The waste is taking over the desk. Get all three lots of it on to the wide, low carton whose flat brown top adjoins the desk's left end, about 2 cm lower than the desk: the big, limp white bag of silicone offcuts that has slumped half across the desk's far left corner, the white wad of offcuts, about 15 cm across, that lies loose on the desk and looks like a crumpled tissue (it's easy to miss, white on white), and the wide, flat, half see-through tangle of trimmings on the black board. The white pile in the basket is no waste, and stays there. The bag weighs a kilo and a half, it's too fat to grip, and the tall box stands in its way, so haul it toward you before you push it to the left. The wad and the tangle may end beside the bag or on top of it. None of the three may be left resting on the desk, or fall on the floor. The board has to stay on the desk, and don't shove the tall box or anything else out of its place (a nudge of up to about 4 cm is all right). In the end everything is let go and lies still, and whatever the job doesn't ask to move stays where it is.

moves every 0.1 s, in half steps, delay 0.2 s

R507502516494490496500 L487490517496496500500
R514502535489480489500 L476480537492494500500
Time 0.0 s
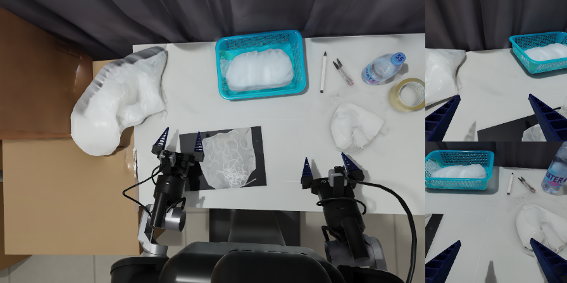C582 R553734243489555583599498514103e571675124 L443739264515528595599499485104e426690138

R528496566483464481500 L462460564488490497500
R535496584475454478500 L451452577484486499500
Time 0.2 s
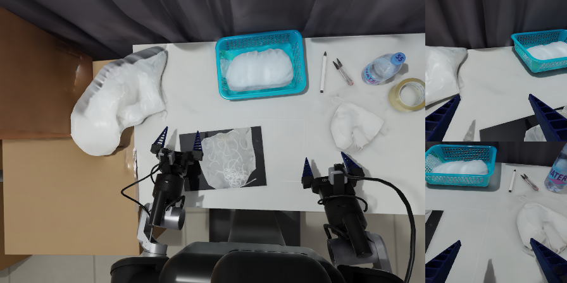C582 R555735246485560579598496522103e579677130 L441738267513531594599499487104e427691140

R546494597476448472500 L443444589486484499500
R546496597474446470500 L438446594484482499500
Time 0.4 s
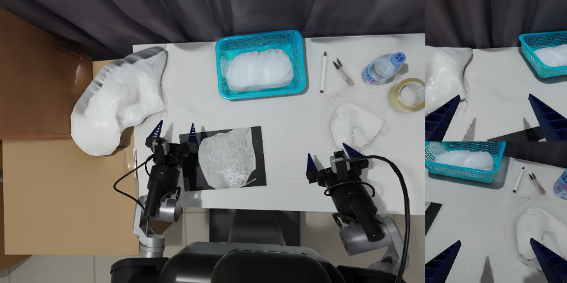C582 R557736253476569568592494539103e595677146 L436735275508538592600497492104e427695146

R551498583472448470500 L432454598482482499500e450526627
R550500567472450472500 L428462598482484497500e432506636
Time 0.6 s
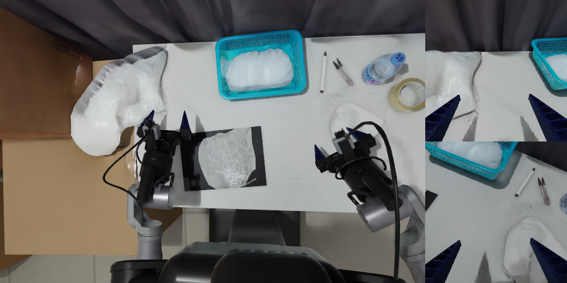C582 R561736262470578555581490558103e608672166 L429731284502545589600497499104e426699156

R555502545475456476500 L418480595480484501500
R558502532477462481500 L420488595480482499500
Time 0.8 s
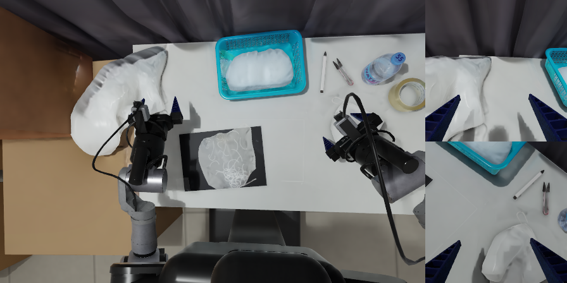C582 R566736268469587539566490574103e613666183 L421727294498552586600496506104e421700170

R562506498477464481500 L416500593478482499500
R566504474477464481500 L414506591478482499500
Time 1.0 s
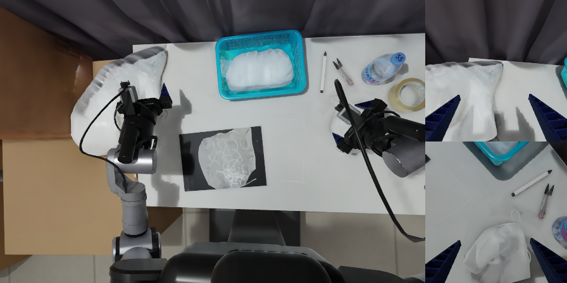C582 R572737271471592527553492584103e614663193 L413726303492558581599496512104e417699184

R554504467481470483500 L419510583480482499500
R539502476487478487500 L425512576480484499500
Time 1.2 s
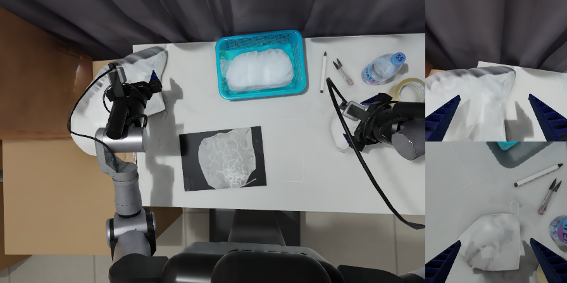C582 R578737268474596515540496592103e614660197 L404727313487565575598497519104e415695198

R519502487492490494500 L432514564482486497500
R506500498 L438512558484488497500
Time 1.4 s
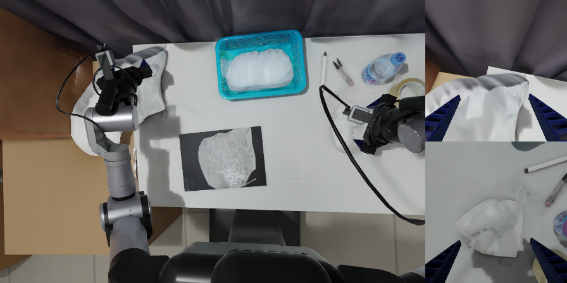C582 R582738266478597508532499595103e614659199 L396729321483570570597498525104e414689209

L451510547488490499500
L462508538490490499500
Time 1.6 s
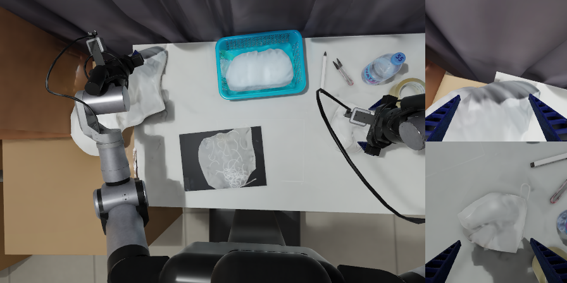C582 R583738265479597507531500595103e614658200 L390730327481574565596499529104e413683218

L481508519494496500500
L494502504
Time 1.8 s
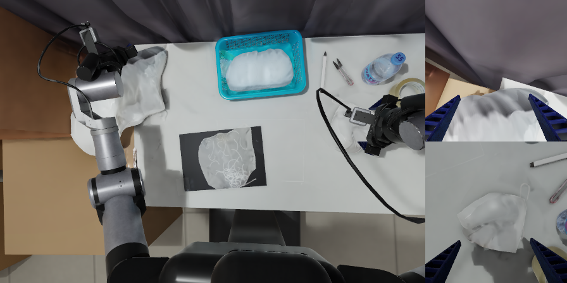C582 R583738265479597507531500595103e614658200 L386731331479576562595500533104e414677225

hold
hold
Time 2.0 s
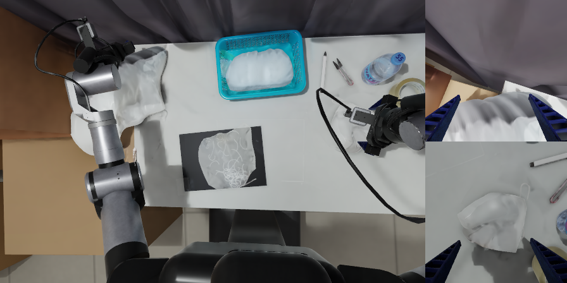C582 R583738265479598507531500595103e614658200 L385731332479576561595500533104e414675227

hold
hold
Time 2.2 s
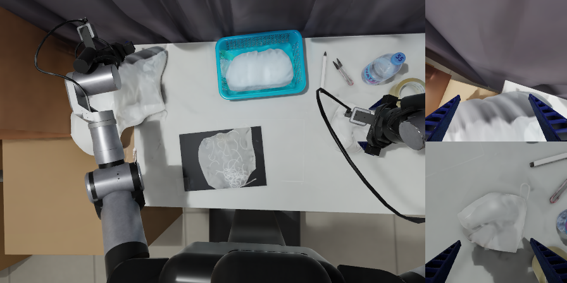C582 R583738265479598507531500595103e614658200 L385731331479576561595500533104e414675227

L496528498
L494558496500498500500
L499574490
L501572490
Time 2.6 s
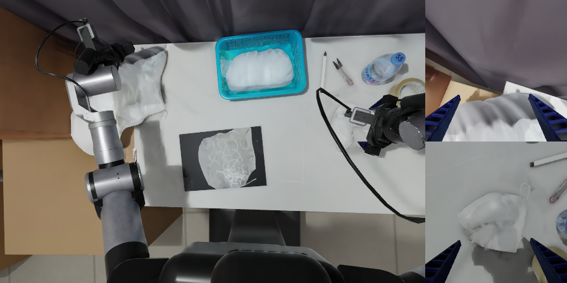C582 R583738265479598507531500595103e614658200 L384736332478576562594500533104e415675227

L500558496
L504550498
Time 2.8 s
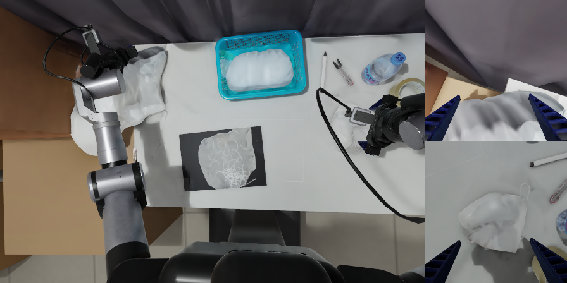C582 R583738265479598507531500595103e614658200 L383743331478576561594500533104e416675227

L507528482488500495500
L508512462477500491500
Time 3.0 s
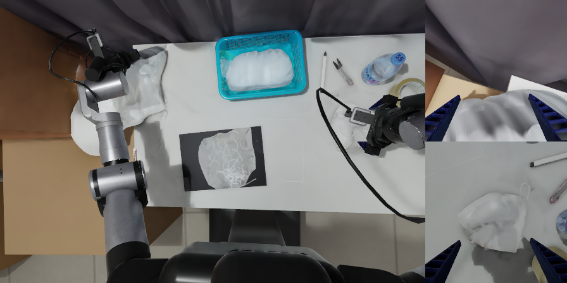C582 R583738265479598507531500595103e614658200 L383748331478576561594500533104e417674229

L503506450473498490500
L501508442473498490500
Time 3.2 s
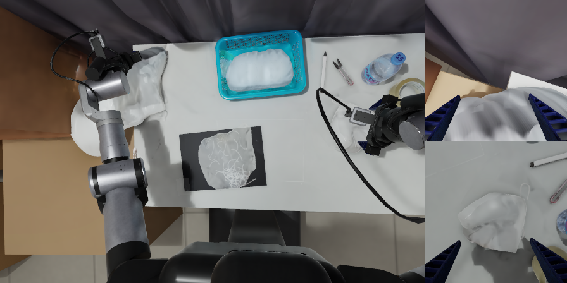C582 R583738265479598507531500595103e614658200 L384748328481581556594500533104e417672230

L504510428471500488500
L503508418469498488500
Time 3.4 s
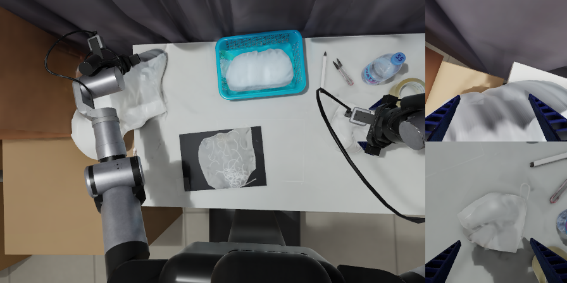C582 R583738265479598507531500595103e614658200 L384749322483586548594500533104e415671230

L502512406476498493500
L502512404486498495500
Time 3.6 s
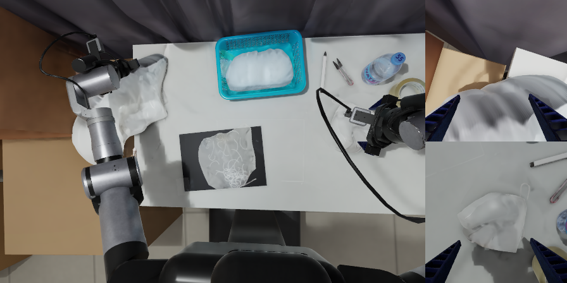C582 R583738265479598507531500595103e614658200 L384748315486591538594500533104e413672228

L502512400490500495500
L506510400492500496500
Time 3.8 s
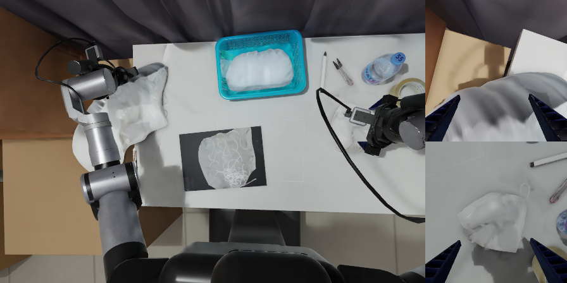C582 R583738265479598507531500595103e614658200 L384748306487593534594500534104e411677222

L506510398494500498500
L506510398492500498500
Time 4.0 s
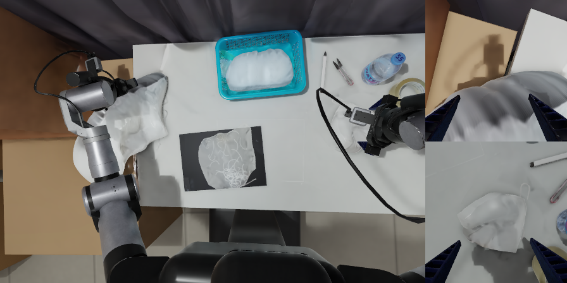C582 R583738265479598507531500595103e614658200 L384748296489594532594500534104e408683213

L506510398492500498500
L506508400494500498500
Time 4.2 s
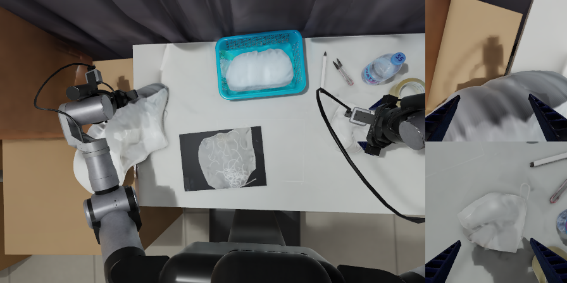C582 R583738265479598507531500595103e614658200 L384749286489595530594500533104e406687205

L506508398492498498500
L504510398492498496500e481508417
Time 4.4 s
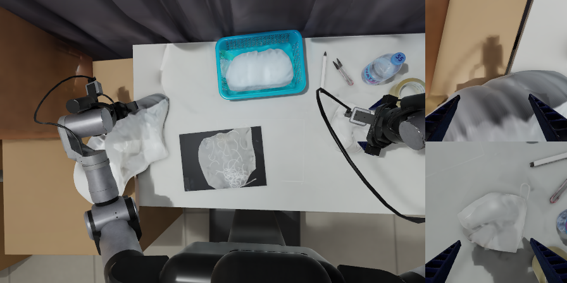C582 R583738265479598507531500595103e614658200 L385749277489595529594500533104e405690197

L504508400492500496500e479500413
L500508396492500500500
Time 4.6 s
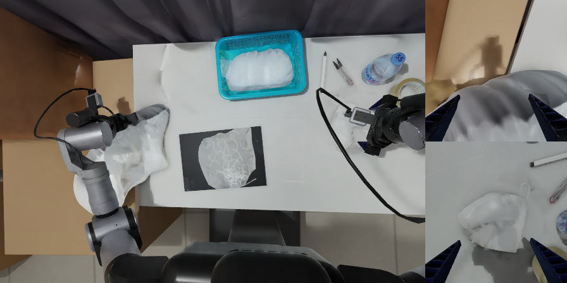C582 R583738265479598507531500595103e614658200 L385749267491596528594499534104e404691188

L502506398492498498500
L504506398492498498500
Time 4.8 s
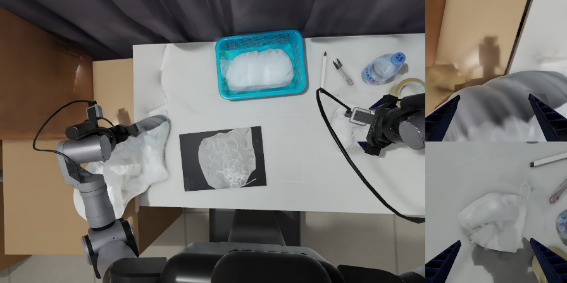C582 R583738265479598507531500595103e614658200 L385749257491596526594500533104e402691180

L505506412494500498500e487482423
L506506426494500498500e482474433
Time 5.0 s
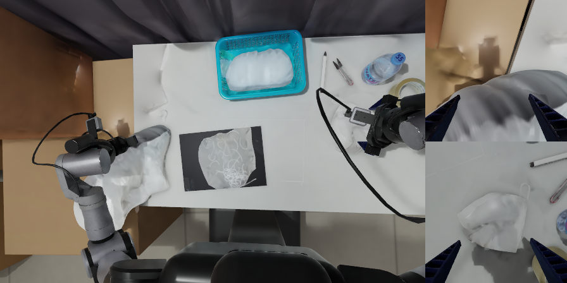C582 R583738265479598507531500595103e614658200 L385749248491597524594500533104e402691172

L504494472
L505484516
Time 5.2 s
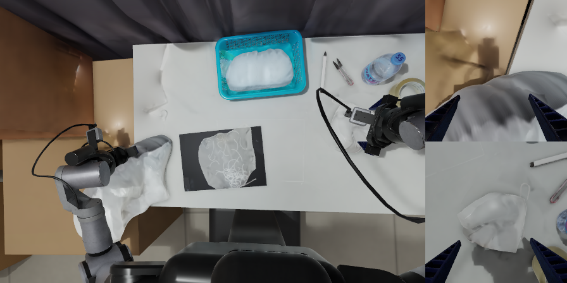C582 R583738265479598507531500595103e614658200 L385749241492597523594500533104e401689166

L518462539
L528446538e464474538
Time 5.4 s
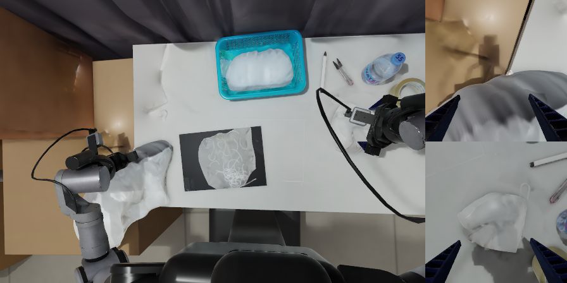C582 R583738265479598507531500595103e614658200 L386748241492597521594500533104e399688166

L530450530e458466526
L523462517
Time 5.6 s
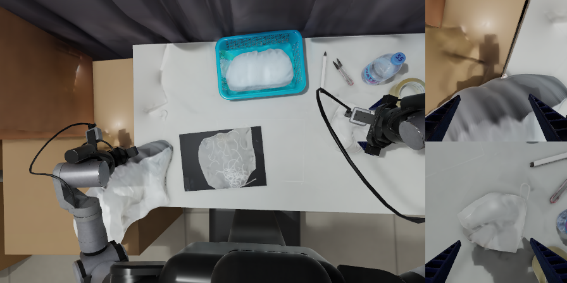C582 R583738265479598507531500595103e614658200 L389742245493598521594500535104e396686170

L513482509
L504494506e490490503
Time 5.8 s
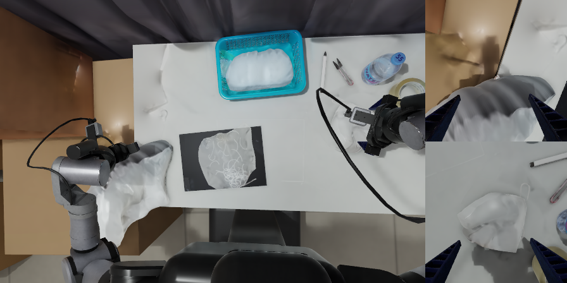C582 R583738265479598507531500595103e614658200 L391739246492598521594500534104e393684172

Le492492500
hold
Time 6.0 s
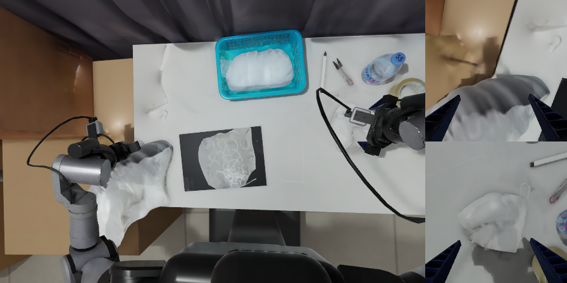C582 R583738265479598507531500595103e614658200 L392738247492597521594500533104e393683173

hold
L524498497498492496500
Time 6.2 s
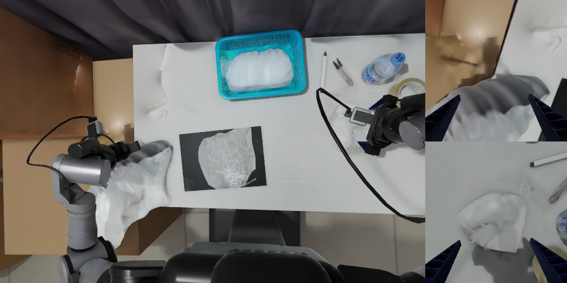C582 R583738265479598507531500595103e614658200 L392738247492597521594500533104e392683173

L548496495494484494500
L585492493492478492500e498500532
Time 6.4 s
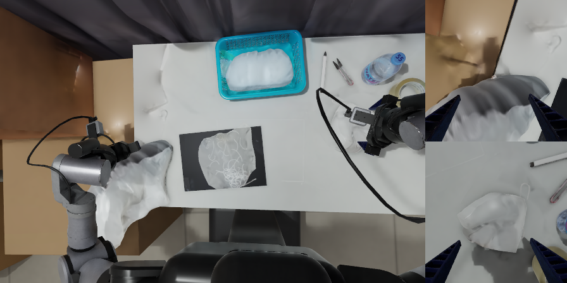C582 R583738265479598507531500595103e614658200 L393738246493598520593500536104e393683174

L607488490491470489500e496496540
L614492475487468487500
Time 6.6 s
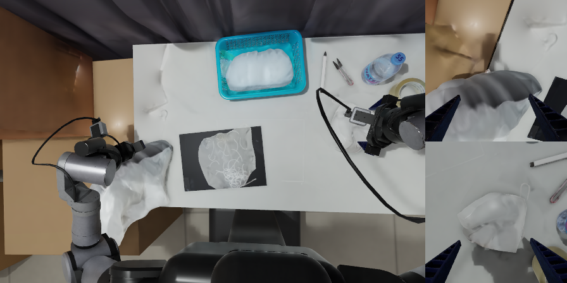C582 R583738265479598507531500595103e614658200 L402737245494598516589497546104e393684176

L616496465487464485500
L594508436485460485500e488488497
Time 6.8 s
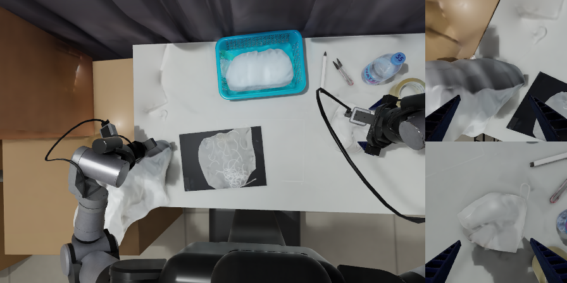C582 R583738265479598507531500595103e614658200 L414736243498599511582496558104e393683180

L574520410483460485500e498500460
L543534390483462485500
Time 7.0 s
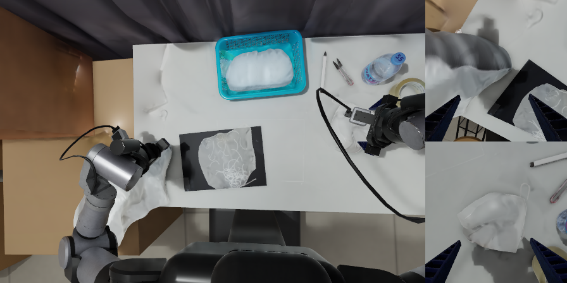C582 R583738265479598507531500595103e614658200 L424737237502600506571494570104e392683180

L525538383485462485500
L511538384487462487500e495464383
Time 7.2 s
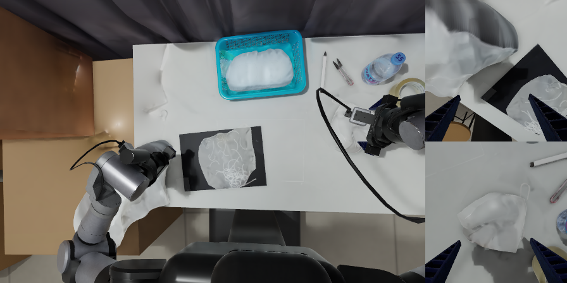C582 R583738265479598507531500595103e614658200 L430740226507600500560496580104e393683172

L510536392489466487500e490446391
L503526416488478493500
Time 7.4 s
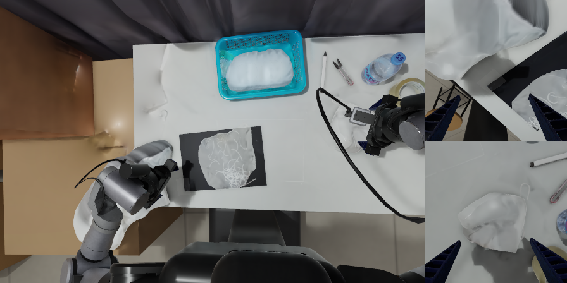C582 R583738265479598507531500595103e614658200 L431744214513599497547496588104e393680160

L504518440490484495500
L503508476498490496500
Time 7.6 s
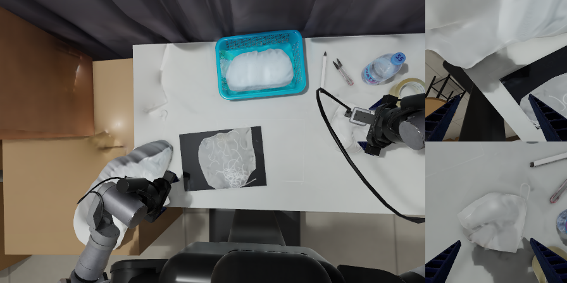C582 R583738265479598507531500595103e614658200 L432748204516599494540500592104e393676152

L500502492e494486492
Le490490503
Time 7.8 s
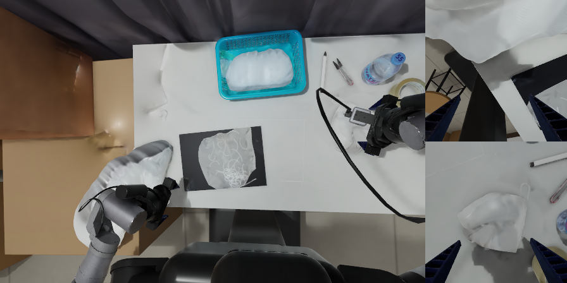C582 R583738265479598507531500595103e614658200 L432749201518598493536500593104e394675148

hold
hold
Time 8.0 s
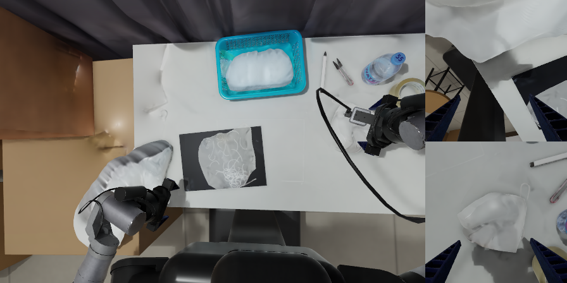C582 R583738265479598507531500595103e614658200 L432749202518598494536500593104e393674147

hold
L492522502505500516500
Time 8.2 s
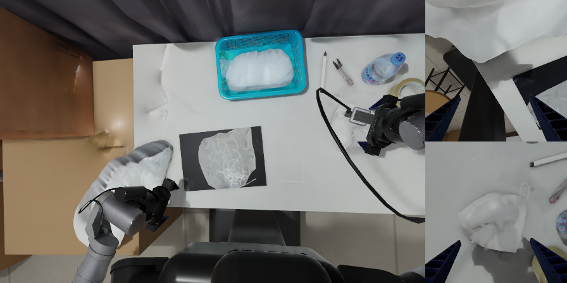C582 R583738265479598507531500595103e614658200 L432749202518598494536500593104e393674147

L484546503512502531500
L484550501514504533500
L476548501512502533500
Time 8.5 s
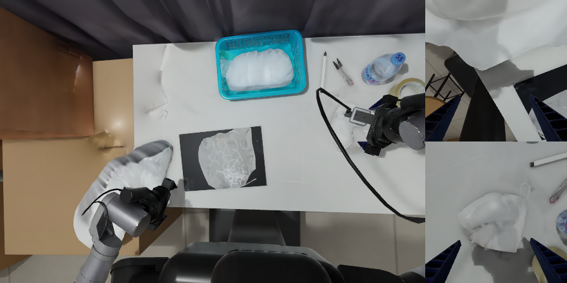C582 R583738265479598507531500595103e614658200 L429753202505600498536500593104e395675147

L462528498509500523500e502498492
L448510497505500514500
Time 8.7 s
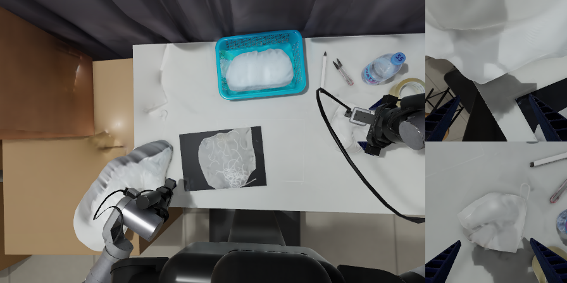C582 R583738265479598507531500595103e614658200 L425758203492600504536500593104e397677146

L432502498503500514500
L432500500503500514500
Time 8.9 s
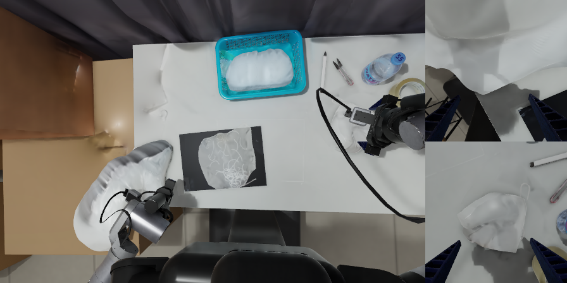C582 R583738265479598507531500595103e614658200 L421759203487599506537499593104e396675144

L414502499503498514500
L406502496501498512500
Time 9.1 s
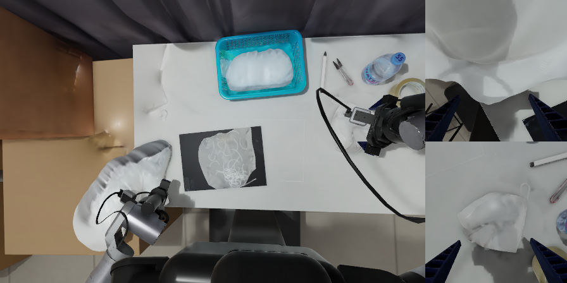C582 R583738265479598507531500595103e614658200 L415759203484598508537499593104e395672143

L398502496501498512500
L394502498501498510500
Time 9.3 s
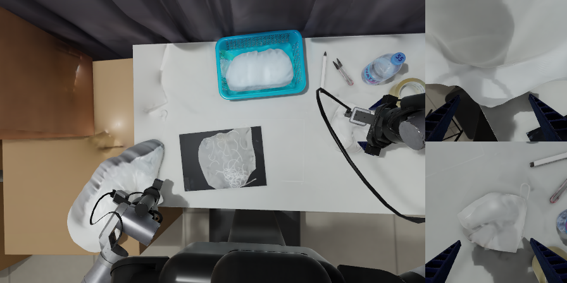C582 R583738265479598507531500595103e614658200 L407759203481598509537499593104e393668142

L392502496501498510500
L390500495501498512500e492472492
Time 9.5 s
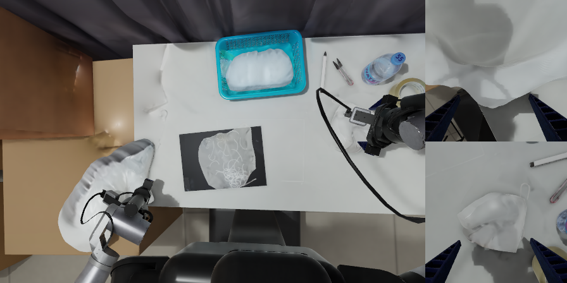C582 R583738265479598507531500595103e614658200 L398760204479597510537498593104e391664141

L394504496501498512500e496482494
L396508498501498510500
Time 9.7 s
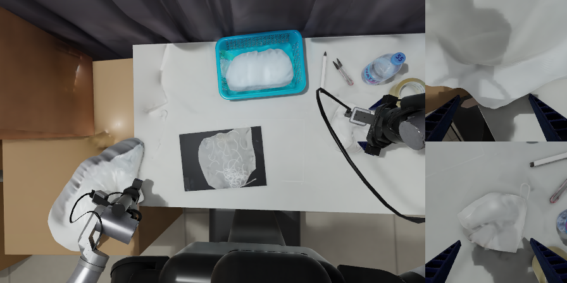C582 R583738265479598507531500595103e614658200 L388760204476596511538499593104e389660141

L396510496501498510500
L400510502503498510500
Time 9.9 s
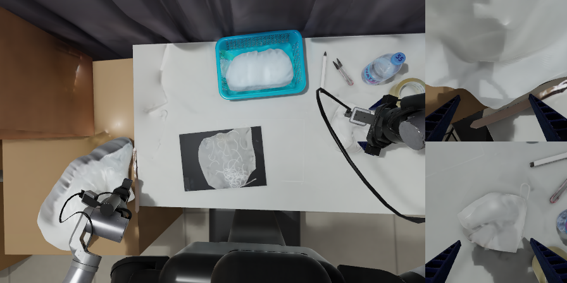C582 R583738265479598507531500595103e614658200 L378761203473596511537499593104e389659141

L394508500502498508500
L396506498
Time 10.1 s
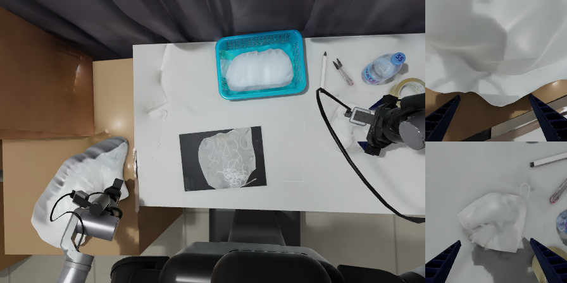C582 R583738265479598507531500595103e614658200 L369762204470595513537499593104e387657142

L392502498
L394500498e484496527
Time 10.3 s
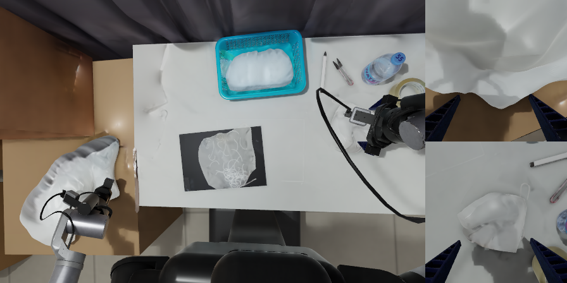C582 R583738265479598507531500595103e614658200 L359763204470595514537498593104e385655144

L396498498e484500529
L396498500
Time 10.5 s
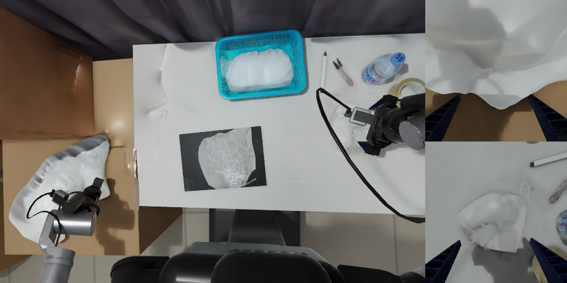C582 R583738265479598507531500595103e614658200 L350763204470594513537499593104e384654146

L410498499
L428498498
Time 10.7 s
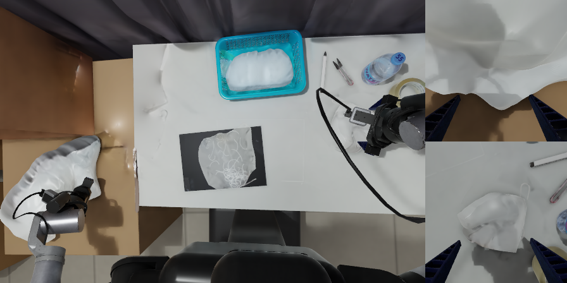C582 R583738265479598507531500595103e614658200 L340763204470594513537499593104e382654150

L462500498
L482500497
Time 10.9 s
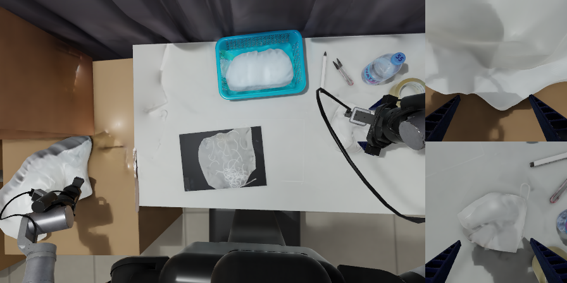C582 R583738265479598507531500595103e614658200 L333763204470594513537499593104e381654152

L494500498
L496500498
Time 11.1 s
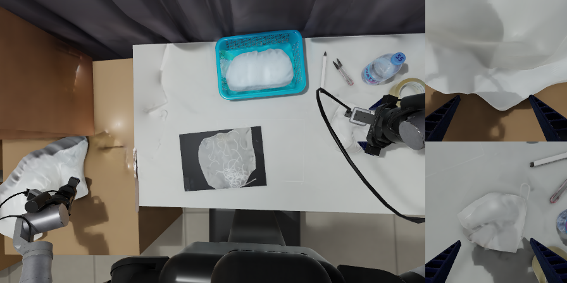C582 R583738265479598507531500595103e614658200 L331763204469594513536499593104e380655153

L496500498
L496500498
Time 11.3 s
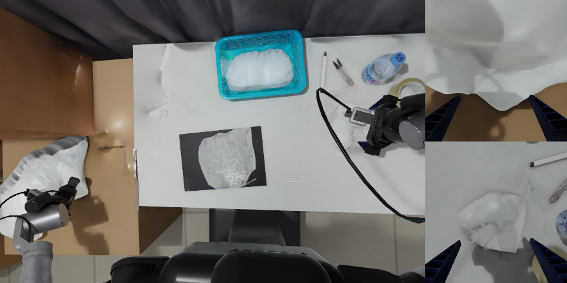C582 R583738265479598507531500595103e614658200 L331763204469594513536499593104e380654153

L496500498
L496500498
L496500498
L496498498
L496498498
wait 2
L522490497498504500500
L550482499498508500500
L594472510500514496500
L619464515500518492500
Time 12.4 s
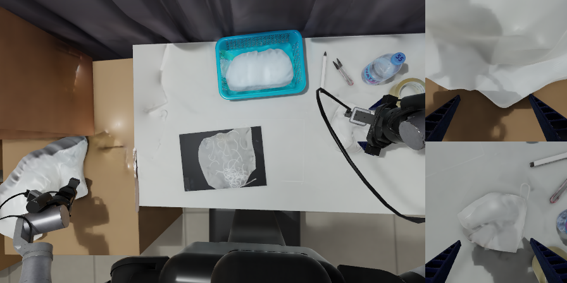C582 R583738265479598507531500595103e614658200 L335761203468594512538501592104e381652151

L632466534500522492500
L633470550500522492500
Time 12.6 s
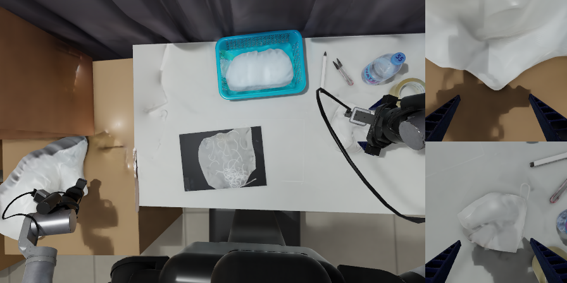C582 R583738265479598507531500595103e614658200 L346758204471595514543500590104e381649148

L632476568500522492500
L626478576500522492500
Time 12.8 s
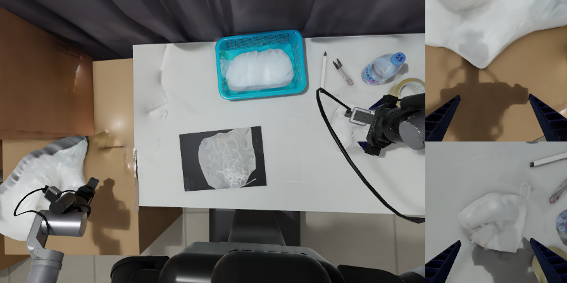C582 R583738265479598507531500595103e614658200 L359755208474595515549500587104e381648147

L625480584502522492500
L623480582502522492500e493548556
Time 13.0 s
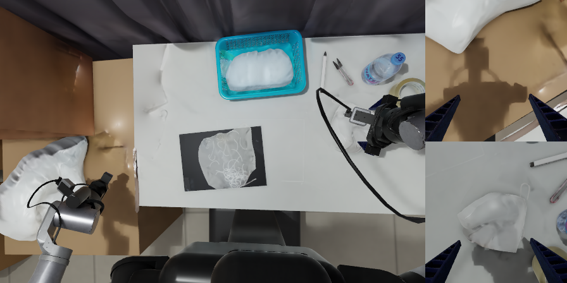C582 R583738265479598507531500595103e614658200 L372753215477596516555499583104e380649150

L625480580500522492500e496556566
L625480580500520492500
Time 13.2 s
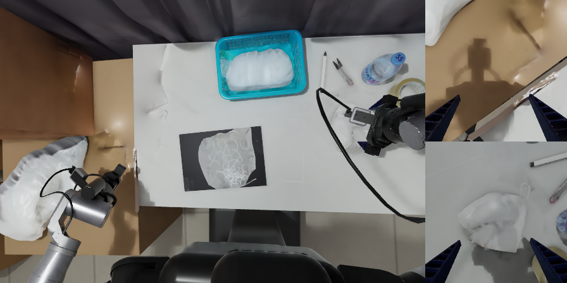C582 R583738265479598507531500595103e614658200 L383751223480597517561499579104e379654156

L630478576502522492500
L632478568502522492500
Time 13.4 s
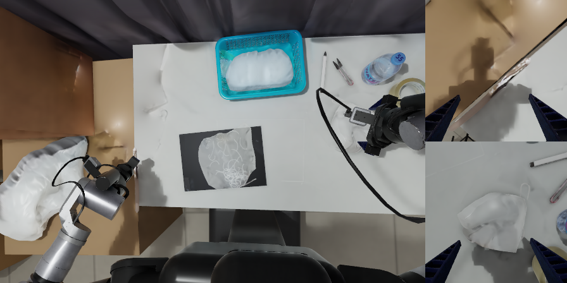C582 R583738265479598507531500595103e614658200 L395749230483597517566498575104e379660164

L637480554501524490500
L640480544501526490500
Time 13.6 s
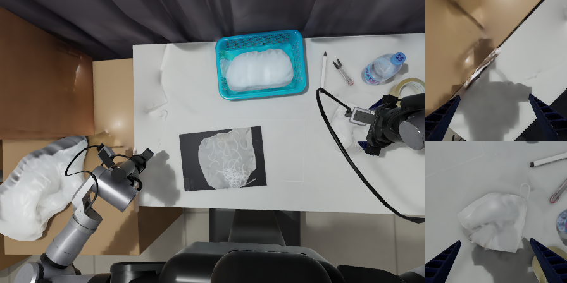C582 R583738265479598507531500595103e614658200 L408747237487597518571496570104e381666173

L643480525502524492500
L646480511502522492500
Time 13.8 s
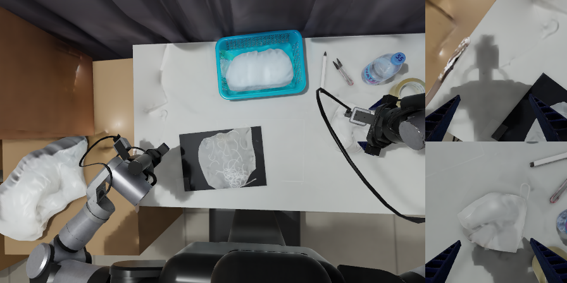C582 R583738265479598507531500595103e614658200 L422746241491598519577495564104e384672181

L647484489501522490500
L640484474500522492500e554534569
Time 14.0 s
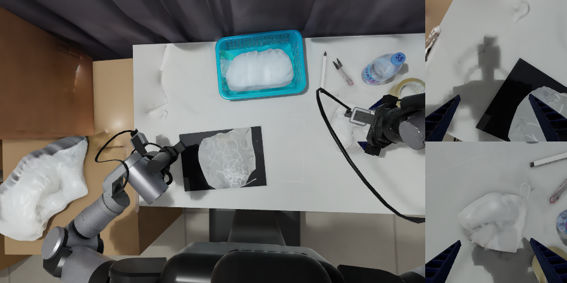C582 R583738265479598507531500595103e614658200 L436744242495598519581493558104e390679188

L637486456498522492500e556528567
L631486450500524492500
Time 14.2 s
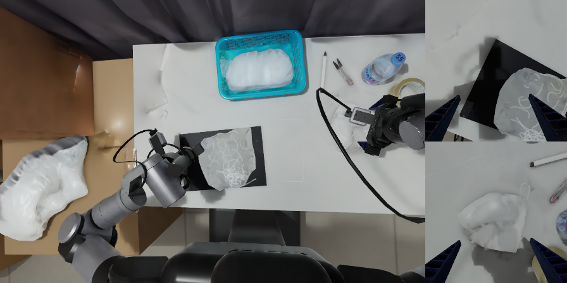C582 R583738265479598507531500595103e614658200 L450743239499598519584491553104e396683195

L627488446500522492500
L621488447500520494500
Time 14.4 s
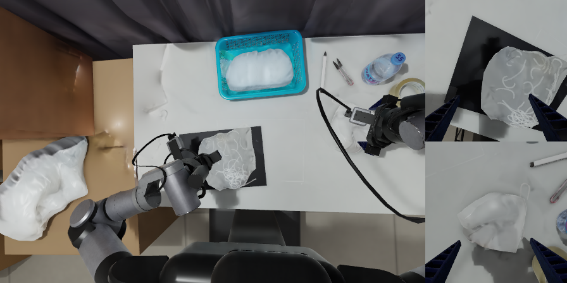C582 R583738265479598507531500595103e614658200 L463742234502598519588489546104e403687200

L593488459500516494500e554490575
L562492474500514498500e539488556
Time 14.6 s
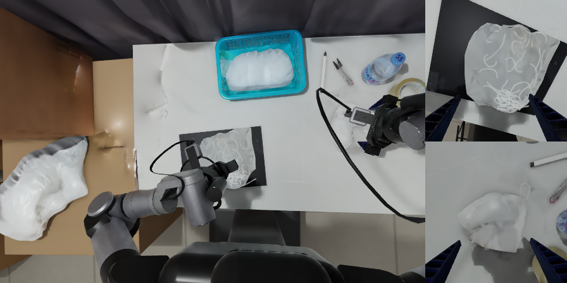C582 R583738265479598507531500595103e614658200 L476741228506598518590487541104e410689206

L533496488500508498500
L512496495
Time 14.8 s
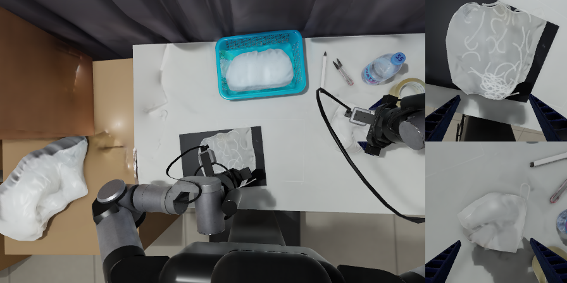C582 R583738265479598507531500595103e614658200 L482741225507598518592487537104e414689211

hold
L502498498
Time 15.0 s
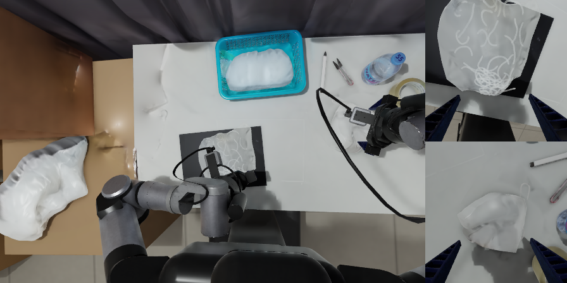C582 R583738265479598507531500595103e614658200 L484741225508598518592486536104e416688213

L504498498
L504496498
L502496500
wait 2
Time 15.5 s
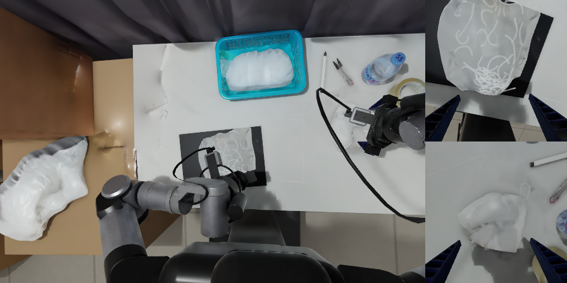C582 R583738265479598507531500595103e614658200 L484740225508598518592486536104e416688213

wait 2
R500524500
R500550498500498500500
R502572494 L500522496494500506500e504484526
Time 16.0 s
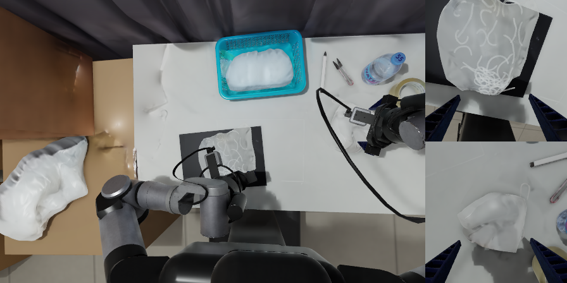C582 R583739266479597508531499595103e613660200 L484740225508598518592486536104e416688213

R504580496498498500500 L500544494489498511500e512482533
R506572500 L494562498487498515500
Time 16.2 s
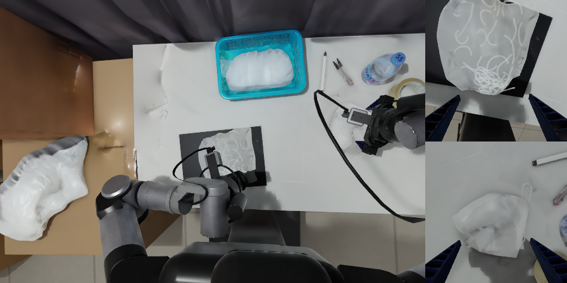C582 R583746266479597508530499595103e611663200 L485742224508598516592487536104e416687215

R508560506 L498568492483498515500
R509540517e487506521 L498558496489498511500e517494517
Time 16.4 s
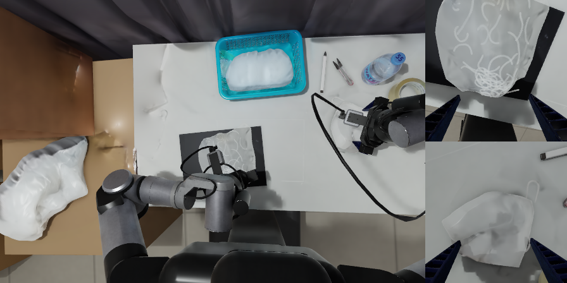C582 R584754266479598507529500596103e609667201 L484748224502599512593494537104e418687217

R511526523e490498525 L498548498e505486518
R515520521 L494540502
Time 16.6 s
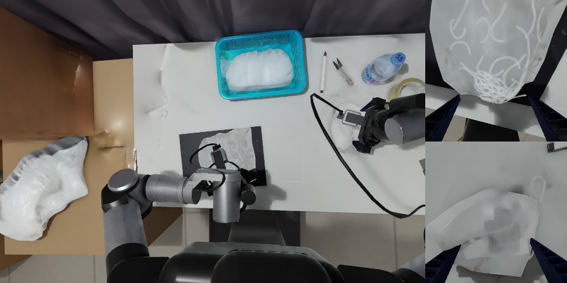C582 R584759267478597507529500596103e608668203 L485754223499600507593499538104e420686218

R507522514 L494538500
R504514506500500500460 L496524500500500500460
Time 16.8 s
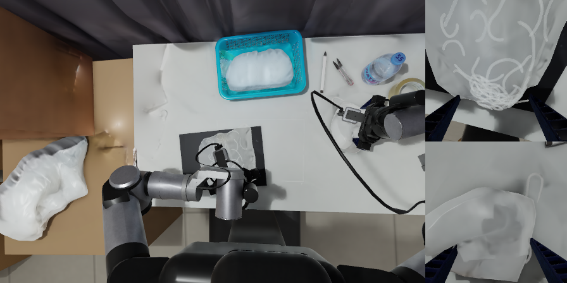C582 R586761270479598507529500596103e606668205 L484758223498600507593499537104e420686219

R502504502500500500460 L498510496498500500460e500496504
R502502496500500500460 L498504496498500502460e502494506
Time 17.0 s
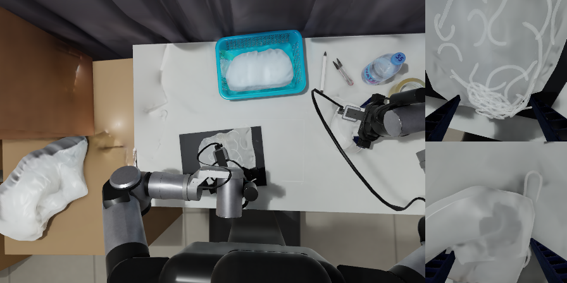C582 R586762271479597507529499596092e605669206 L484760223498600507593499537091e420686219

R503506490498500500460 L496502500500500502460
R501508488496500500460 L498502500500498500460
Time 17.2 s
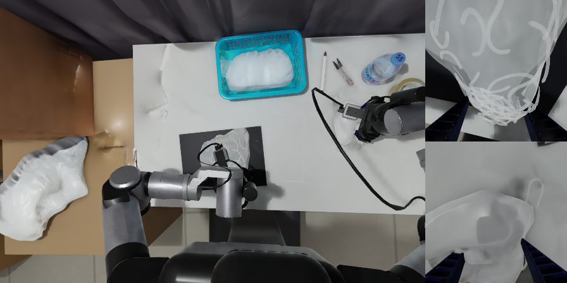C582 R586761272479597508530498596068e605669206 L484761223498600506593500537071e420686219

R499510484496500500460 L498502500500498500460
R499510484496500500460 L498502500500500500460
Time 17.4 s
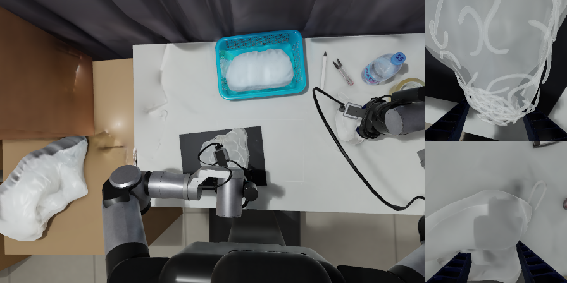C582 R586761273479597509530498595060e605669206 L484761223498600507593500537070e420685220

R499510484496500500460
R499508484 L498500500
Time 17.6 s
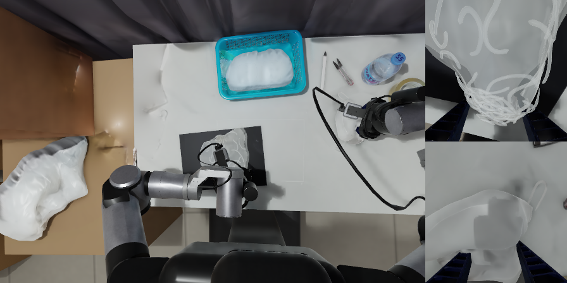C582 R586761273479597509530498595060e605669206 L484761223498600507593499537070e420685220

R499506484 L498498500
R501502484 L498494500
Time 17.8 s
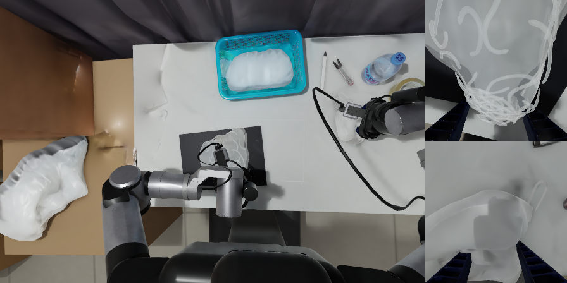C582 R586761273479597509530498595059e606669206 L484761223498600507593499537070e420685220

R501498486e510482503 L500490500e503482520
R501494488e512478505 L500486500500500500460e502478526
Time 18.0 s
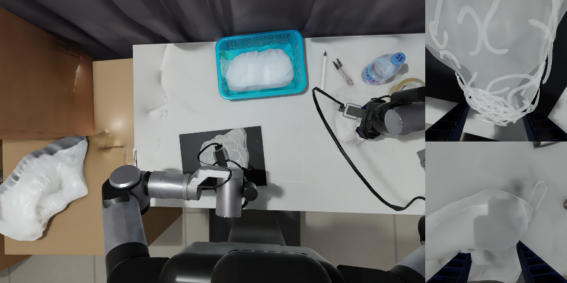C582 R586761272479597509530498596059e606668206 L484760223498600507593500537068e420685220

R502490492 L502482502502502500460
R500462498 L502466500502500498460
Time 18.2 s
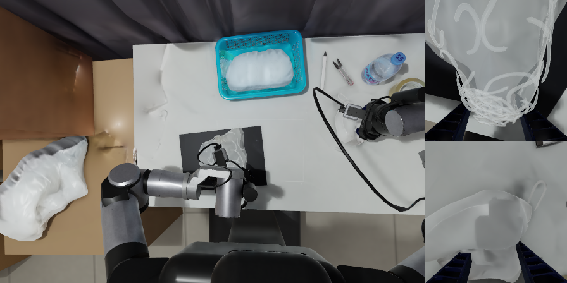C582 R586760271479597507530499595059e607666206 L483759223497600506593500538058e420683222

R500436500 L504450500504500494460
R500400506 L501424516507500488460e472454526
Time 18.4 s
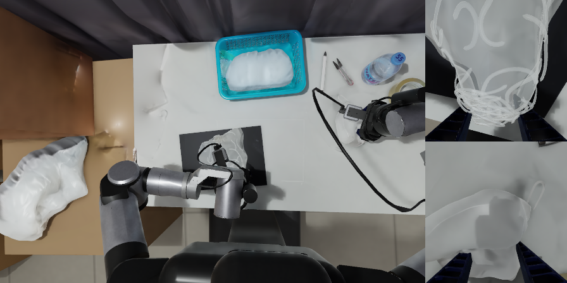C582 R586757270479598506530501595058e608664206 L483757223497600507593500538058e419682223

R500378504 L496404528509502485490e460436534
R500396508 L493398544513502485490
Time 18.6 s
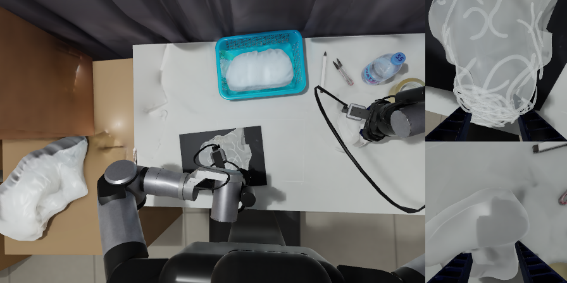C582 R586748269479598506530501595057e611659205 L483750223501600508592496539058e417678225

R498426504 L492404540509502485490
R498464500 L494428532507502488490
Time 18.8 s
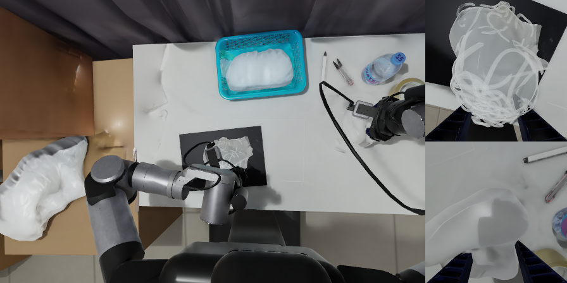C582 R586736270479598507530500595057e613654205 L482740227506599512592490538058e412672228

R500488504 L499448524507500490490
L501472510504500494490e487464511
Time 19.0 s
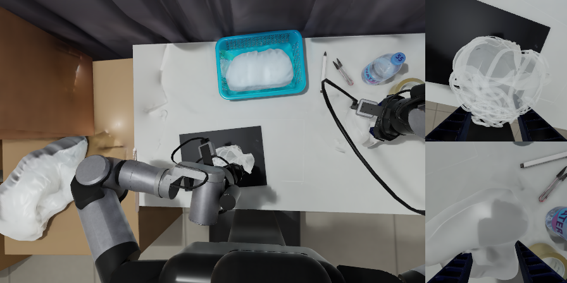C582 R586732270479597507530500595057e614652204 L480732231510598515592485537058e408667228

L502488504e495474512
hold
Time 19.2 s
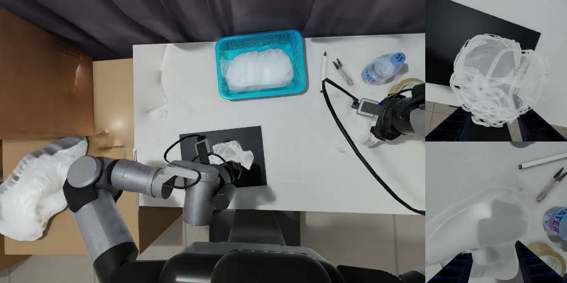C582 R586732270479597507530500595057e614651204 L480729233512598516591482538058e407664229

hold
hold
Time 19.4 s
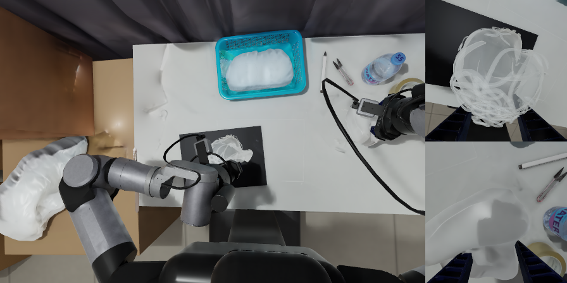C582 R586732270479597507530500595057e614651204 L480729233512598517591482538058e406663230

hold
R476498493500494500490 L474500504500496502490
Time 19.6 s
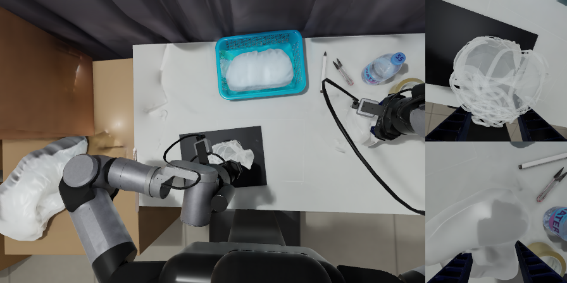C582 R586732270479597507530500595057e614651204 L480728233512598516591482537058e407663230

R451498487500490500490 L447500509498490506490
R415500477500482500490 L411502515498482508490
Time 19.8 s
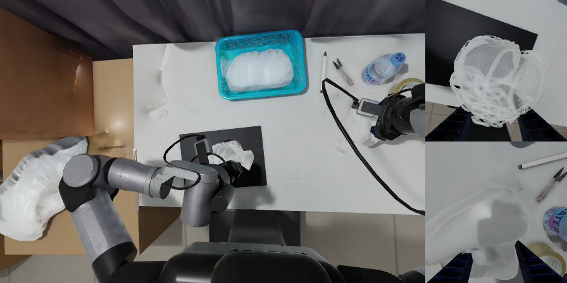C582 R584732270479598507529500596057e614652205 L478728233512598517591483538058e404662229

R392502469500478500490 L389502519499478510490
R376500465500476500490 L373504518497474512490
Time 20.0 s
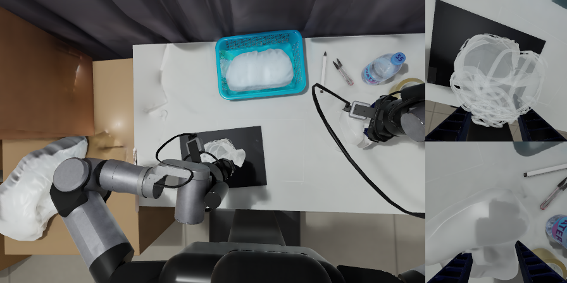C582 R577732268479598506524500597057e613653206 L470728235508598516589486544058e398658225

R374500464500474500490 L371502520497474512490
R372500466500474500490 L367504514497472512490
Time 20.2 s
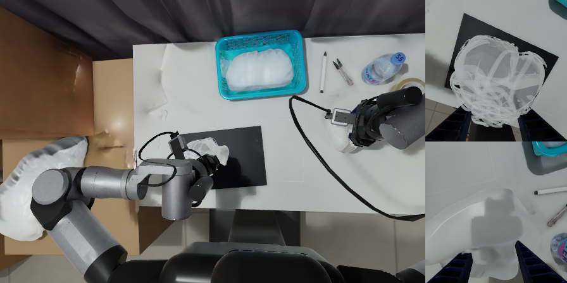C582 R564732264479598504516500599057e611656209 L456729237502599516585490552058e390652219

R374500464500474500490 L365504508497472512490
R374498464500474500490 L364506494497474512490
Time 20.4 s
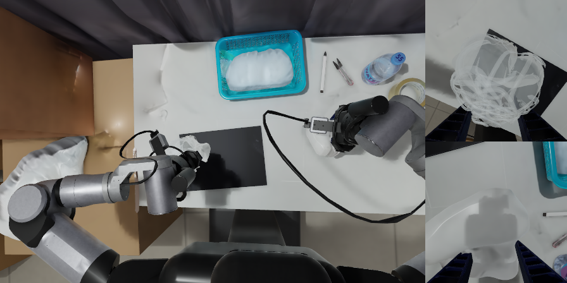C582 R551732261479598502507500600057e606659213 L442729238496599515580494560058e383645211

R376500465500476500490 L367506486497474512490
R374500466500474500490 L367506472495476514490
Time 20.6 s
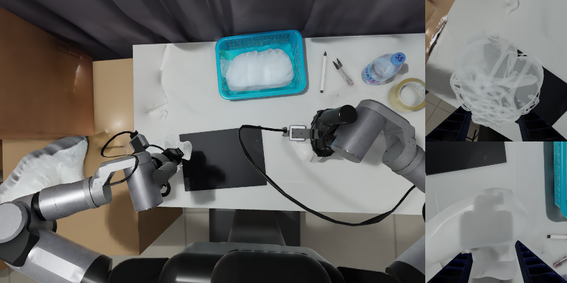C582 R537732257479598499498500600057e600663219 L428729238491599514574497567058e379637204

R376502465500474500490 L366506468497478516490
R378502467500476500490 L368508456497480514490
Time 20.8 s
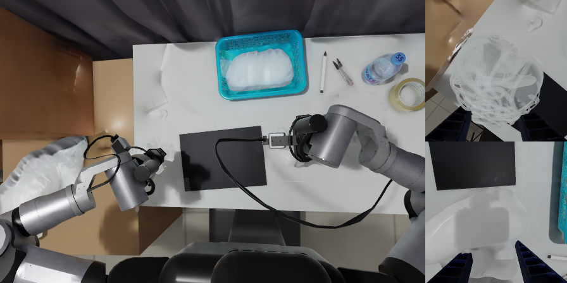C582 R524732253479598497489500599057e592667224 L415730236485598512568501573058e377629197

R378504465500476498490 L371508448495482514490
R378502467500476498490e395494546 L371508442495482514490
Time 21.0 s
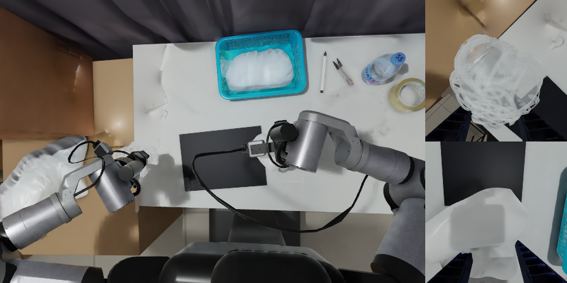C582 R511732250479598496480500598057e581669229 L401730232480597510563505578058e376621191

R378504467500476500490e391486540 L373506440497480514490
R386508471502476498490 L372506436495480514490
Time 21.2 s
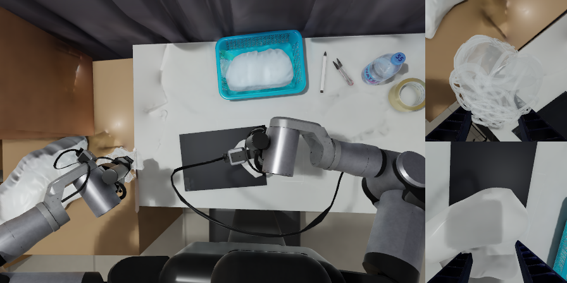C582 R497732246479598494471500596057e570670234 L388731227475597508558508581058e377614187

R390510469500478498490 L374506436495482514490
R423530479500486500490 L375506438497482514490
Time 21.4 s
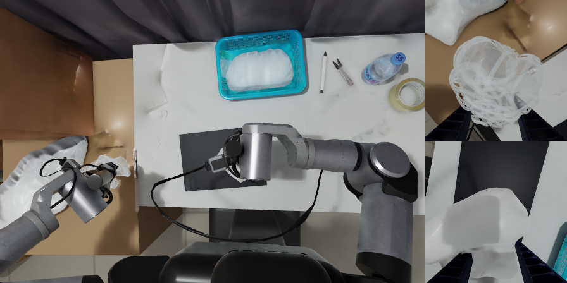C582 R485733242480598492463500593057e558669237 L376732221470595505551512585058e378610185

R454552491500492500490e456500497 L379508439497482514490e506486506
R482568495e478506495 L409526448495484512490e495512512
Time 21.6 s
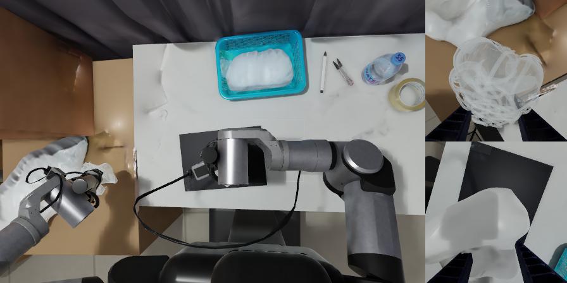C582 R475735240480598491457499590057e550669237 L363733215466594502545514588058e379607184

R496572500 L441544456495488510490
R504566500 L486562473500496504490
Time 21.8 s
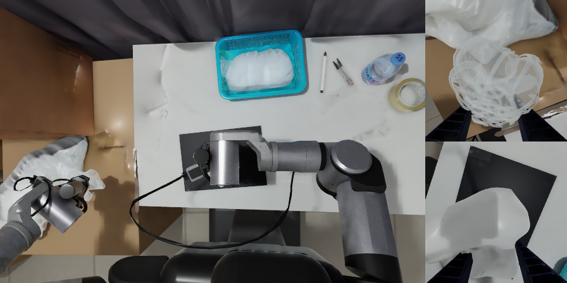C582 R472741239480598491455499589057e547670237 L352734209461592498539518590058e379608184

R504558496 L508572472
R502532498 L520576473
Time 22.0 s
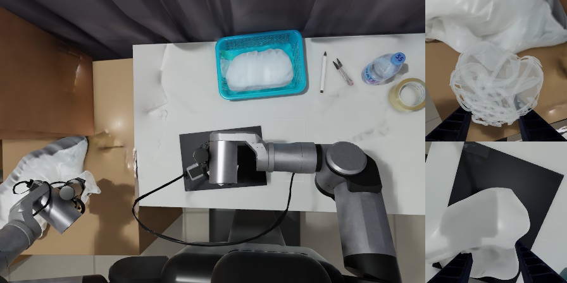C582 R473748240481598491455500590057e546672235 L351740208460592499538517591058e377614185

R502512496 L518574475
L517570477
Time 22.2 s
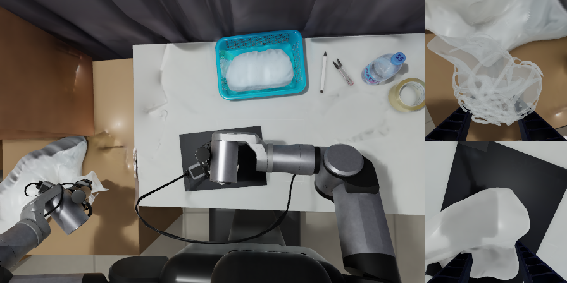C582 R473752240481598491456500590057e546673234 L353748207460592499538517591058e375620185

Re500488508 L514558469494496500490
Re500488508 L501532476496496502460
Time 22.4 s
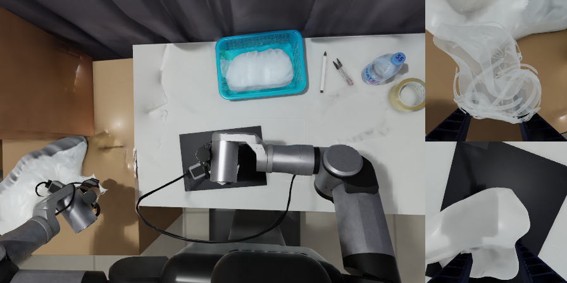C582 R473752239481598491456500590057e546673235 L356755206461592500539516591056e374627186

R504502504 L491510479496498504460
L489500487496498502460
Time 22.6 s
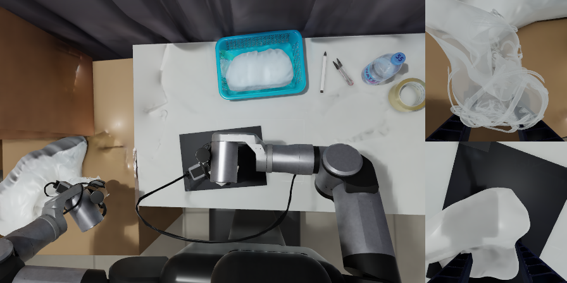C582 R473752239481598490455500590057e546672235 L358759205461592499538517591049e374630186

L491500489498498502460
L490500493500498502460
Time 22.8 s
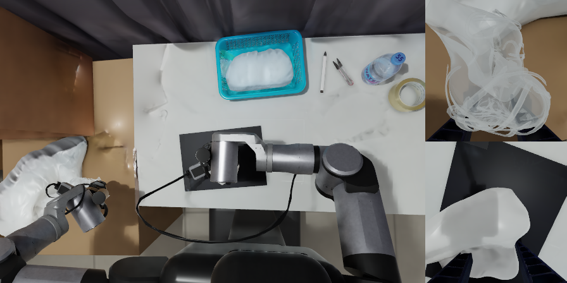C582 R473753239481598491455500590057e546672235 L358759204461592498538518591048e374631186

L492500492
L492500492
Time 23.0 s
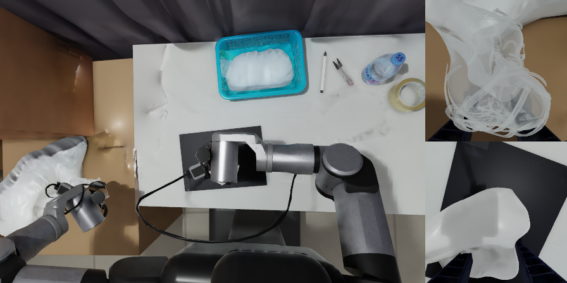C582 R473753239481598490455500590057e546672235 L358759204461592498537517591048e374631186

L492500494
L492500494
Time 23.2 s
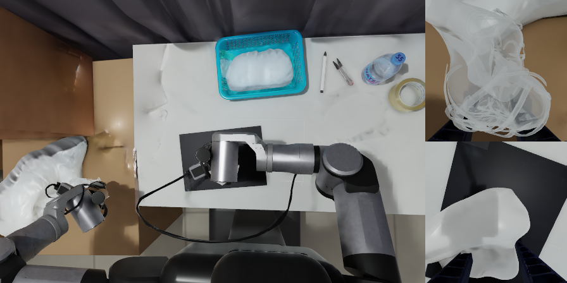C582 R473753239481598491456500590057e546672235 L358759204461592498537518591047e374631186

L494500494
L494500494
L494500496
L496500498
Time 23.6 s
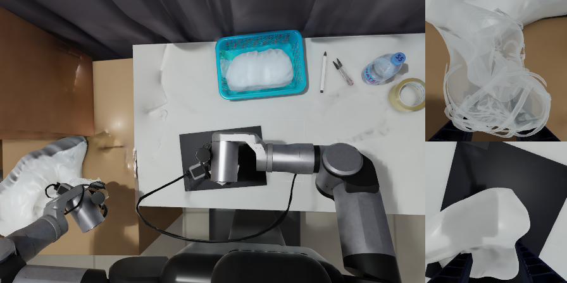C582 R473753239481598491456500590057e546672235 L357759204461592498537518591046e374631186

L498500498
R500502500500500500538 L498502498498500502540
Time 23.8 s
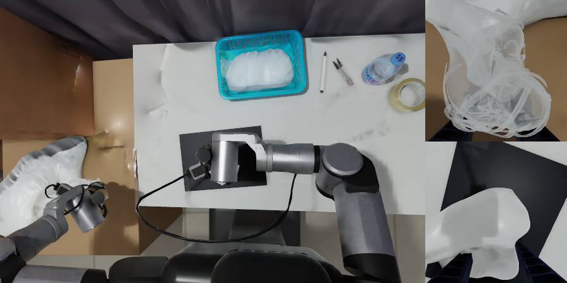C582 R473753239481598491456500590057e546672235 L357759203461592498537518591046e374631186

R500506500500500500538 L498506498498500502540
R500502500500500500531 L502502504502500500540
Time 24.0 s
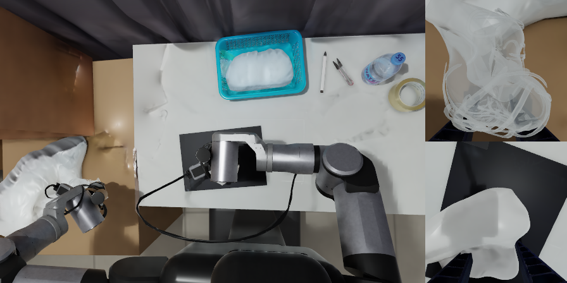C582 R473753239481598491456500590064e546672235 L356759203460592497536519591052e374631186

R500498498500500500511 L510500509502502498524
R500470498500500500505 L510472505500502496512
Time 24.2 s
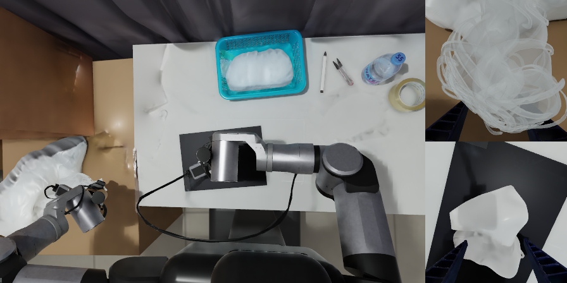C582 R473753240481598491456500590093e546672235 L355759202459591497536520591086e374632185

R500444500 L510444507500502496505
R502422502502500502507e511458525 L511416513502502498506
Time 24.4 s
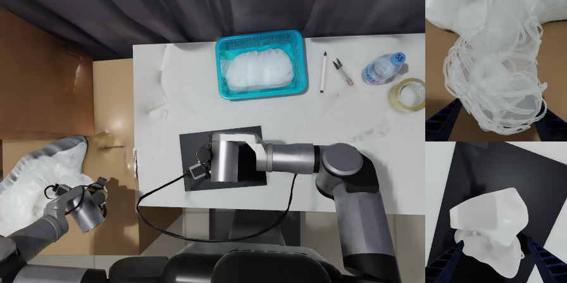C582 R473751239482598490456501590096e547671236 L355757202459591496536520591096e374628185

R512414501502500500505e519454525 L519402513502502498505
R550442505502510502500 L542430531502518496500
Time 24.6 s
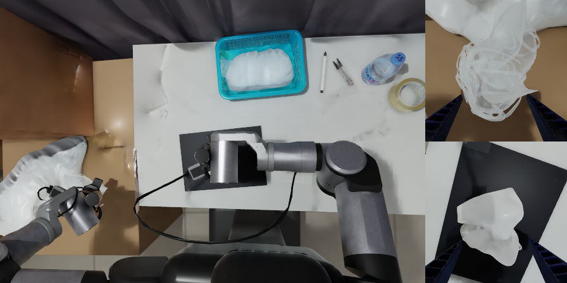C582 R474744239481598490457501590100e548667238 L355748202459591496535520591099e376620185

R582472505500522506500 L565466546504534492500
R616494501498528506500 L600490564505550490500
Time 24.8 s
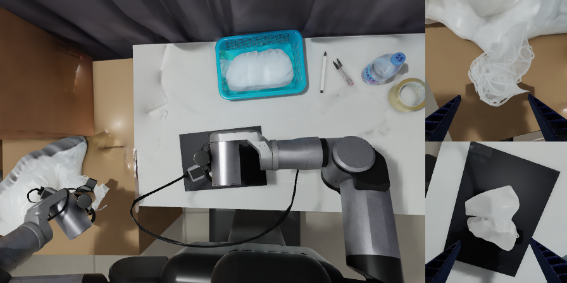C582 R478736240480598492460499592102e554664240 L357740204459591498540520590102e377613185

R626498498500530506500 L618500577505560490500
R634500498500530506500 L635508586505564488500
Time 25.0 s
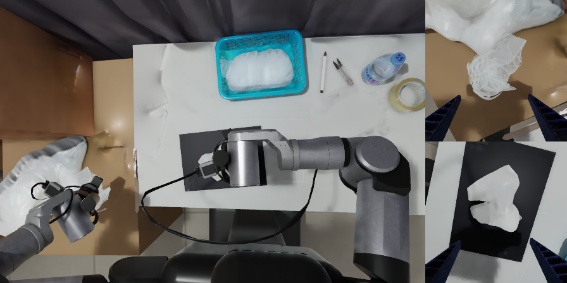C582 R490735241478597494470499595102e567664238 L364738209460592505555519582102e378612185

R632498498500530506500e641494424 L631504586505564490500
R634500500500532506500e632484410 L635504586507566488500
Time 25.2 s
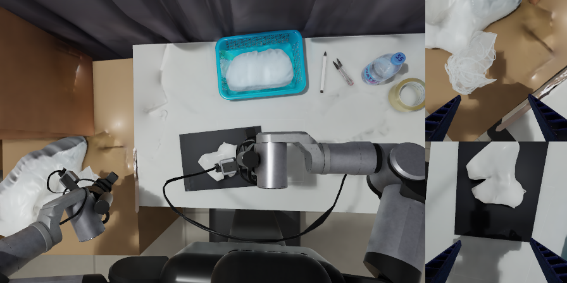C582 R504736241476597496481499598102e582663233 L377739217465593515573517567102e377615186

R632500498498532508500 L633502586507566488500
R630500500498532506500 L634500578505568488500
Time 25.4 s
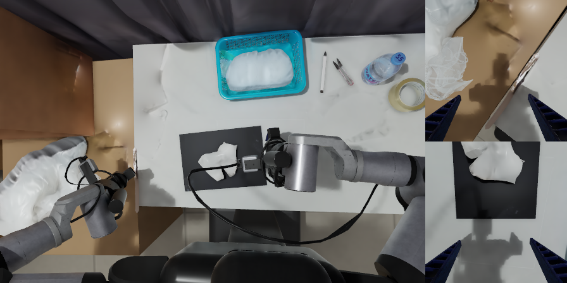C582 R519736242473596500493498600102e596661224 L389740226473593524587513547102e375621187

R624500501500530504500 L636498576507570488500
R594500500500522504500 L636498564507572490500
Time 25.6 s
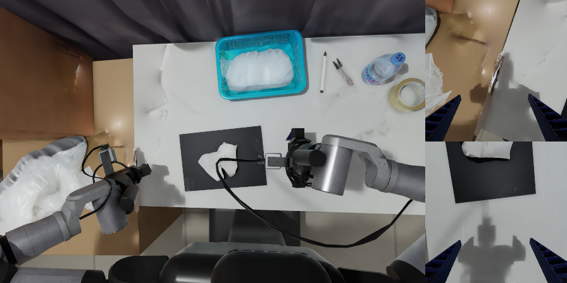C582 R533736242471596502505499600102e607655214 L402740234483594530597510524102e375627189

R568500498500516502500 L635496556507574488500e505566524
R534500500500508500500 L640492540505566488500e510572529
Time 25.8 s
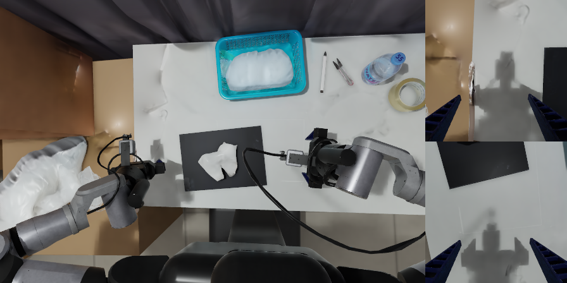C582 R543735242470595505514499599102e614649206 L415741240494594535600507497102e375634192

R510502499 L642490531505556490500
L650486511507560490500
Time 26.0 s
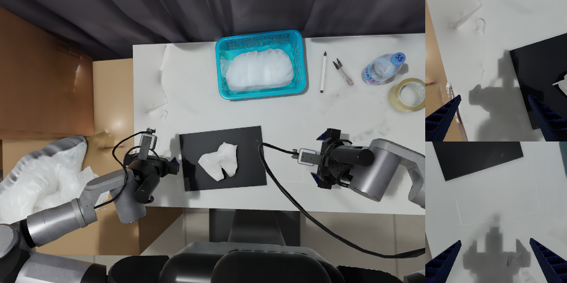C582 R548735242470595506518499598102e616646203 L429741244506593535596504473102e376641195

L649484493507564490500
L644484479505562490500
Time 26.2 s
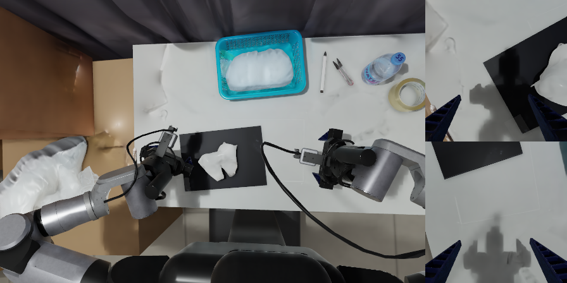C582 R548735242470595506518500598102e616646203 L444740246516593534588502453102e378648200

L638482476505560490500
L605484480502546494500
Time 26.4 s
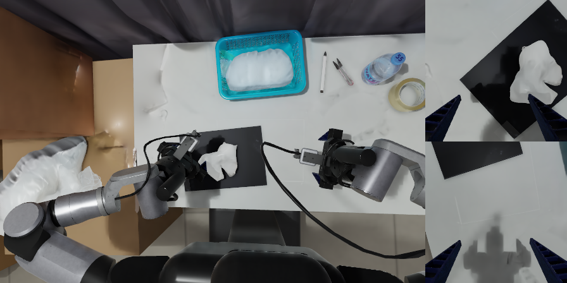C582 R548736242470595506518500598102e616646203 L458739244526592531575501434102e382654205

L577486487502532494500e532536530
L540492496502516496500e515522509
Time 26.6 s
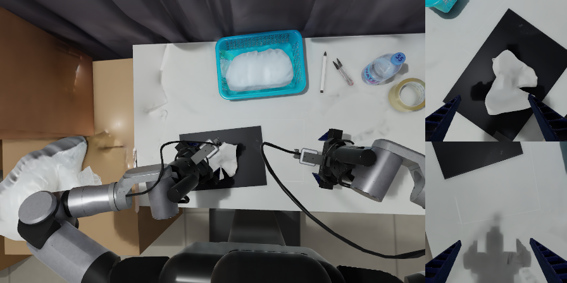C582 R548736242470595506517500598102e616646203 L469738241533591526562500422102e386659209

L516494499
L506494500
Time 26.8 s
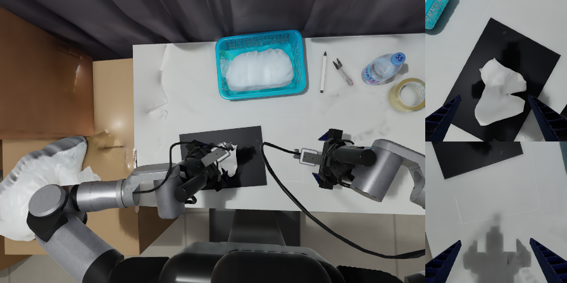C582 R548736242470595506517500598102e616646203 L473737240535590524557500418102e388661211

L508494500
L508494500
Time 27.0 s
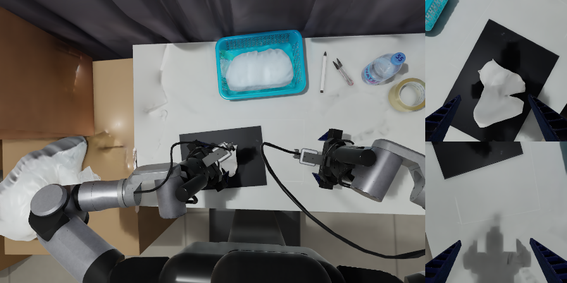C582 R548736242470595506517500598102e616646203 L473738240535591524557500418102e388661211

L508494500
L508496500
L506496500
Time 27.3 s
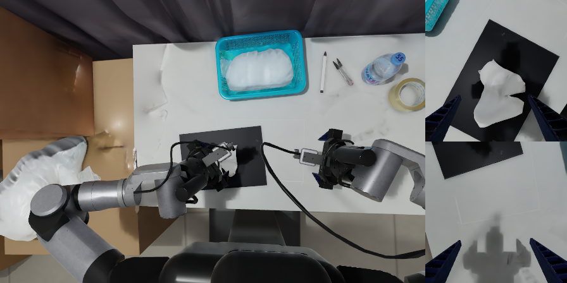C582 R548736242470595506517500598102e616646203 L473737240535590524557500418102e388661211

hold
hold
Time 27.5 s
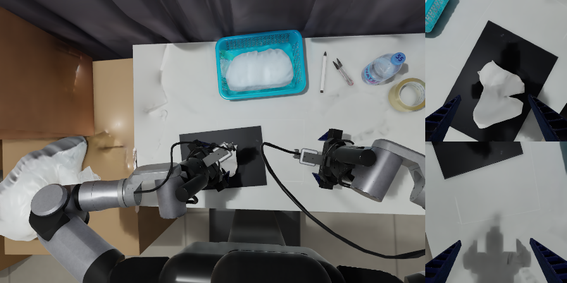C582 R548736242470595506517500598102e616646203 L474737240536590524557499418102e388661211

hold
hold
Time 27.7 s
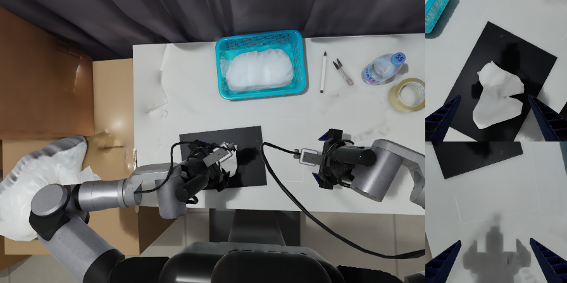C582 R548736242470595506517500598102e616646203 L474737240536590524557500418102e388661211

L494526492500508500500
L489552481500514500500
L477572477498512502500
L479574479498510502500
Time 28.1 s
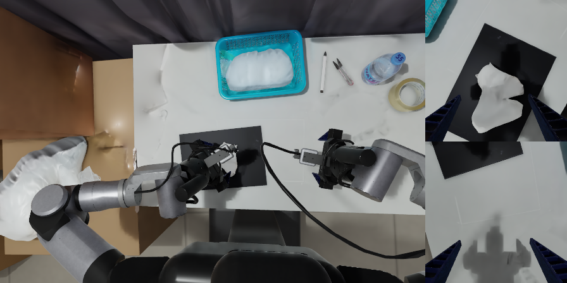C582 R548736242470595506517500598102e616646203 L474741239538590523551500414102e387662210

L483566487
L492556492
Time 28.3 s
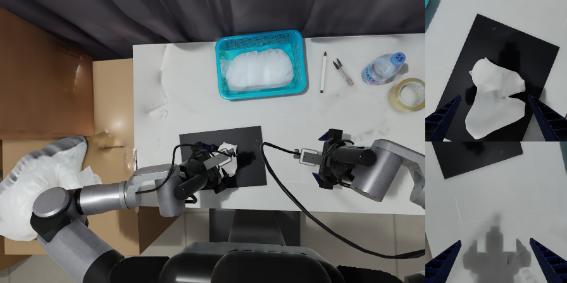C582 R548736242470595506517500598102e616646203 L472748237539590521547500412102e387664207

L496550496
L496550496
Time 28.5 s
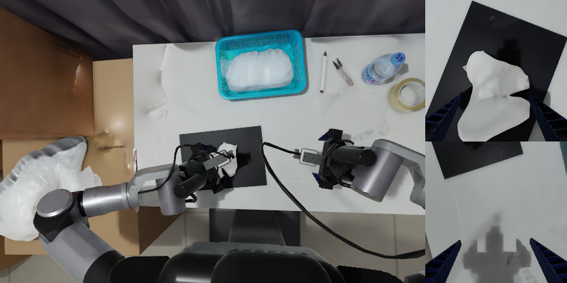C582 R548736242470595506517500598102e616646203 L472754237539590521547500412102e388666206

L494530496500500502460
L494512496500500502460
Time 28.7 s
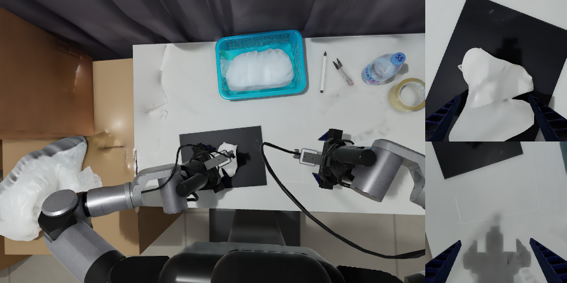C582 R548736242470595506517500598102e616646203 L472759237539590521547500412102e389668205

L498504498498500500460
L498504498498500500460
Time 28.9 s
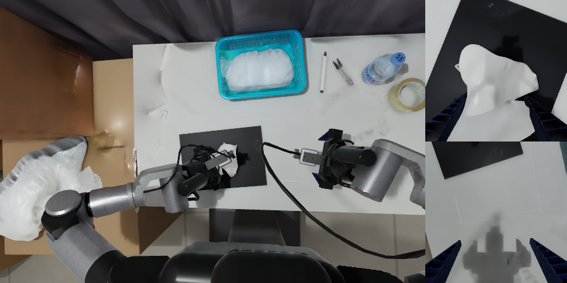C582 R548736242470595506517500598102e616646203 L472760236539590521547500412071e389669205

L496504500500500502460
L496502500500500502460
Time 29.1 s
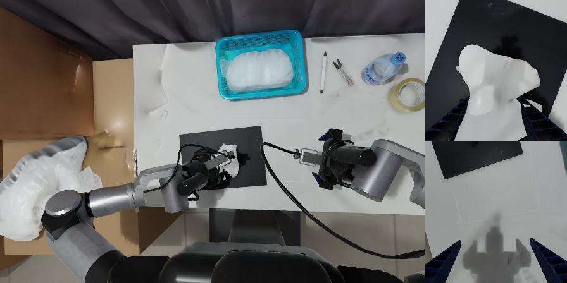C582 R548736242470595506517500598102e616646203 L472760236539590520547499412069e389669205

L498502498500498500460
L498496498e498502494
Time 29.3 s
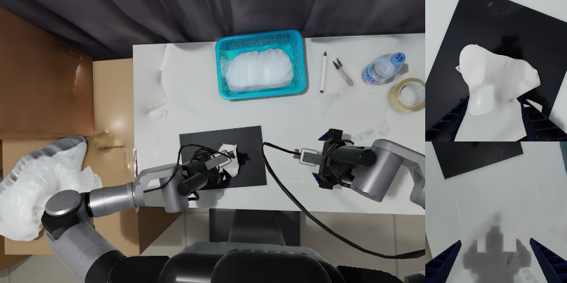C582 R548736242470595506517500598102e616646203 L472760236539590520547500412069e389669205

L498490498
L500464500
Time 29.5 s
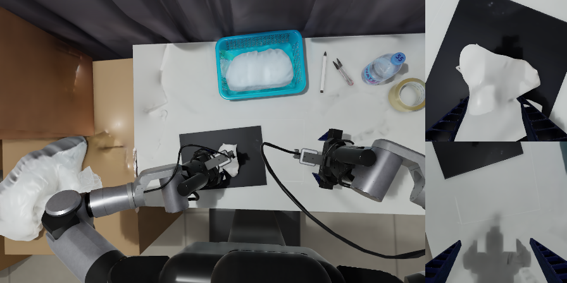C582 R548736242470595506517500598102e616646203 L472760236538590521547500412069e389669205

L500442502
L504410504
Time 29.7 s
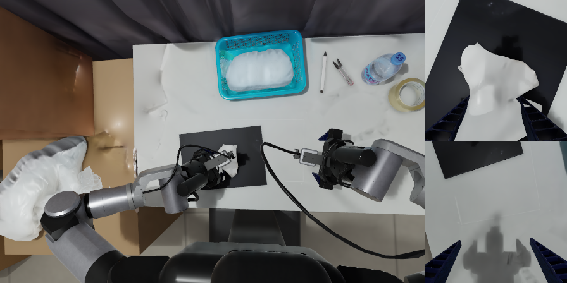C582 R548736242470595506517500598102e616646203 L471757235538590520548499412069e388668205

L504390502
L506406506
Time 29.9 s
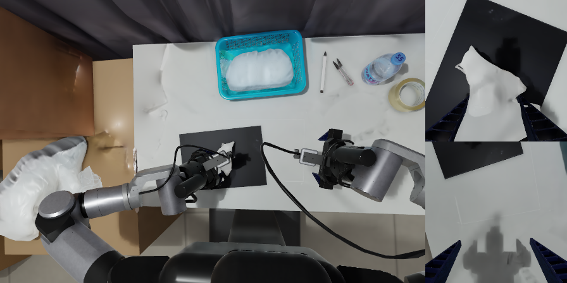C582 R548736242470595506517500598102e616646203 L471749235538591520548499412069e386664206

L506430506
L502464504
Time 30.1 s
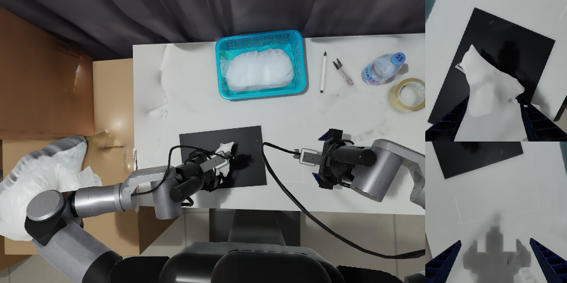C582 R548736242470595506517500598102e616646203 L471739236538590520548499412069e385659208

L502486504e500504496
Le500508494
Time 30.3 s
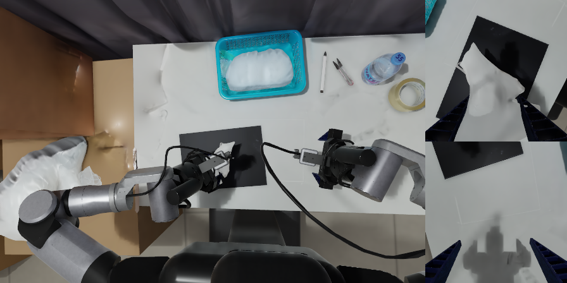C582 R548736242470595506517500598102e616646203 L472735236538590520548500412069e384657208

L504500498
hold
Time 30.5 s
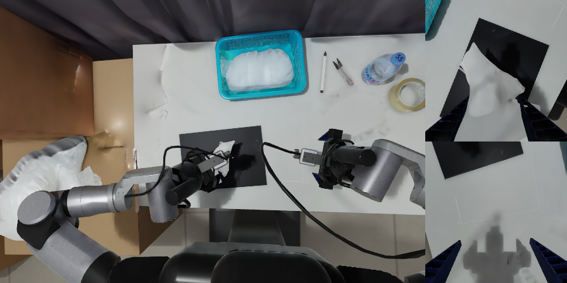C582 R548736242470595506517500598102e616646203 L471734236538590521548500412069e384657208

hold
hold
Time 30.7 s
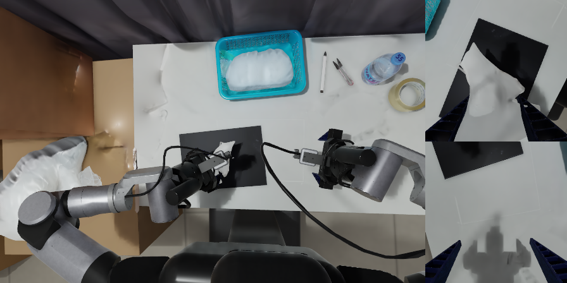C582 R548736242470595506517500598102e616646203 L471735236538590520548500412069e384657208

L477498509496488504490
L455498515492474508490
L420500529485456513490
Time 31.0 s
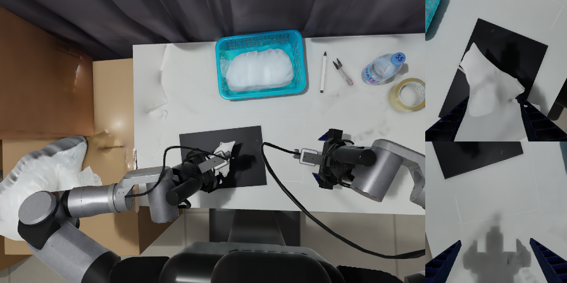C582 R548736242470595506517500598102e616646203 L470734236537591520551498414069e384656208

L398502536481442515490
L383500545481436517490
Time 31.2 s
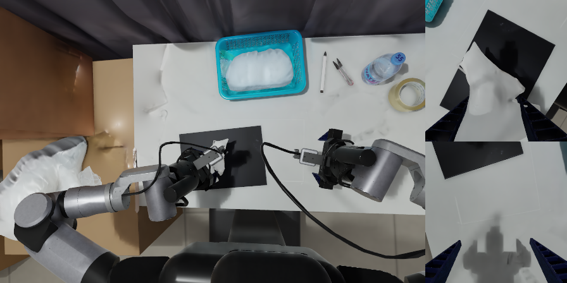C582 R548736242470595506517500598102e616646203 L463734238530593520563496423069e383653207

L379500541479434517490
L371500538481434519490
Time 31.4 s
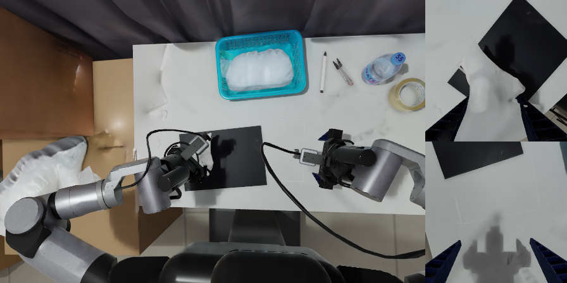C582 R548736242470595506517500598102e616646203 L451735242520596518580494440069e381649206

L366502532481434519490
L364504522485456513490e484468469
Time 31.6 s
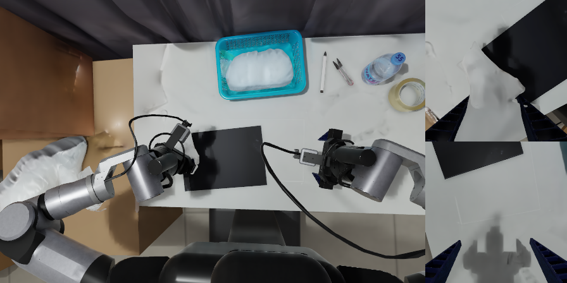C582 R548736242470595506517500598102e616646203 L438735245510599514592496462069e380645205

L363506516492478508490e481460457
L360510502496488504490
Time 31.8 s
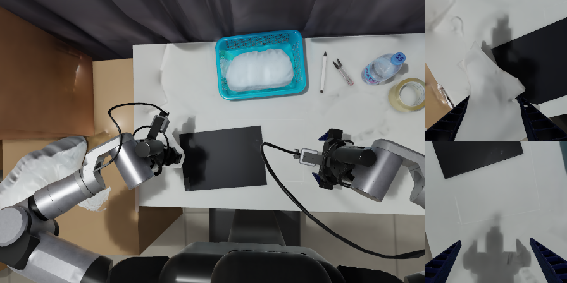C582 R548736242470595506517500598102e616646203 L425735248503600509598499478069e378642202

L358510497498494502490
L358510491496496502490
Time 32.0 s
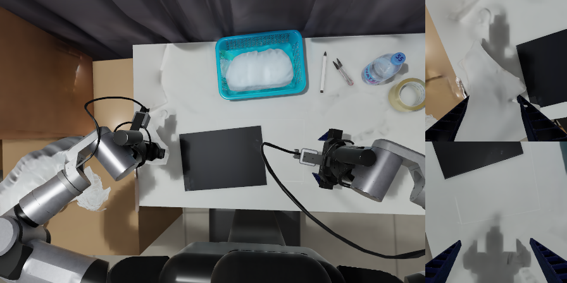C582 R548736242470595506517500598102e616646203 L411736248502600508598499481069e376637198

L358510489496496504490
L358512489498494504490
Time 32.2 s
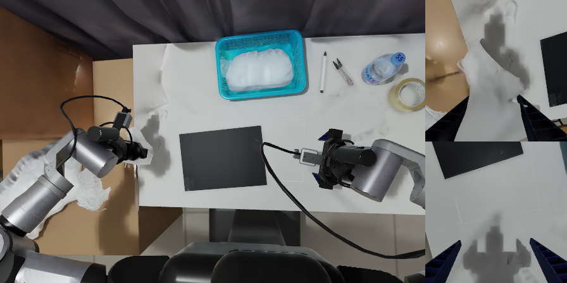C582 R548736242470595506517500598102e616646203 L397737247503600506598499481069e375632194

L358514487496494502490
L387530487496496504490
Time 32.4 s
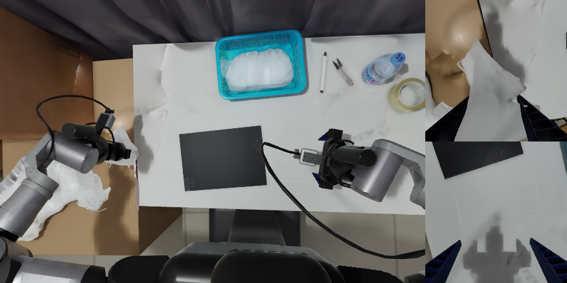C582 R548736242470595506517500598102e616646203 L383738246502600505598499482069e375631193

L418550491498496504490
L460568492
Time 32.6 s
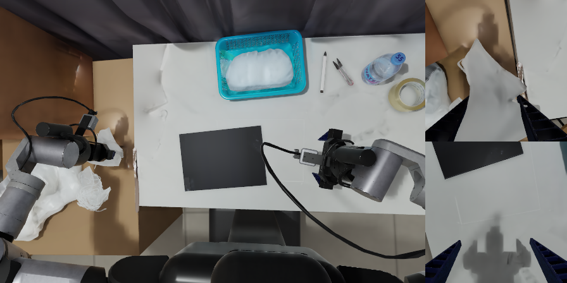C582 R548736242470595506517500598102e616646203 L370741246501600504598500483069e375633192

L480574495
L494568498e508564502
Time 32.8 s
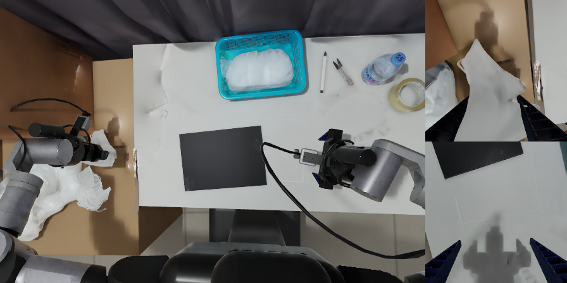C582 R548736242470595506517500598102e616646203 L366747245500600504599500483069e375638193

L494556500e508556502
L496530498
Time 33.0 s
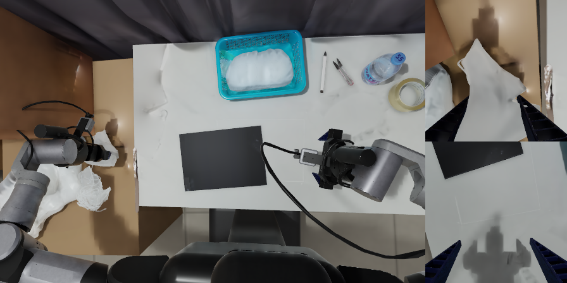C582 R548736242470595506517500598102e616646203 L365755245500600503598500482069e376645194

L496508498
L496500500
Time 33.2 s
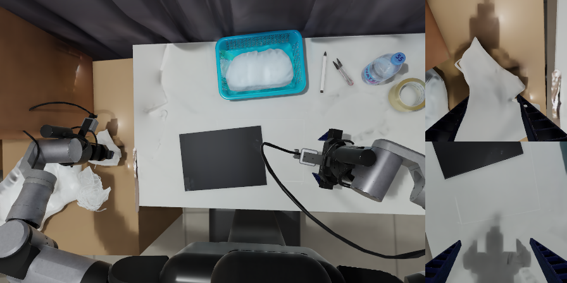C582 R548736242470595506517500598102e616646203 L366759245501600503599500483069e377648194

L496500498
hold
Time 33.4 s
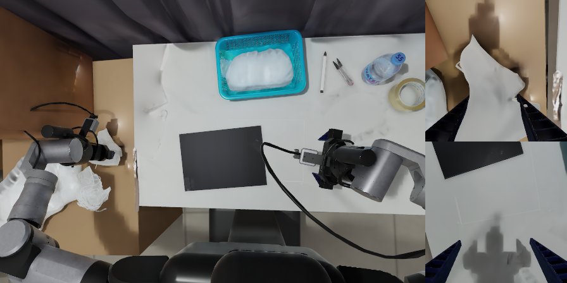C582 R548736242470595506517500598102e616646203 L366759245501600503599500483069e377648194

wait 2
L498504500500498500528
L498506500500498500528
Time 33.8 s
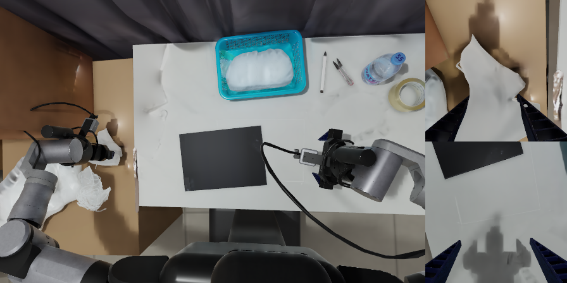C582 R548736242470595506517500598102e616646203 L365759245501600503599500483069e377649194

L500504500500500500522
L502498500500500500505
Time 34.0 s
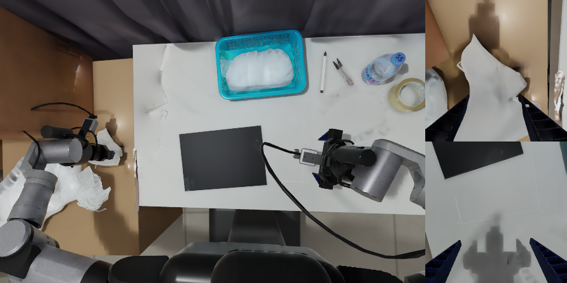C582 R548736242470595506517500598102e616646203 L365759245500600503599500484091e377649194

L502470500
L502442500
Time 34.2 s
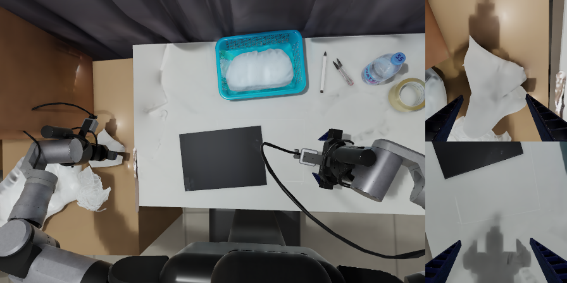C582 R548736242470595506517500598102e616646203 L365759245500600503599500484095e376648194

L508418502500502498508
L518408501500502498508
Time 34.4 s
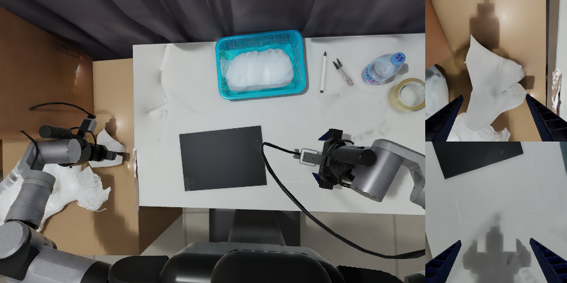C582 R548736242470595506517500598102e616646203 L365753245500600503599501485095e376644193

L552432509500502500505
L587460511
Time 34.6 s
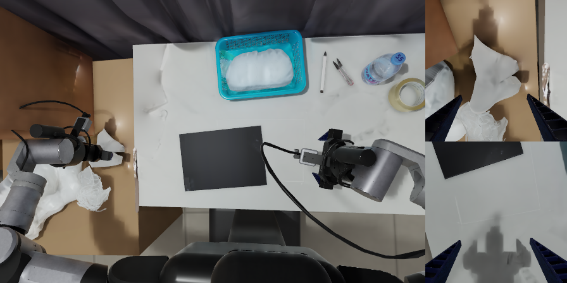C582 R548736242470595506517500598102e616646203 L366743245501600504599500485102e375637192

L589476513
L565482512
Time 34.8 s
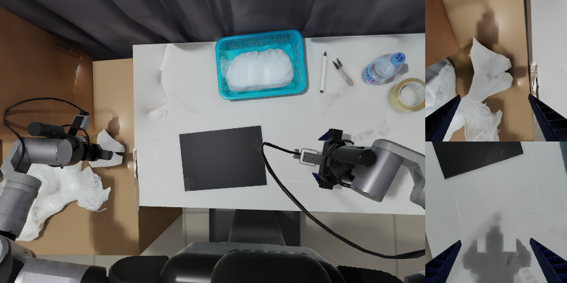C582 R548736242470595506517500598102e616646203 L374739246500600503599500485103e375633192

L536492506
L514498503
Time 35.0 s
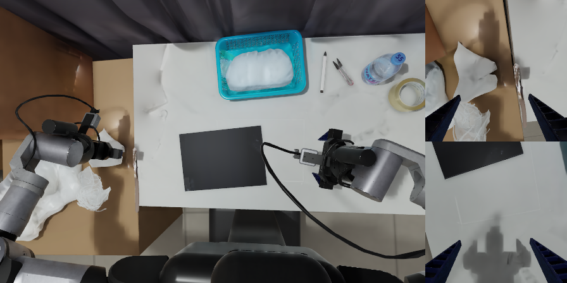C582 R548736242470595506517500598102e616646203 L381737247500600503599500485103e375632192

L504500500
L504500500
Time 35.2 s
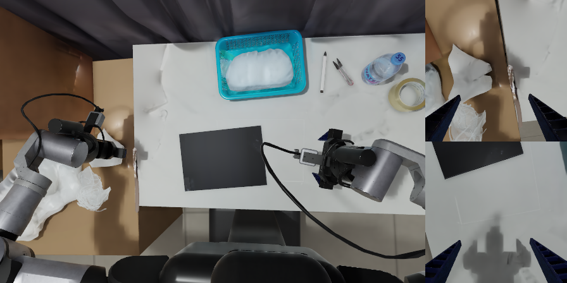C582 R548736242470595506517500598102e616646203 L382737247500600503599500484103e375632193

L504500500
hold
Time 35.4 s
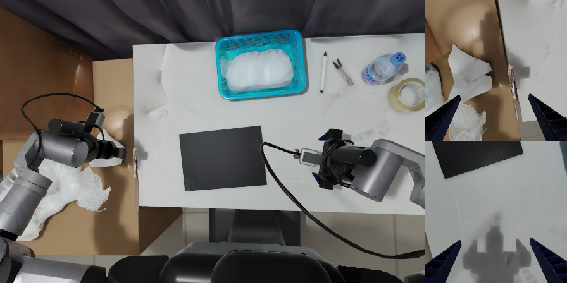C582 R548736242470595506517500598102e616646203 L382737247501600503599500484103e375632193

hold
hold
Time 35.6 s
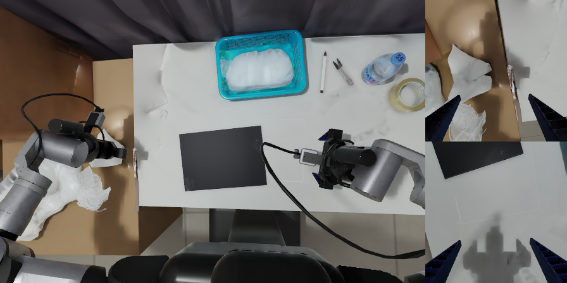C582 R548736242470595506517500598102e616646203 L382737247501600503599500484103e375632193

hold
hold
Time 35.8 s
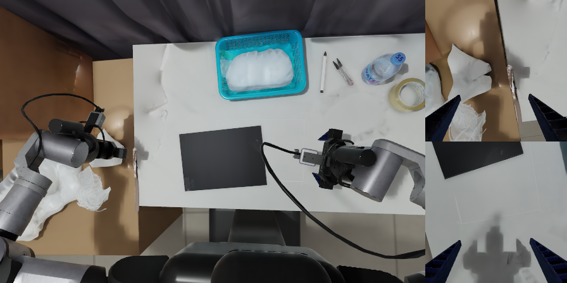C582 R548736242470595506517500598102e616646203 L382737247501600503599500484103e375632193

hold
hold
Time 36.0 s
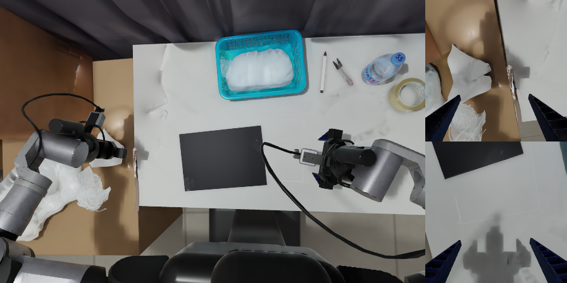C582 R548736242470595506517500598102e616646203 L382737247501600503599500484103e375632193

hold
hold
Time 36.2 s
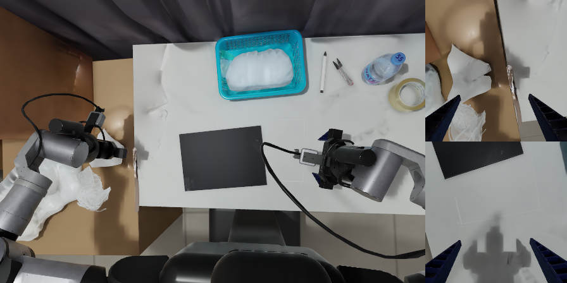C582 R548736242470595506517500598102e616646203 L382737247501600503599500484103e375632193

hold
hold
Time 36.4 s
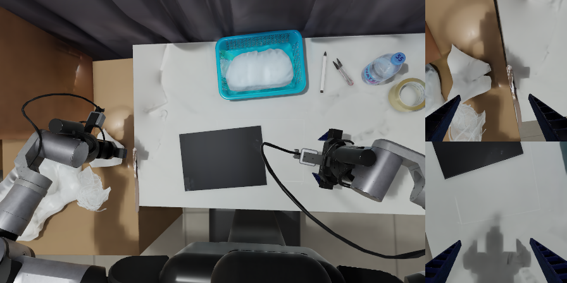C582 R548736242470595506517500598102e616646203 L382737247501600503599500484103e375632193

done
